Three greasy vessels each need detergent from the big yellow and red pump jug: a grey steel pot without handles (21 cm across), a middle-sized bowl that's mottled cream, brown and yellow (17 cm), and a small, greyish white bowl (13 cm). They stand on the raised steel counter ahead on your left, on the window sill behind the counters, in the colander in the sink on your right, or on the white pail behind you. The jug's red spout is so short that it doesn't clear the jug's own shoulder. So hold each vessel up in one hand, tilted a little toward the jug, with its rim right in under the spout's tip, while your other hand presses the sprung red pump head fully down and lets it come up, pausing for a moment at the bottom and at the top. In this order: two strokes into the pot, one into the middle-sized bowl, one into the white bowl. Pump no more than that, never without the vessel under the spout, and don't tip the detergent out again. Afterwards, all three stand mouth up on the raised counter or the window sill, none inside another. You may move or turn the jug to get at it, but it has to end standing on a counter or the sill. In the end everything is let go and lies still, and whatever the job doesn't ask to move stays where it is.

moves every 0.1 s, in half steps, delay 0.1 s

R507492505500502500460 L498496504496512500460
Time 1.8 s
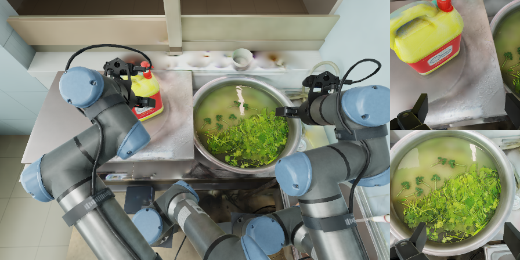C563 R583641337504588547600499493087 L450640345505588548600498492088

R513482511502506502460 L499492506494524503460
R515480512502506502460 L497490508492526503460
R515480511502508502460 L497492508494526503460
R515482511502508502471 L497492510492528503460
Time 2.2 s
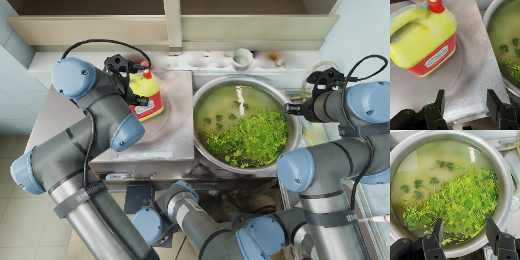C563 R585638339505588548599500490044 L449639346510590543598499478044

R517482510502508502480 L499492508494528503460
R515484511502508502495 L499492508494524501473
R513484509502506500500 L497494506496522500489
R513484509502506500500 L497492508496522498500
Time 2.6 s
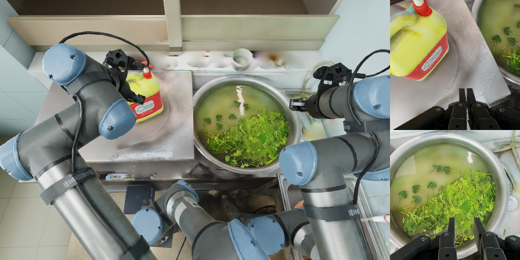C563 R588635340506587549599502485023 L449637348516591538592499462001

R513488507500506500500 L497494506498520500500
R511490507500506502500 L499494506498518500500
R509490507500506502500 L498494504498516500500
R509490505 L498494504498514498500
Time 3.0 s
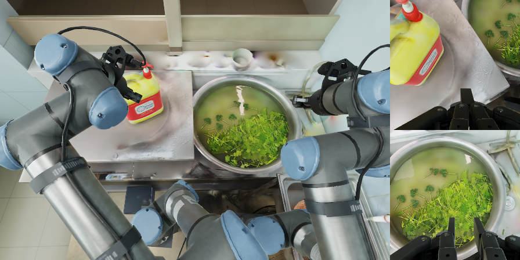C563 R590633341507587549598502482023 L449636349521592534587499451000

R509490505502504502500 L498494504498514498500
R508492503 L499496506500512500500
R509492505502504500500 L498496504500512500500
R505494506 L500498504500508500500
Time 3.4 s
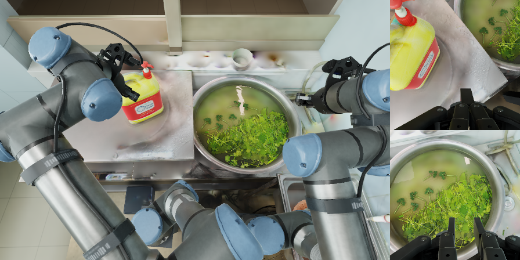C563 R591632342508586550598503480023 L449636349523592532583498444000

R504496504500504500500 L500496502498508498500
R504496504 L498498504498506498500
R504494504 L498496502500508500500
R504496504500502500500 L498498504500506500500
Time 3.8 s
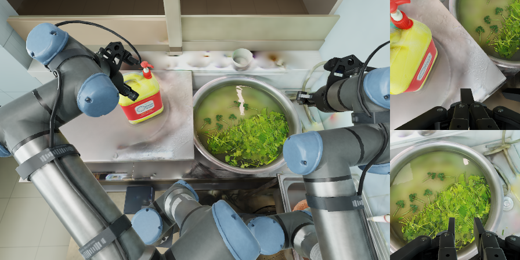C563 R592631343509586550598503478023 L448635350526592530580497441000

R504496502 L500496502500506500500
R506496501 L500498502500506498500
R504496502500502500500 L500498502500508500500
R504496504 L498498502500506500500
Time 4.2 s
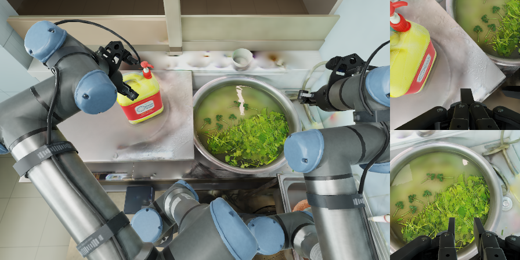C563 R593630343509586550597503477023 L448635350527592529578497437000

R504496504500504502500 L498496502500506500500
R504494504 L500498502500506498500
R502494502 L500498504500506498500
R504496502 L498498504500506500500
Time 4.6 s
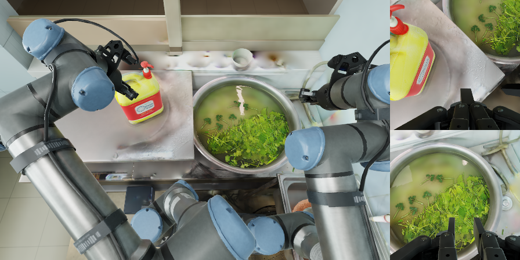C563 R593629343509586550597504476023 L448635351529592527575496434000

R504496502502502500500 L498496502500506500500
R504498502
hold
hold
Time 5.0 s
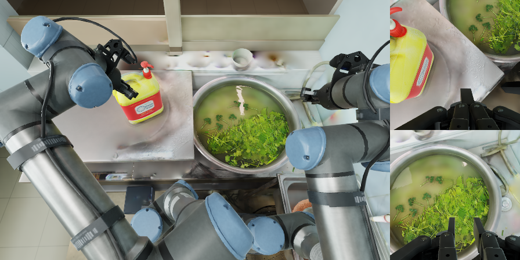C563 R594629344510586550597504475023 L448634351529592526574496432000

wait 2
L497496508500502500500
L491484527500510498500
L484470556502522498500
L475460585504532496500
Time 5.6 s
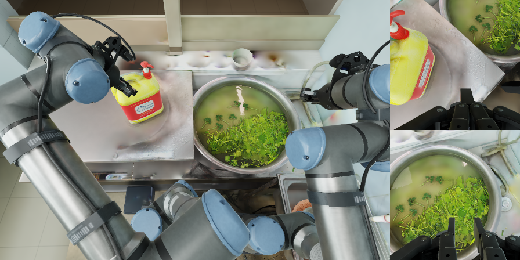C563 R594629344510586550597504475023 L446632355531592525570496429000

L471460610506538495500
L469466628505542493500
L474480637507544493500
L476494637507544493500
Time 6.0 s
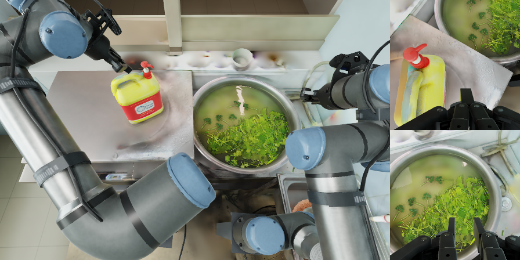C563 R594629344510586550597504475023 L441625377540589519549497413000

L483508628507542493500
L489514612507536493500
L497518587506528495500
L500514554504518498500
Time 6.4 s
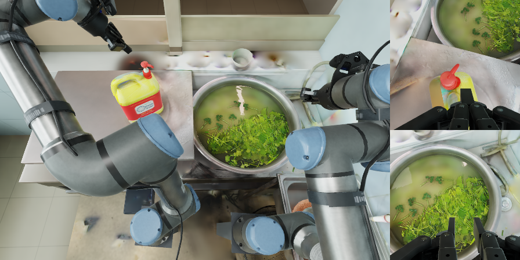C563 R594629344510586550597504475023 L438627398548587513528499404000

L501508526502508500500
L501504506
hold
hold
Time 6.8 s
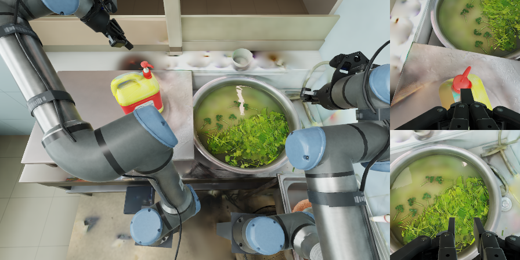C563 R594629344510586550597504475023 L438628401548587512525500403000

hold
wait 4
L509518505
L528558515
L548596519
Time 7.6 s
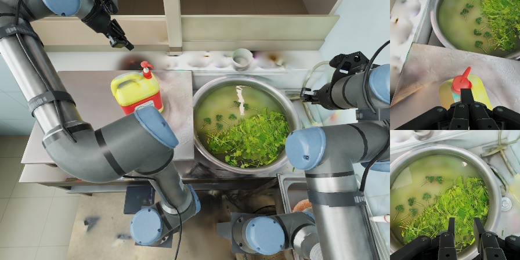C563 R594629344510586550597504475023 L440632402548587513525500403000

L548590515
L527548505
L506512501
hold
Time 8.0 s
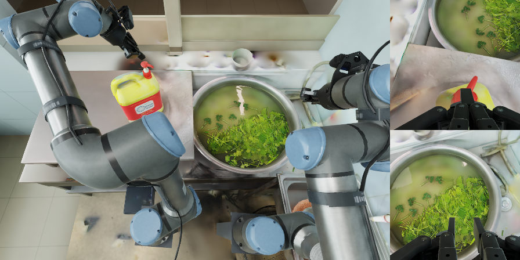C563 R594629344510586550597504475023 L446643404548587513525500403000

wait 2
R509512505498504500500
R534544519492516501500
R576596532482534504500
R620652536475552507500
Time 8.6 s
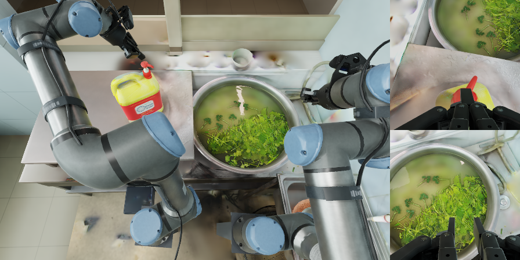C563 R600636346513588545594503466023 L446643404548587512525500403000

R661702520469568509500
R692742486465580512500
R630664479475554509500
R639680443475558509500
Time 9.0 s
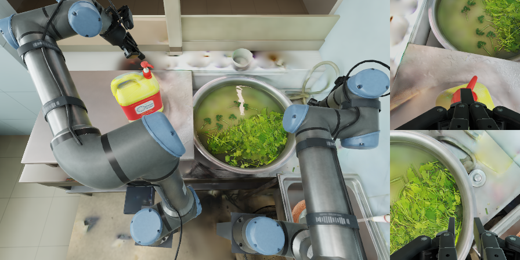C563 R630674346522596519570498429023 L446643404548587513525500403000

R651712400471568511500
R633690406475560509500
R612684376475560511500
R602700339473566511500
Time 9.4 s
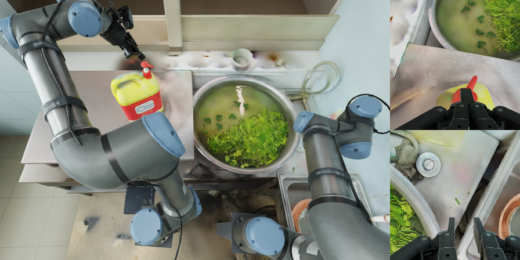C563 R651703332520598498544490411023 L446643404548587513525500403000

R589678352475558511500
R557656347477552510500
R537650333479552510500
R531634350481546510500
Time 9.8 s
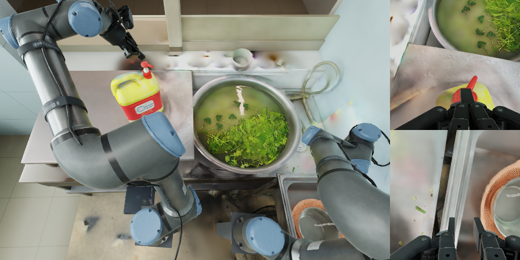C563 R666739299507597476507475403023 L446643404548587513525500403000

R507602377485536508500
R497582396487532507500
R495582394487532507500
R495534454494514503500
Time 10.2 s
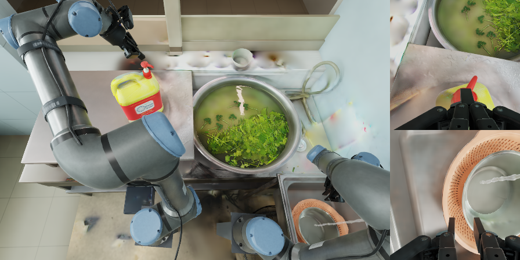C563 R666756278496594467487466407023 L446643404548587513525500403000

R499508490
R500500500
hold
hold
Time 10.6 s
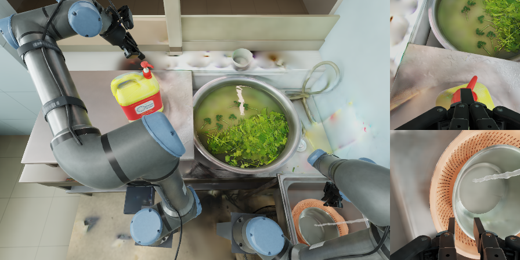C563 R666757276495594466486466407023 L446643404548587513525500403000

R498504500502496500500
R492514499502486502500
R479528494505472506500
R471538489507460507500
R462546482509450509500
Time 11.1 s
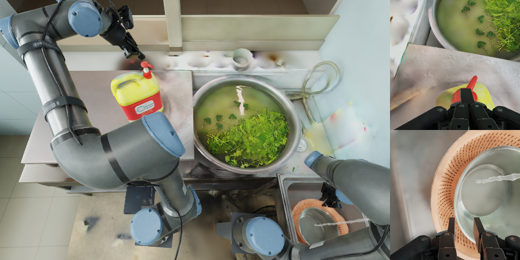C563 R664761276498595468500468405023 L446643404548587513525500403000

R456546478509444509500
R451544475509440509500
R451538475507440507500
R455530474507444507500
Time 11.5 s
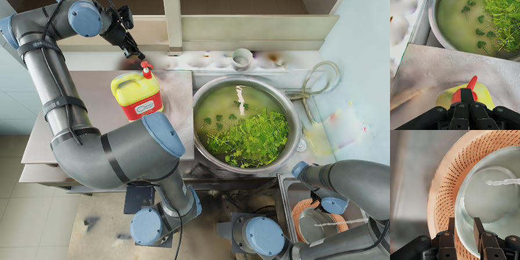C563 R656768272503597474536475410023 L446643404548587513525500403000

R459522476505452506500
R468516479504462504500
R478510486502476502500
R491504495500488502500
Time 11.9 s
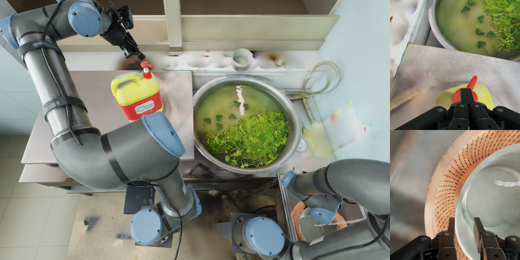C563 R650771268507597478558478422023 L446643404548587513525500403000

hold
hold
hold
hold
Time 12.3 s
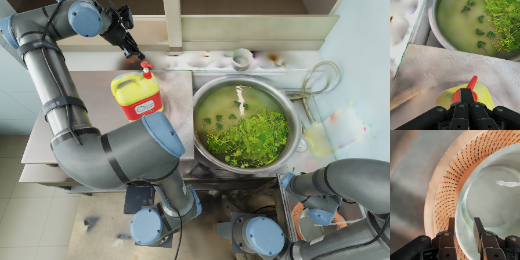C563 R649771268507597478560478423023 L446643404548587513525500403000

R500524498
R501566492498500498500
R499584486
R499556488
R500518496
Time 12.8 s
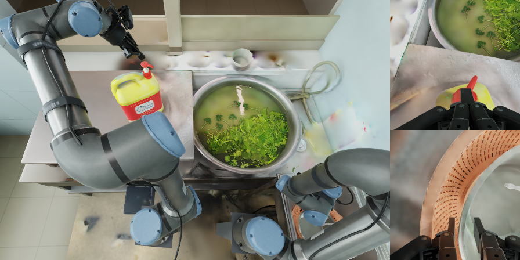C563 R649783266508597477560477423023 L446643404548587513525500403000

hold
hold
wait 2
R500500498500500500476
R500500498500500500476
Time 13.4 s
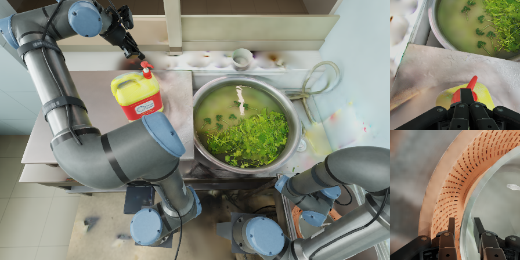C563 R649783266508597477559477423021 L446643404548587513525500403000

R500498500500500500479
R500498500500500500488
R498498500500500500488
R500498500500500500488
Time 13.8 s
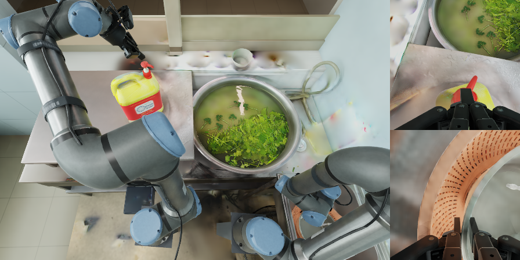C563 R649783266508597477559477423012 L446643404548587513525500403000

R498466498498500496490
R496432496495500494490
R490404499493500489490
R486400499493498487490
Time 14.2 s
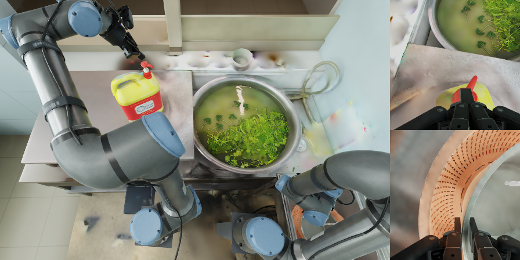C563 R648773266511596475559473424011 L446643404548587513525500403000

R475390507490494483490
R469384511490492483490
R466382526490486483490
R471386531492482485490
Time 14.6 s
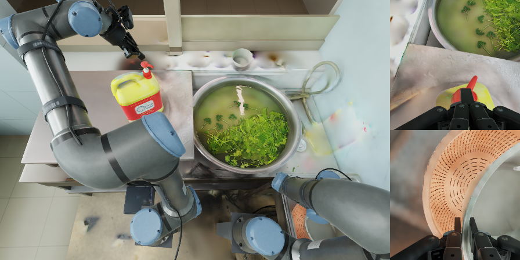C563 R643752267522593469559463428011 L446643404548587513525500403000

R479392548495470488490
R486398560497464494490
R494402575500458498490
R496404577500456500490
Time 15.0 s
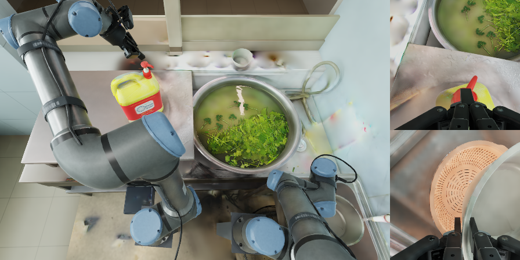C563 R640734277532591473570458443011 L446643404548587513525500403000

R496404581502456498490
R496406581500454500490
R497440551500472500490
R500474522500488500490
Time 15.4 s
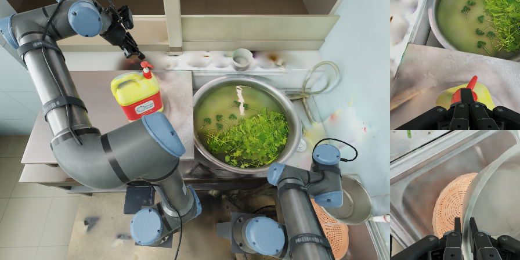C563 R639718291538591483583458464010 L446643404548587513525500403000

hold
hold
hold
hold
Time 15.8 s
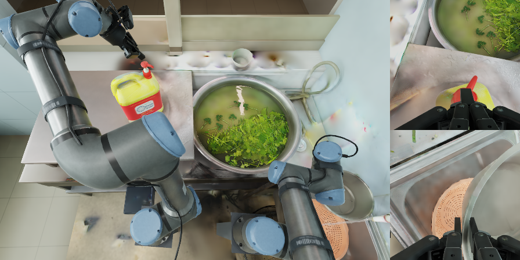C563 R639718291538591483583458463010 L446643404548587513525500403000

R498498504500498500490
R497492514498492502490
R493486529496484502490
R489478547494476505490
R482472564493470507490
R478464579491462509490
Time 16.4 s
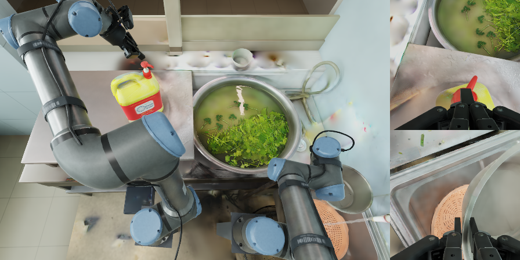C563 R637714298538591485588459476010 L446643404548587513525500403000

R471458591489456511490
R462452602487448511490
R455446611485444512490
R444442618485438512490
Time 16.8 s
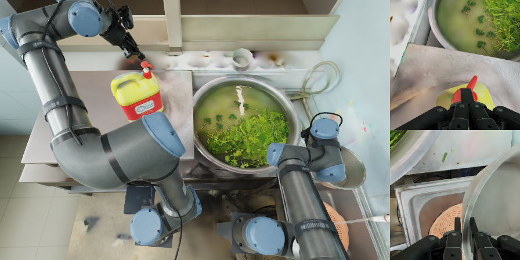C563 R631706316536593490593465507010 L446643404548587513525500403000

R434440623483434512490
R423438629483428512490
R413434628483424512490
R400432627483422512490
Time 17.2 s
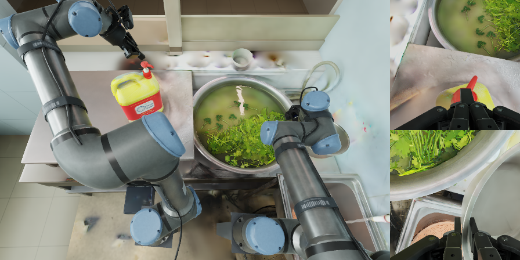C563 R618695339532594495583474550010 L446643404548587513525500403000

R390430624481420512490
R380430621481418510490
R371430614483416510490
R362432605483414510490
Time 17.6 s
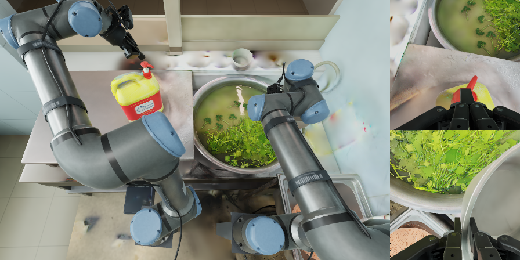C563 R597682361527596500548487587010 L446643404548587513525500403000

R357432595483414510490
R352434586485416510490
R349436576487418507490
R348438564487418507490
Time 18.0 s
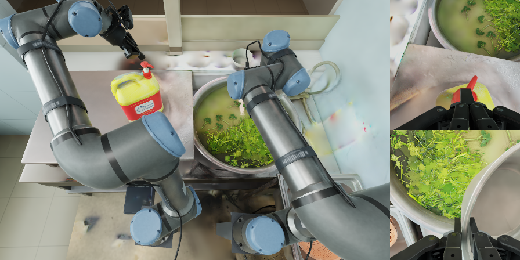C563 R570670377521598503497497600010 L446643404548587513525500403000

R349442554487420507490
R352444543487422507490
R357448533488426505490
R364452524490430505490
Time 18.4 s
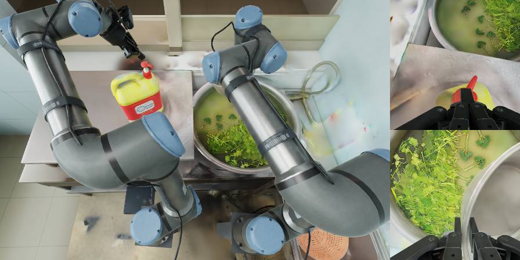C563 R543659386515599504449504586010 L446643404548587513525500403000

R373458515490436505490
R382462508492442505490
R394466503492448505490
R407470499494454505490
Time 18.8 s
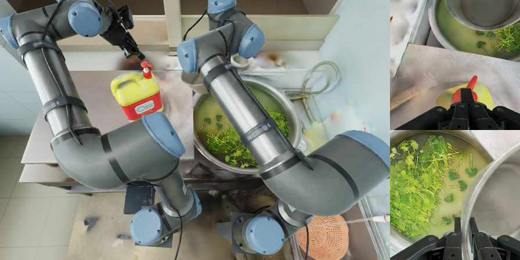C563 R521652387510599504421506561010 L446643404548587513525500403000

R421476498494460503490
R437482496496468502490
R453488497498478502490
R472492499498486502490
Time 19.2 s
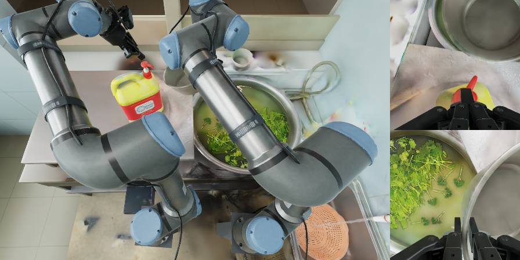C563 R509648387508600503409506542010 L446643404548587513525500403000

R488496499
R496498500
hold
hold
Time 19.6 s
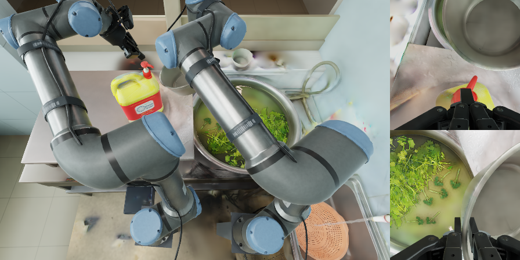C563 R508648387507600503408506539010 L446643404548587513525500403000

hold
R476500504
R437502513502498504490
R421502514505496506490
R449502509504496504490
R484500504
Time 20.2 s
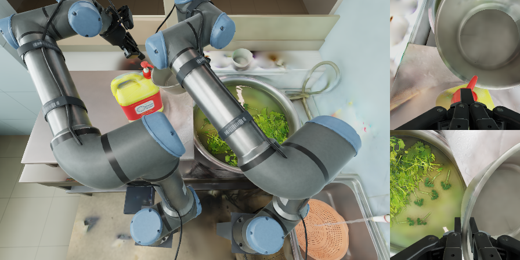C563 R497648388505600505407503537010 L446643404548587513525500403000

hold
hold
hold
L500516500
L500546500
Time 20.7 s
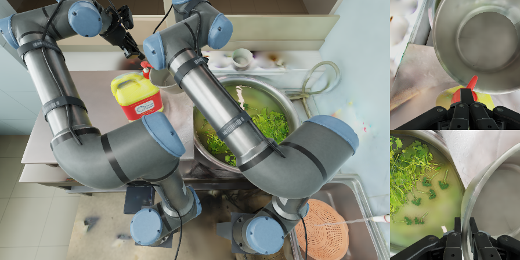C563 R497648389505600505407503537010 L446643404548587513525500403000

L502558500
L502536498
L502510498
hold
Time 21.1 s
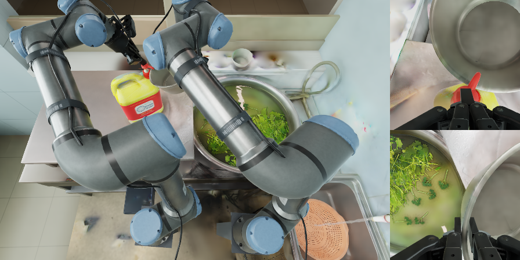C563 R497648389505600505407503537010 L446651404548587513525500403000

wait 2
L502502498
L502510498
L502514498
L502510500
hold
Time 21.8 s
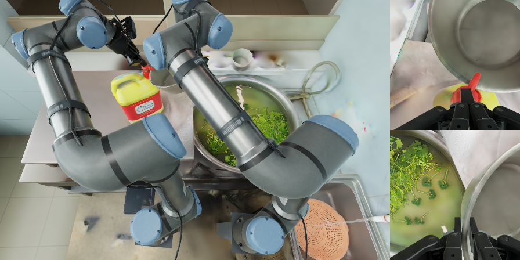C563 R497648389505600505407503537010 L446652404548587513525501403000

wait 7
L502504498
L502508498
L502512498
L502510498
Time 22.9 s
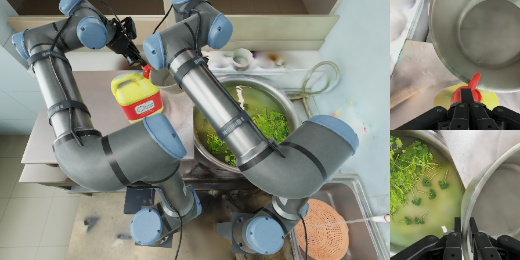C563 R497648389505600505407503537010 L446653405548587513525501403000

L502508496
L502508496
L502508496
L502508496
L502508496
L502508496
L502508496
L502508496
L502482496
L502454496
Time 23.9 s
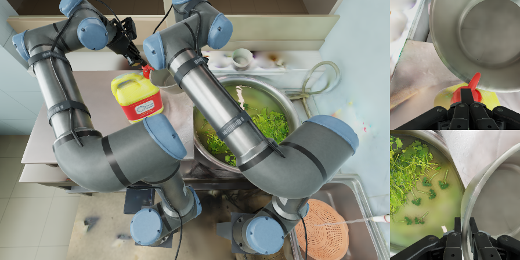C563 R497648389505600505407503537010 L446652404548587513525501403000

L500458498
L500480500
hold
hold
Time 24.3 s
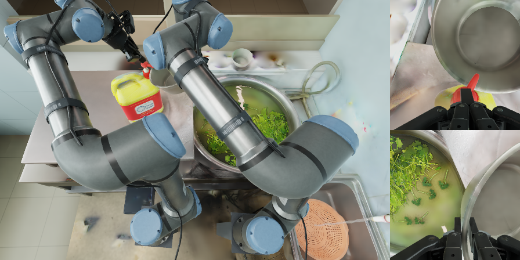C563 R497648389505600505407503537010 L446647404548587513525500403000

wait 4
L500512500
L500538500
L500548500
L502530498
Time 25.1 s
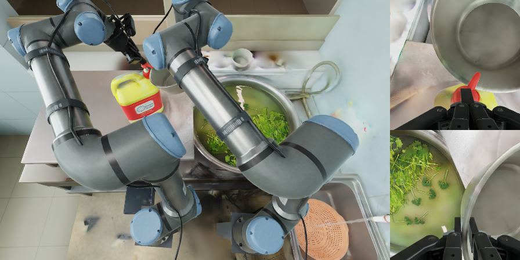C563 R497648389505600505407503537010 L446652404548587513525500403000

L502508498
L502504496
L502506498
L502506498
L502506498
L502506498
L502506498
L502506498
L502480498
L502452498
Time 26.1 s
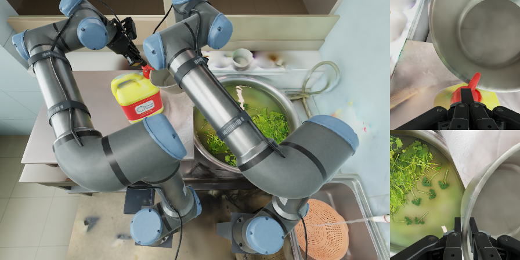C563 R497648389505600505407503537010 L446652404548587513525501403000

L500456498
L500478500
hold
hold
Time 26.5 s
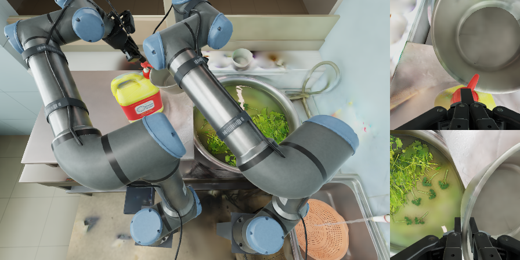C563 R497648389505600505407503537010 L446647404548587512525500403000

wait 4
R504506496498498502490
R517522488497490506490
R538546476495480511490
R557566464496470517490
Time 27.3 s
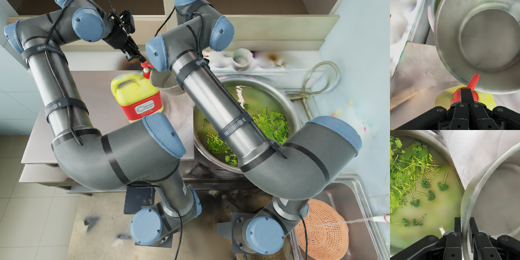C563 R500652387502600504405501532010 L446647404548587512525500403000

R567580451496464521490
R568584443496462522490
R564578441498466520490
R553566446500472516490
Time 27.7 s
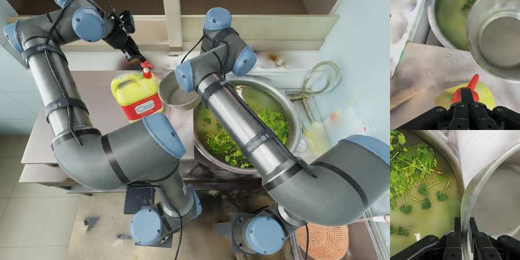C563 R511666378488599500401488510010 L446647404548587512525500403000

R536544462501482510490
R516520482501490506490
R504504496
hold
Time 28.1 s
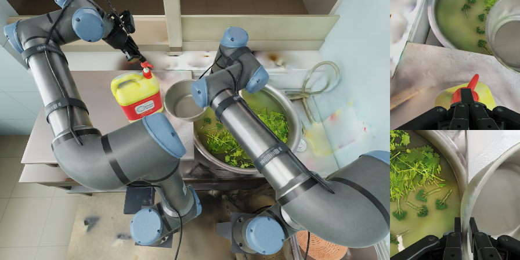C563 R516672373483599500401483502010 L446647404548587512525500403000

hold
hold
R494510499
R473540495502494504490
R449580489503486508490
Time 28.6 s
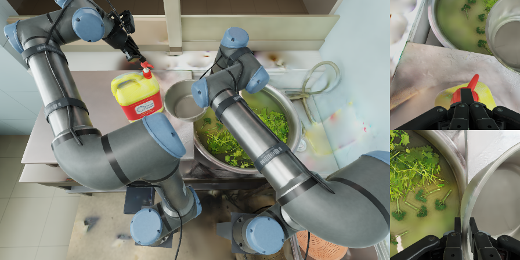C563 R515674373483598500402483501010 L446647404548587512525500403000

R427616477503478512490
R420632466501474514490
R423634454501474514490
R434622448501476514490
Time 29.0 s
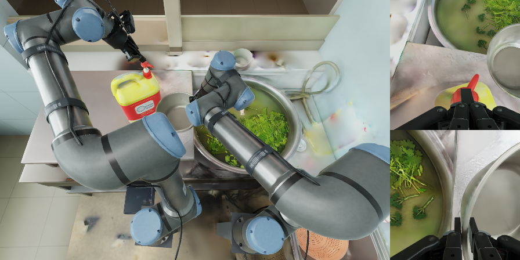C563 R501696368475597499404475486010 L446647404548587513525500403000

R451598451501480512490
R470564465501486508490
R486530483500494502490
R495508494
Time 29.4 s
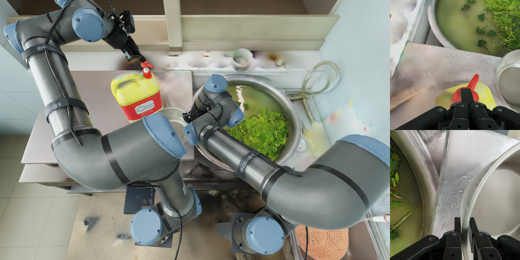C563 R494709361469595497408470477010 L446647404548587513525500403000

hold
hold
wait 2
R500514500
R500540500
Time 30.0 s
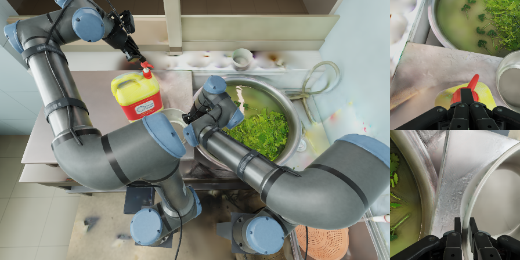C563 R494709361470595497407470477010 L446647404548587513525500403000

R500550500
R502534500
R500510500
hold
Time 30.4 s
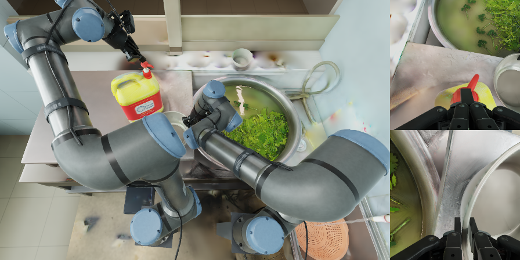C563 R494715361470595497407470477010 L446647404548587513525500403000

hold
hold
R500502500500500500531
R500500500500500500531
R500500500500500500531
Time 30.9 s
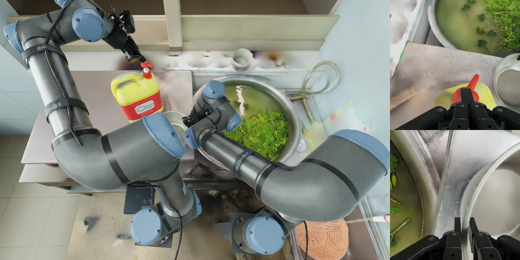C563 R494715361470595497407470477023 L446647404548587513525500403000

R500500500500500500519
R500500500500500500506
hold
R506460501
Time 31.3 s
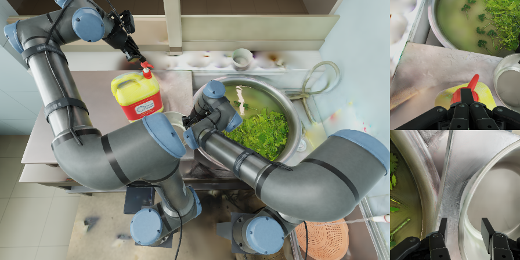C563 R494715361470595497407470477041 L446647404548587513525500403000

R512422501
R515388505
R514390503
R508428503
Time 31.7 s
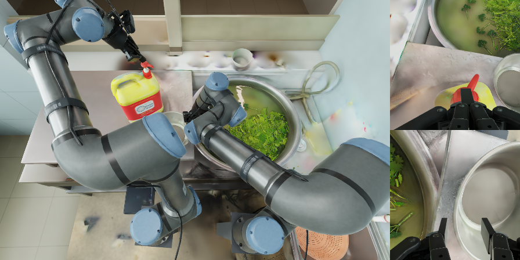C563 R497700361470595497407470477041 L446647404548587513525500403000

R504468502
hold
hold
R511498505
R540496516502508500500
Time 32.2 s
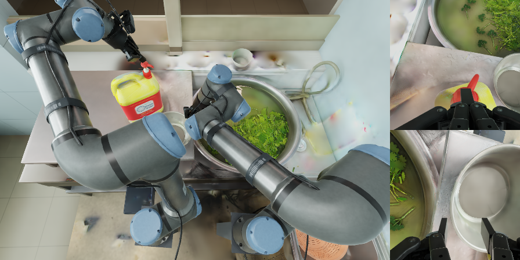C563 R497696361470595497407470477041 L446647404548587513525500403000

R587496529502518496500
R637494538503528494500
R683494539503534490500
R721492534505542489500
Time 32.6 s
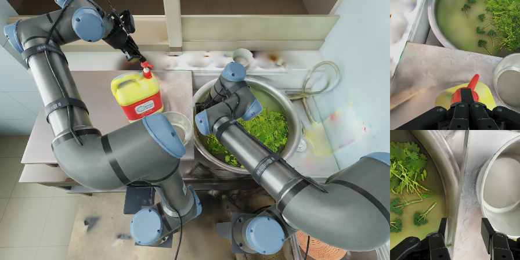C563 R519695367473596503404473491041 L446647404548587513525500403000

R751490518503548488500
R775490494503554486500
R790488464500556484500
R797490431500558482500
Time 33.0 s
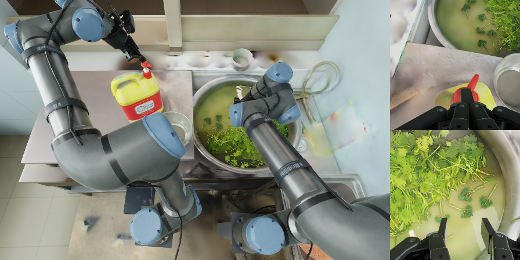C563 R567693368484598512404482522041 L446647404548587513525500403000

R791488398498560482500
R776490365498562482500
R755488339496560484500
R725490320494558484500
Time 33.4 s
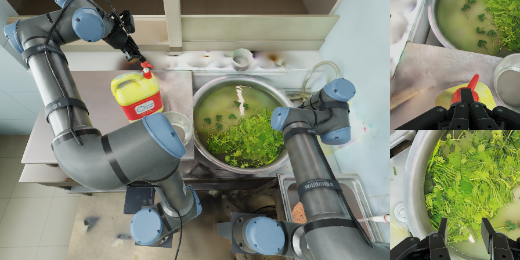C563 R618691346500599514418492557041 L446647404548587513525500403000

R693490309493556487500
R659492305493552487500
R626494314493546489500
R595496331491540491500
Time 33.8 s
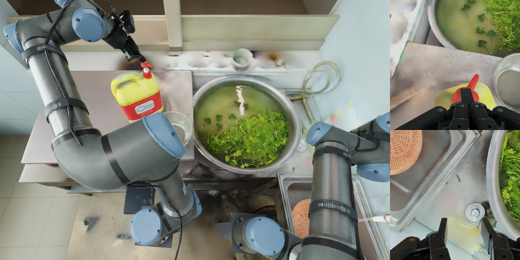C563 R650690312512599508441501581041 L446647404548587513525500403000

R568496358493534495500
R545496391496526496500
R523498433498514496500
R509500471498506498500
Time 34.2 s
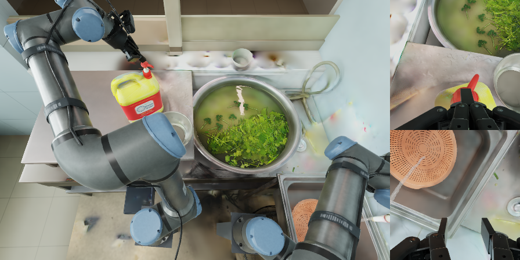C563 R660689291516599502456505590041 L446647404548587513525500403000

R501500492
hold
hold
hold
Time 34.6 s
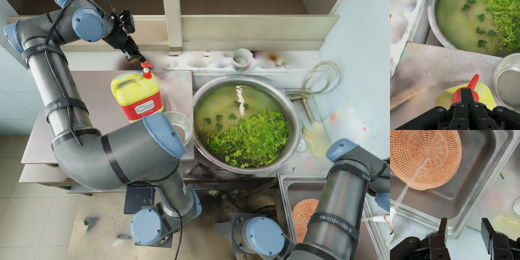C563 R660689290516599501456506590041 L446647404548587513525500403000

R503500492
R512504465498508498500
R522508423496516496500
R530514380493526495500
R530518342491534495500
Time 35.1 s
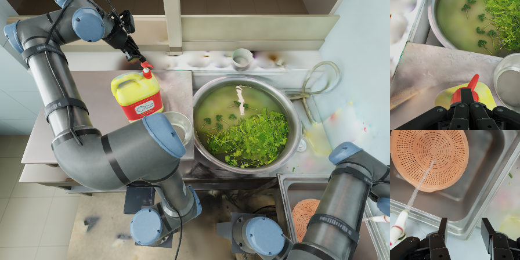C563 R663690278518598498464509593041 L446647404548587513525500403000

R523522309489542495500
R506524282487548493500
R484526262487552493500
R458526249485556493500
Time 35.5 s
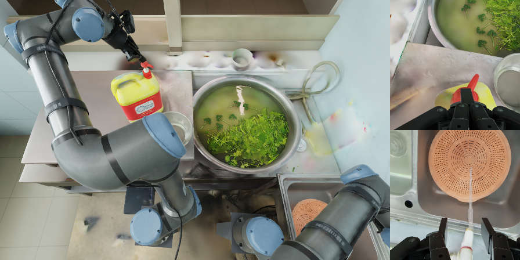C563 R665694240519597485493517598041 L446647404548587513525500403000

R428528246484558498500
R398528251482560498500
R369528266482560500500
R345526285482560500500
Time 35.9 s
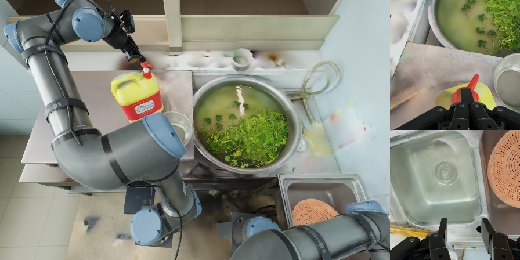C563 R649699195512594469530527592041 L446647404548587513525500403000

R328526313484558504500
R319524342484554504500
R318522372486550505500
R327520401488544505500
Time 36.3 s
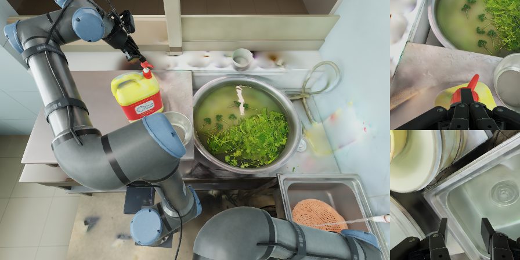C563 R617703164497591458558536573041 L446647404548587513525500403000

R344516426490540505500
R368514449492532505500
R400510468494524505500
R438508484496514502500
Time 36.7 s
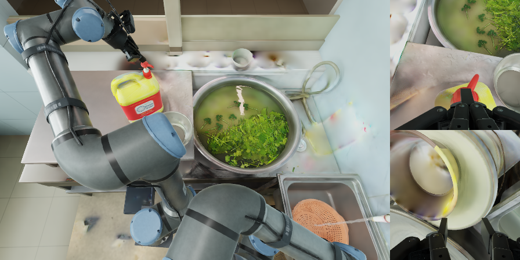C563 R592706153484588455572541556041 L446647404548587513525500403000

R473504493498506502500
R494502499
hold
hold
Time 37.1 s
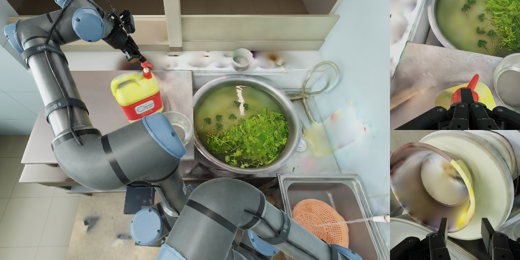C563 R588706152482588455573542554041 L446647404548587513525500403000

hold
R498520496
R493568489504500504500
R481612488509500509500
R475606493509500509500
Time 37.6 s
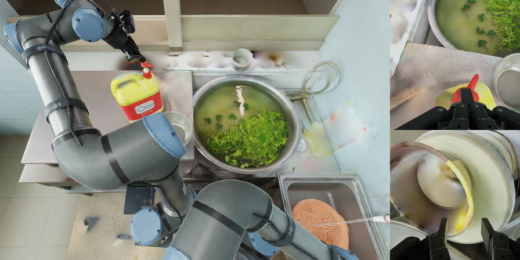C563 R588716151481588457572542555041 L446647404548587513525500403000

R482558498505500506500
R492518501
hold
hold
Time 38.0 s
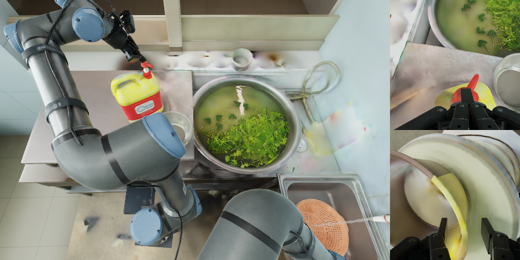C563 R585723150479589459571543556041 L446647404548587513525500403000

hold
R500500500502500500460
R500500500500500500460
R500500500500500500460
R500500500500500500477
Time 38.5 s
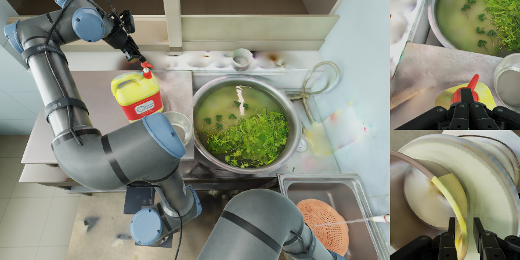C563 R585723150479589459571543556010 L446647404548587513525500403000

R500500500500500500490
R500498500500500500490
R500498500500500500490
hold
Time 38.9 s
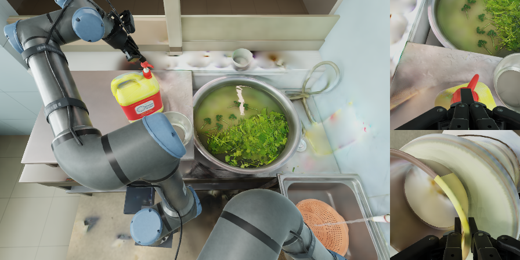C563 R585723151479589459571543556010 L446647404548587513525500403000

R500462500
R500426500
R502396498
R502398498
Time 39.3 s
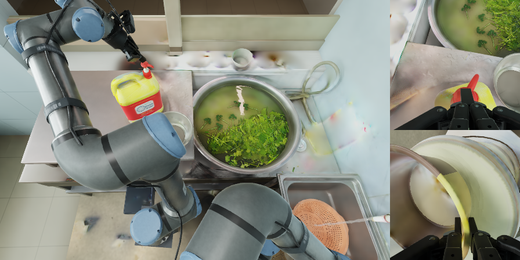C563 R585713151479589459571543556010 L446647404548587513525500403000

R502398498
R500398500
R500434500
R500470500
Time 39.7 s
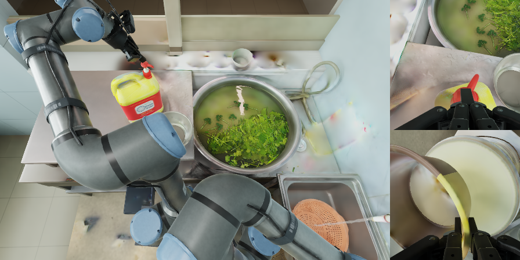C563 R585695151479589459571543556010 L446647404548587513525500403000

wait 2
R508498501500496500490
R531496507502486502490
R564490520506472503490
R600482534508458503490
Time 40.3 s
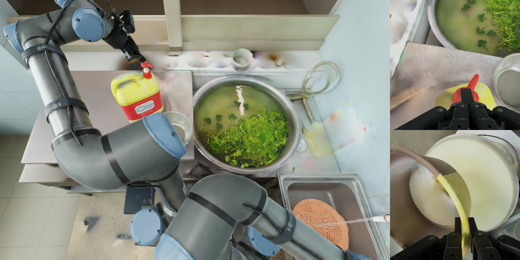C563 R590695152481589459566543562010 L446647404548587513525500403000

R626476551511444505490
R648472571511432507490
R661466596513422511490
R668462623513414511490
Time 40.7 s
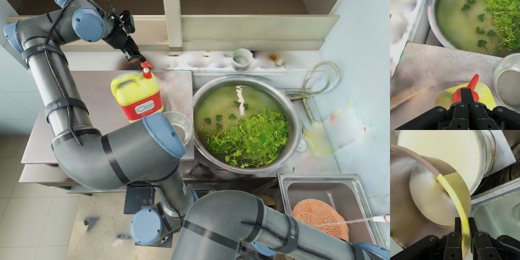C563 R615690164494592460534539585010 L446647404548587513525500403000

R664460652513406511490
R655458677511402513490
R637454699511398513490
R615452715510396515490
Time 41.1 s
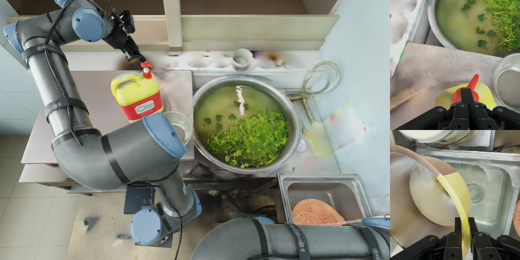C563 R644682194509595468476533591010 L446647404548587513525500403000

R588452726509396513490
R560452731507398513490
R532454728505400512490
R506456717503404512490
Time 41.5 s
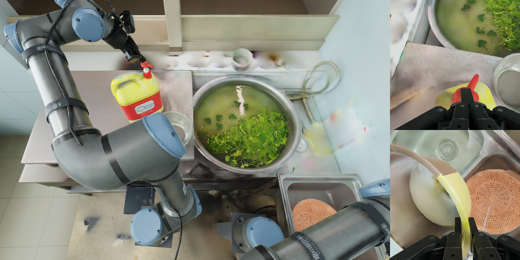C563 R657674236517597482422524558010 L446647404548587513525500403000

R486458698503412510490
R472462676503422510490
R463466649503434508490
R462472619503446506490
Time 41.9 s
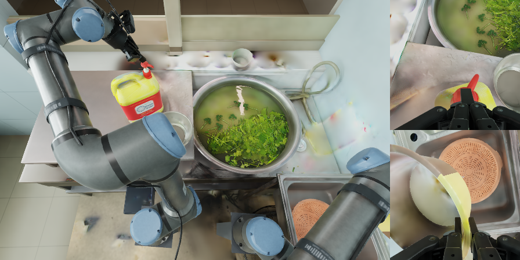C563 R653667269517598493402518512010 L446647404548587513525500403000

R467478588502460504490
R477488553500474504490
R490494523500488502490
R498498504
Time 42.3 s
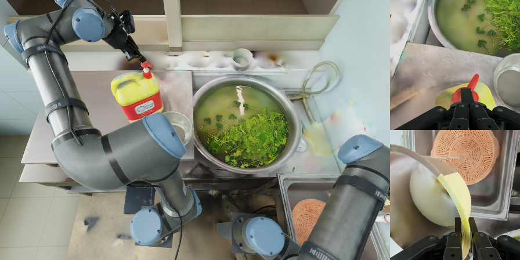C563 R648664281516599497401516493010 L446647404548587513525500403000

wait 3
R497498510500496500490
R492494543500484502490
R483486592500464502490
R468478642500444504490
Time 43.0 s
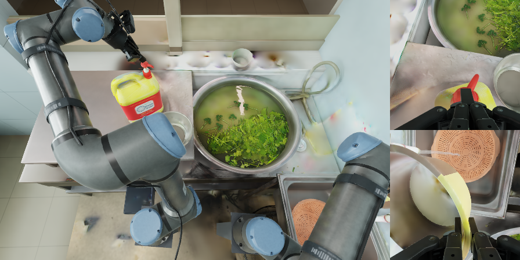C563 R647663288515599499402515484010 L446647404548587513525500403000

R444472683502426504490
R415470714503412506490
R378470736505400508490
R337470748505392508490
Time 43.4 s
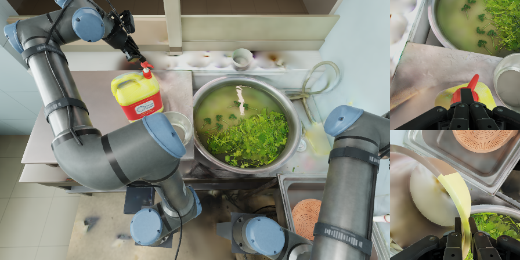C563 R633658324510599508423513437010 L446647404548587513525500403000

R292472747505386508490
R355482654504426504490
R329486640504424504490
R285488639504414504490
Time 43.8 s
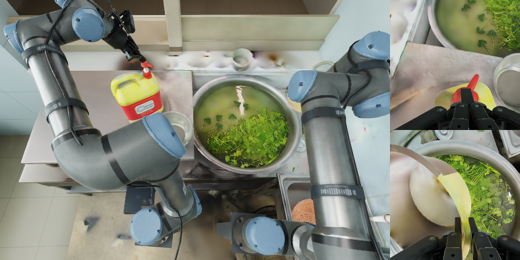C563 R605655357501599514466513407010 L446647404548587513525500403000

R304488625504422504490
R297492595504426504490
R265494583505420506490
R286494572505428506490
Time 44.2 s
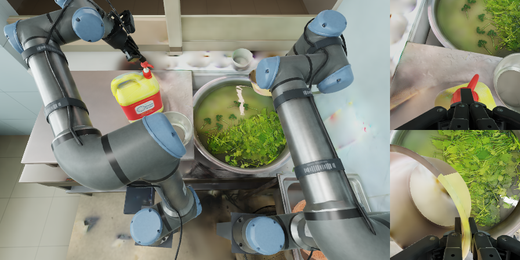C563 R561652380490599514521516403010 L446647404548587513525500403000

R298498545504434504490
R286500528506432503490
R219498523507414507490
R269502502505432506490
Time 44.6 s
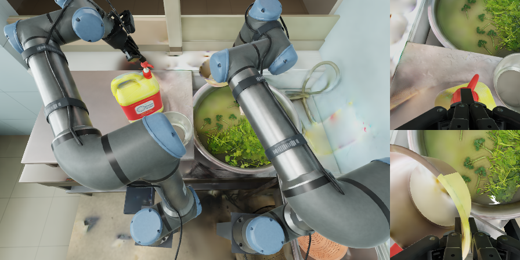C563 R520652386481598511560520423010 L446647404548587513525500403000

R324502492505448506490
R393502491504468502490
R453502495502486502490
R488500499
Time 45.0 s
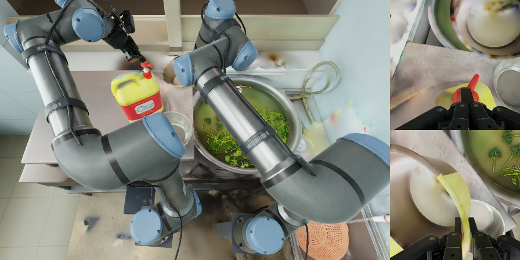C563 R497653385477597508577523440010 L446647404548587513525500403000

hold
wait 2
R475502507496498498490
R429506517492492499490
R408506520490490499490
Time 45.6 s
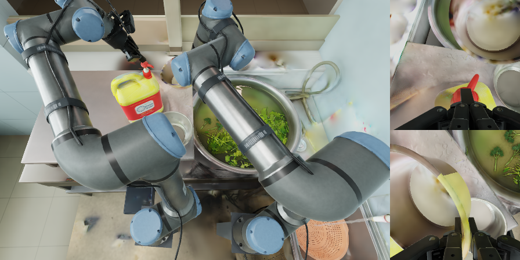C563 R492653386477597506578521441010 L446647404548587513525500403000

R439506512494492499490
R480502502
hold
hold
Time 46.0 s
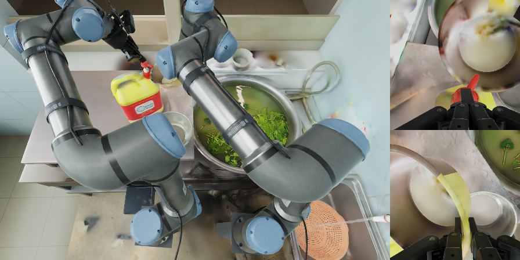C563 R485654388478598502580519443010 L446647404548587513525500403000

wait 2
L500514500
L502538500
L504548500
L504532500
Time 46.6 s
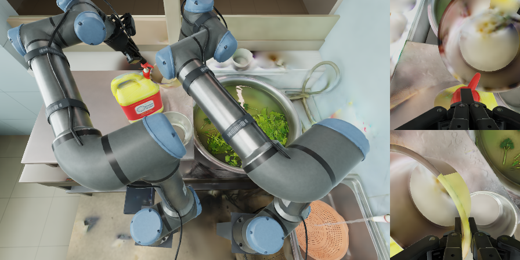C563 R485654387478598502580519443010 L446652404548587513525501403000

L502512500
L500504498
L500506498
L500506498
L500506498
L500506498
L500506498
L500506498
L500482498
L500456498
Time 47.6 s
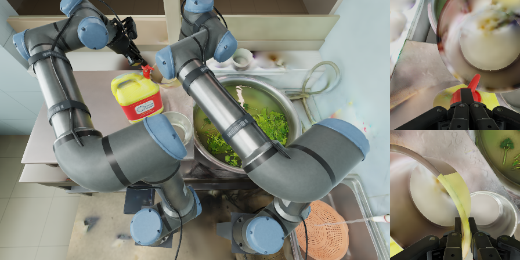C563 R485654387478598502580519443010 L446652404548587513525501403000

L500460500
L500484500
hold
hold
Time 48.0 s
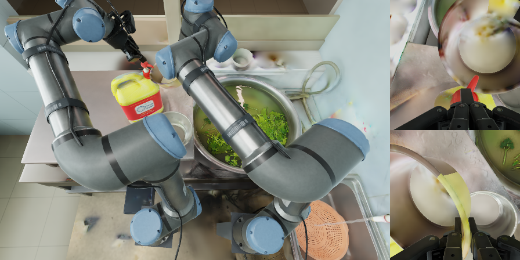C563 R485654387478598502580519443010 L446647404548587513525500403000

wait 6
R502506518500506502490
R504524562502518504490
R511550626507536507490
R523580685511552509490
R545606727513566513490
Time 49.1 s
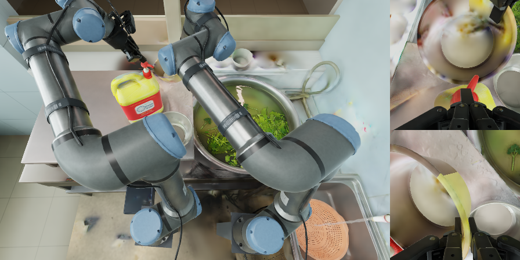C563 R486661406475596510567524430010 L446647404548587513525500403000

R572626748516574514490
R598640749516578518490
R619646733516576518490
R632642706516570520490
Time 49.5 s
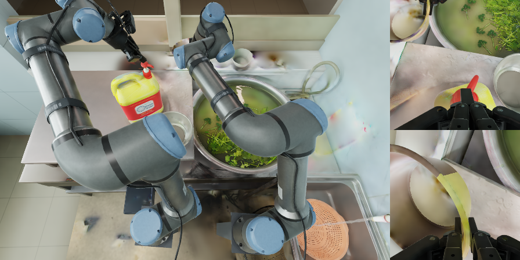C563 R502685451475592532525538411010 L446647404548587513525500403000

R630628668514560519490
R611604623512548515490
R574568573507530509490
R533530531504514504490
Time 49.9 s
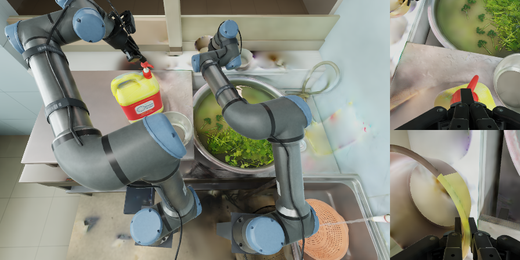C563 R522705475479586546492545411010 L446647404548587513525500403000

R511508509
hold
hold
hold
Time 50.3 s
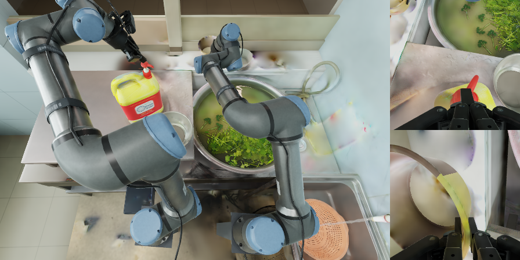C563 R523706476479586547491546412010 L446647404548587513525500403000

R500538504
R499606512
R501634512
R503592506
R502528500
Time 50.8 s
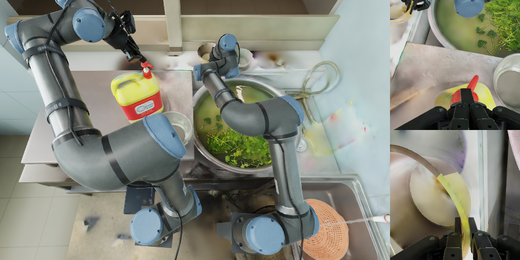C563 R523723478480586547491546412010 L446647404548587513525500403000

hold
hold
hold
R502500500500500500532
R502500500500500500532
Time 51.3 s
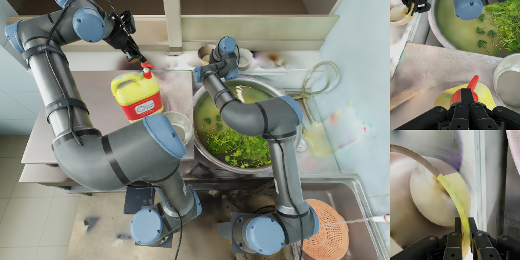C563 R523723478480586547491546412010 L446647404548587513525500403000

R502500500500500500532
R500500500500500500520
R500500500500500500506
hold
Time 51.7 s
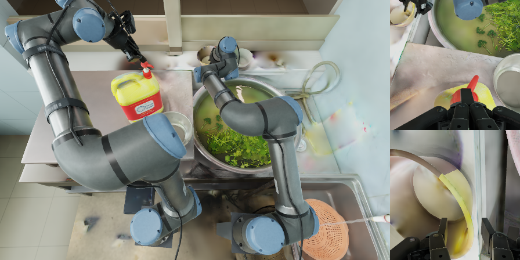C563 R523723478480586547491546412042 L446647404548587513525500403000

R503462492
R506424483
R510396477
R512396477
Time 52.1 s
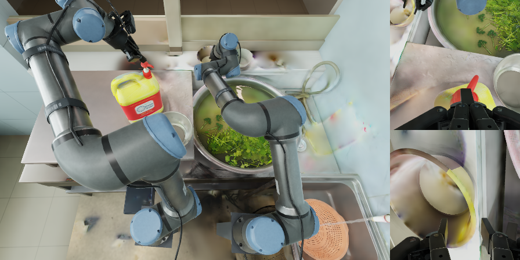C563 R524713476480586547491546412041 L446647404548587513525500403000

R509434485
R503470494
hold
hold
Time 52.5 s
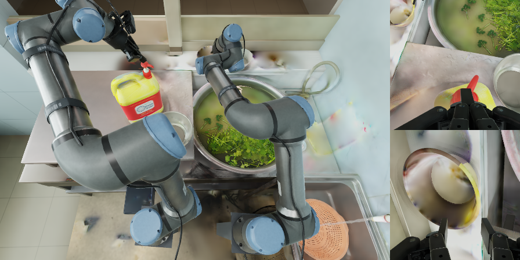C563 R525705474480586547491546412041 L446647404548587513525500403000

hold
R525504505497508506500
R588516515490528519500
R667530523484552536500
R716538524481566546500
R711534514483564546500
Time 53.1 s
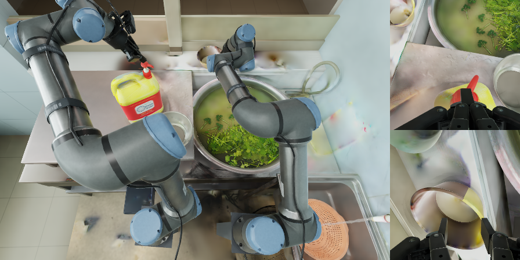C563 R549708477476586546460534415041 L446647404548587513525500403000

R651524507487546533500
R574512500494522517500
R518504502498506504500
hold
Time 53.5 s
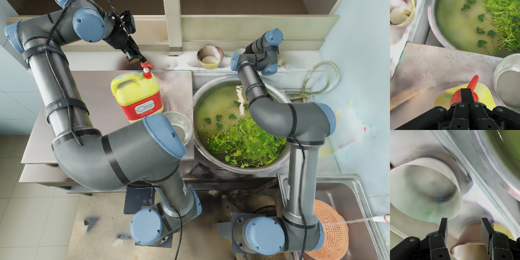C563 R568711478472584546440523423041 L446647404548587513525500403000

hold
hold
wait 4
R497536514502500498500
R494602539507500493500
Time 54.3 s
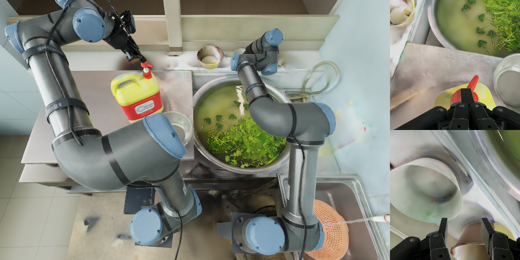C563 R568712479473584547440523424041 L446647404548587513525500403000

R491628547509500491500
R495584529507500493500
R499524508
hold
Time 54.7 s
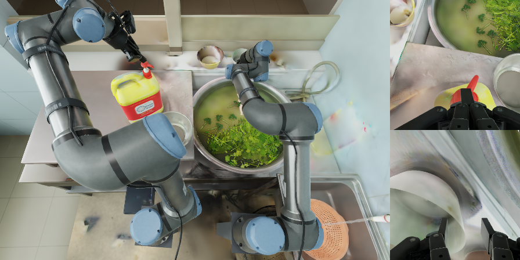C563 R567729484477583550440528425041 L446647404548587513525500403000

R500496500
R500496500
R500496500
hold
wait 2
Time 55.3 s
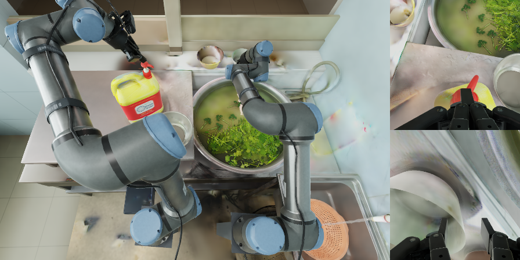C563 R567729484477583550441529425041 L446647404548587513525500403000

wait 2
R500500500500500500460
R500500500500500500460
R500498500500500500461
R500498500500500500478
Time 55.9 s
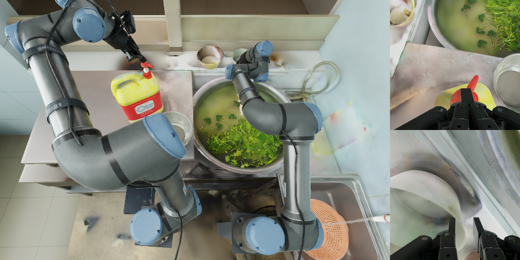C563 R567728485477583550441529425007 L446647404548587513525500403000

R500500498500500500492
R500502498498500500493
R500502498498500500493
hold
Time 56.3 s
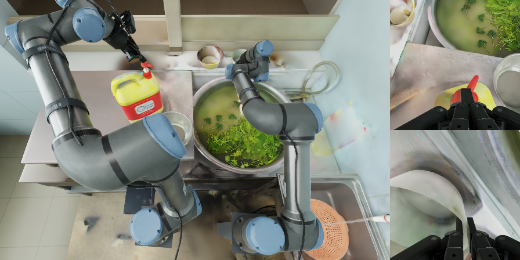C563 R567728484477583550441528425007 L446647404548587513525500403000

R499468486
R499434470
R498406458
R498400460502500500495
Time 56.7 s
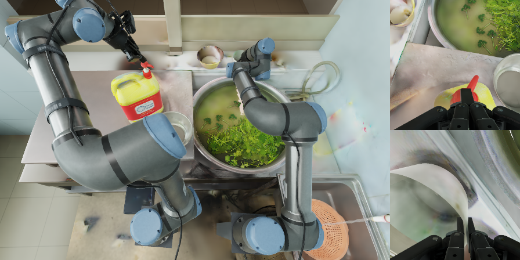C563 R567719480477584550441528425005 L446647404548587513525500403000

R500434476502500500495
R501470490500500500495
hold
hold
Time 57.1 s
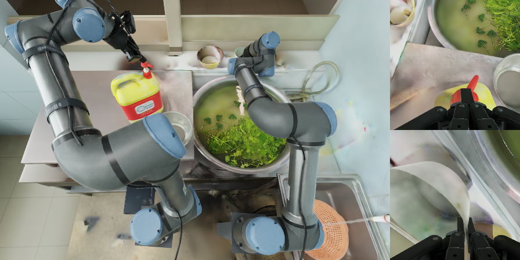C563 R567711477476584550441528425005 L446647404548587513525500403000

hold
hold
R481488494500494498495
R427460471497480494495
R348416433495458488495
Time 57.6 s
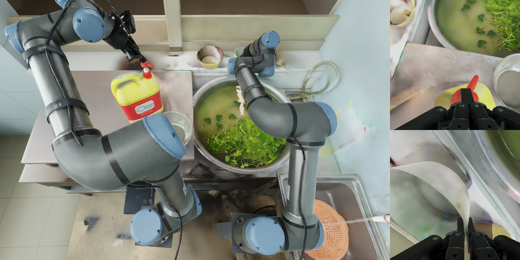C563 R563710475476584548444528422005 L446647404548587513525500403000

R281374388492438483495
R246350339492422481495
R331398383495446486495
R334394352495440486495
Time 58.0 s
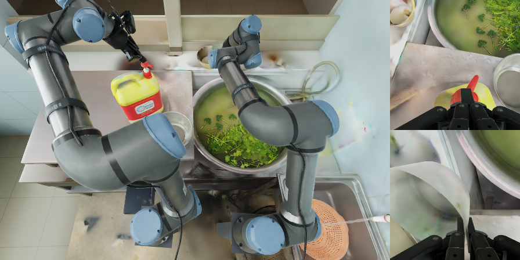C563 R523686452468589532484528405005 L446647404548587513525500403000

R330384310492430485495
R348396329495438486495
R379404323495440488495
R396410306495438488495
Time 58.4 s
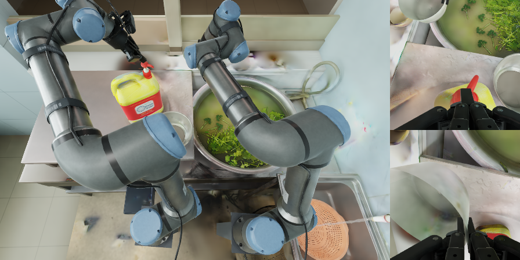C563 R500671426467593518518525405005 L446647404548587513525500403000

R406420327495444490495
R441436353497456494495
R459450372497462494495
R458448368497460494495
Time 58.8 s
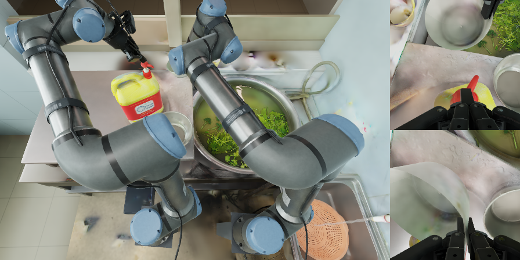C563 R484657393468595503552520417005 L446647404548587513525500403000

R484476441500482496495
R496494484
hold
hold
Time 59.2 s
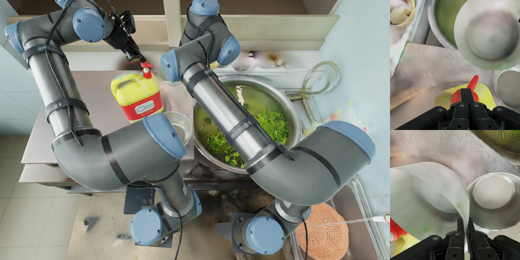C563 R482654386470595500559519421005 L446647404548587513525500403000

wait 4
R478506504502506500495
R439518512504518498495
R421524514506522497495
R447518510502514498495
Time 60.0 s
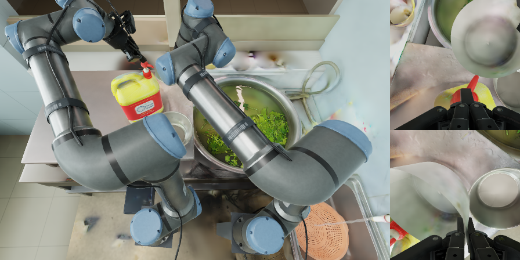C563 R474656387471596505552520417005 L446647404548587513525500403000

R482504504
hold
hold
hold
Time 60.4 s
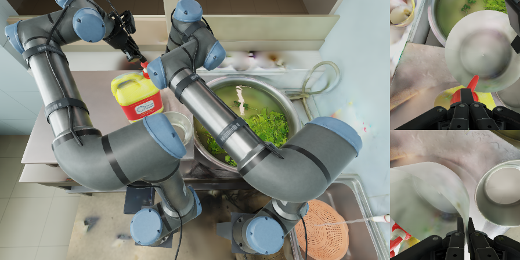C563 R472656387471596505550520416005 L446647404548587513525500403000

L498514500
L498538500
L500548500
L500530498
L500510498
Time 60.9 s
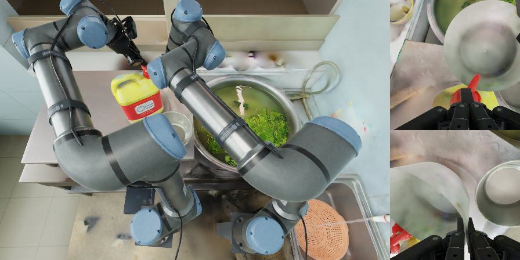C563 R472656387471596505551520416005 L446653405548587513525501403000

L500506496
L500506496
L500506498
L500506498
L500506498
L500506498
L500506498
L500480498
L500454498
L499432492498500498529
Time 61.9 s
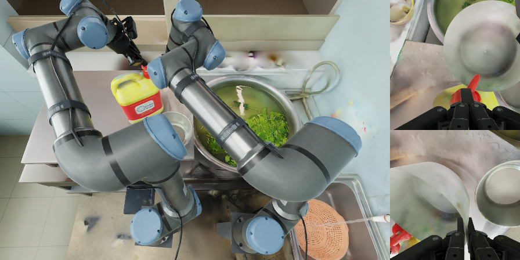C563 R472656387471596505551520416005 L446649404548587513525500403000

L500428484500500500529
L500426478500500500540
L500426478500500500540
L500424476500500500540
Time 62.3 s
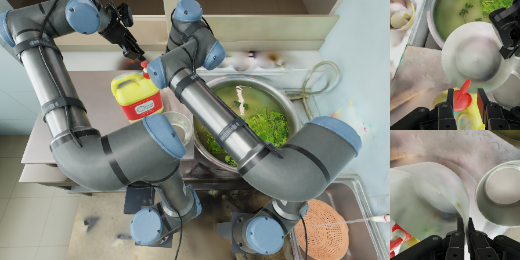C563 R472656387471596505551520416005 L447636401549587512525500403043

L500426476500500500540
L499452486500500500531
L497478494500500502518
L498502500500500500505
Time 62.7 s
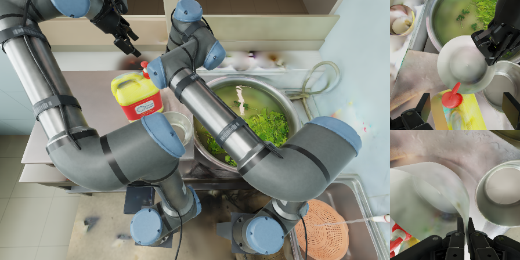C563 R472656387471596505551520416005 L447627398549586512524499403087

hold
hold
hold
hold
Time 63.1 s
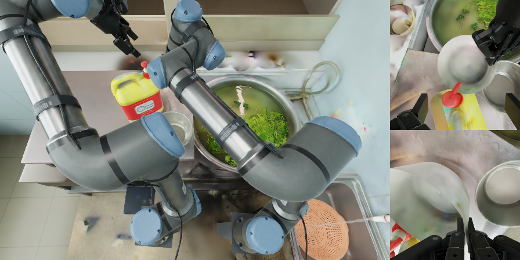C563 R472656387471596505551520416005 L447627398549586512524500403087

R506506519502506502495
R522524576504518504495
R552550657511534509495
R596578731515550512495
R647600776520564516495
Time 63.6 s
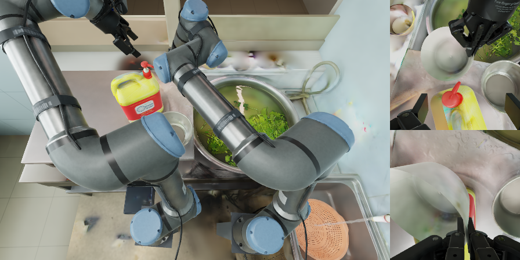C563 R480664410468594516534527410005 L447627398549586512524500403087

R610570686511544511495
R644582688513548513495
R694600703518554514495
R679590681515548512495
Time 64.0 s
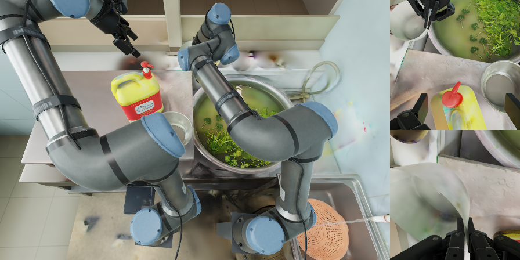C563 R508681451469588536499538407005 L447627398549586512524500403087

R693590651515546511495
R717596638517548512495
R697586618515544511495
R671574581513534509495
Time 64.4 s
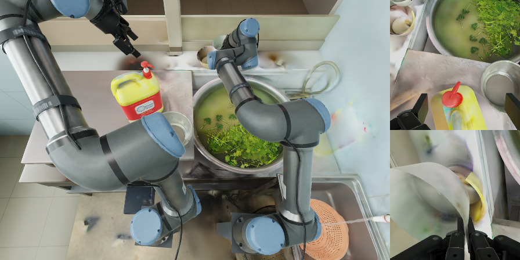C563 R547698477477582553469545416005 L447627398549586512524500403087

R649562561513528507495
R657564558513530507495
R569528523504514504495
R515506507
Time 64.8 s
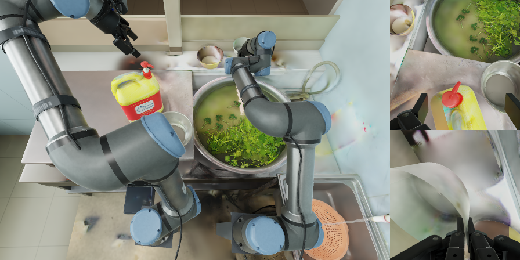C563 R568707485482577561456549425005 L447627398549586512524500403087

hold
hold
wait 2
R500542500
R500620500
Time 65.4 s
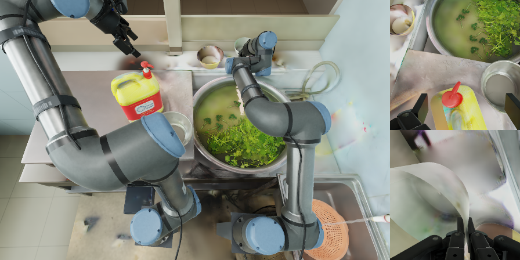C563 R568708486482578561456549425005 L447627398549586512524500403087

R500652498
R500602498
R500530498
hold
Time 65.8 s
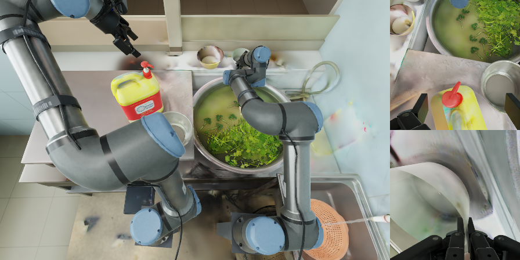C563 R568727486482578560456549425005 L447627398549586512524500403087

hold
hold
R500500500502500500537
R500498500500500500537
R500498500500500500537
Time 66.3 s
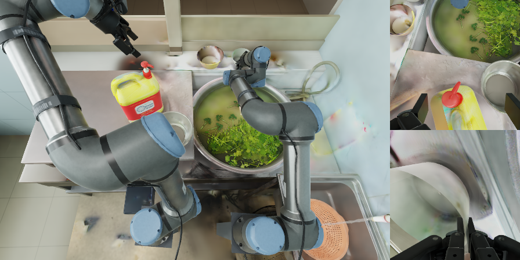C563 R568727486482577561456549425018 L447627398549586512524500403087

R500498500500500500523
R500496500502500500510
hold
R503464490
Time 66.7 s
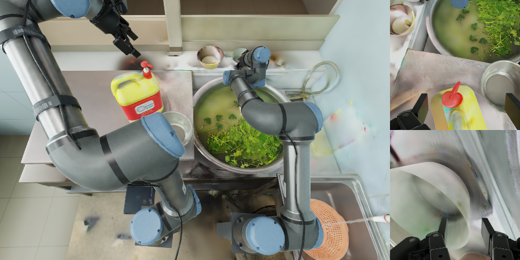C563 R568727486482577561456549425042 L447627398549586512524500403087

R506428479
R507402471500500500506
R509406471500500500506
R505412471500500500522
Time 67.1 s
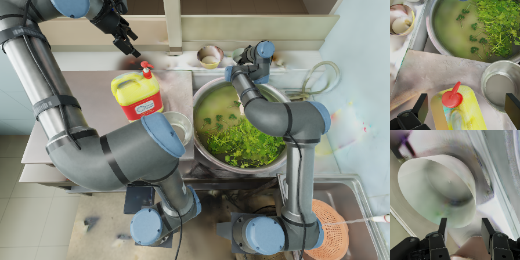C563 R569713481482577561456549425048 L447627398549586512524500403087

R505414473500498500517
R501416474500498500538
R501416474500500500525
R500448482500500500521
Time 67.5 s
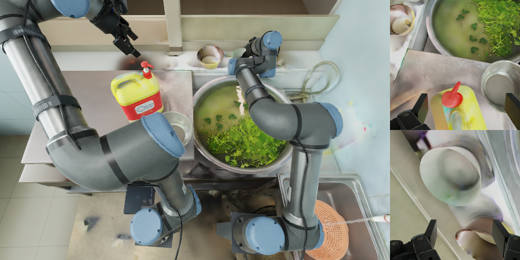C563 R570697477482577561456549425079 L447627398549586512524500403087

R499478494500500500508
hold
R500504500
R500506500
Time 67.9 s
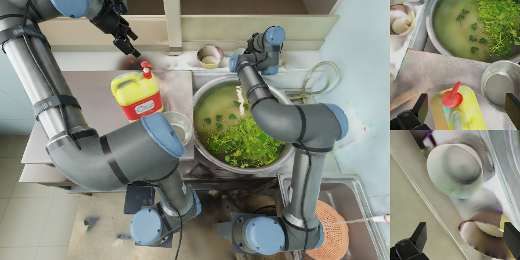C563 R570693476482577561456549425087 L447627398549586512524500403087

R500506500
R500504500
hold
hold
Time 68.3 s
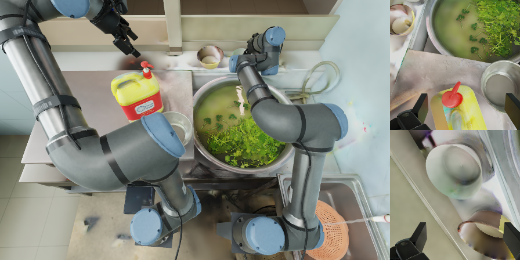C563 R570694476482577561456549425087 L447627398549586512524500403087

hold
hold
hold
hold
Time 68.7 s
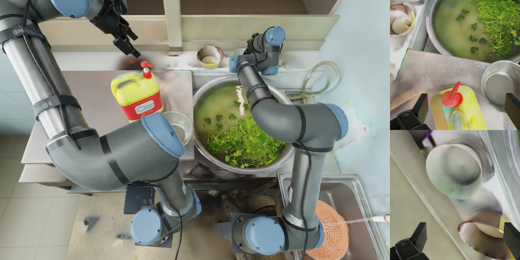C563 R570694476482577561456549425087 L447627398549586512524500403087

hold
hold
hold
hold
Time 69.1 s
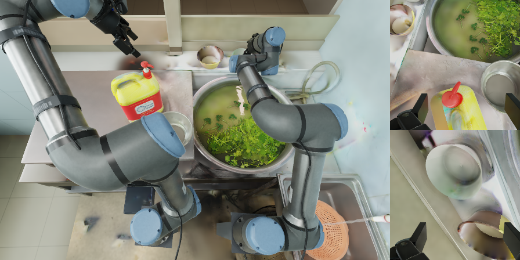C563 R570694476482577561456549425087 L447627398549586512524500403087

hold
hold
hold
hold
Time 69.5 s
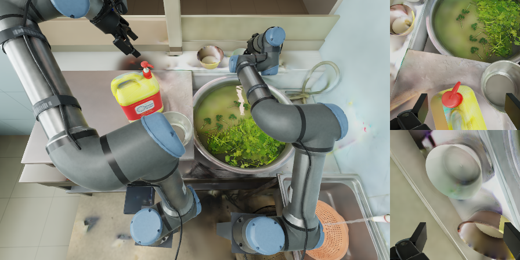C563 R570694476482577561456549425087 L447627398549586512524500403087

done
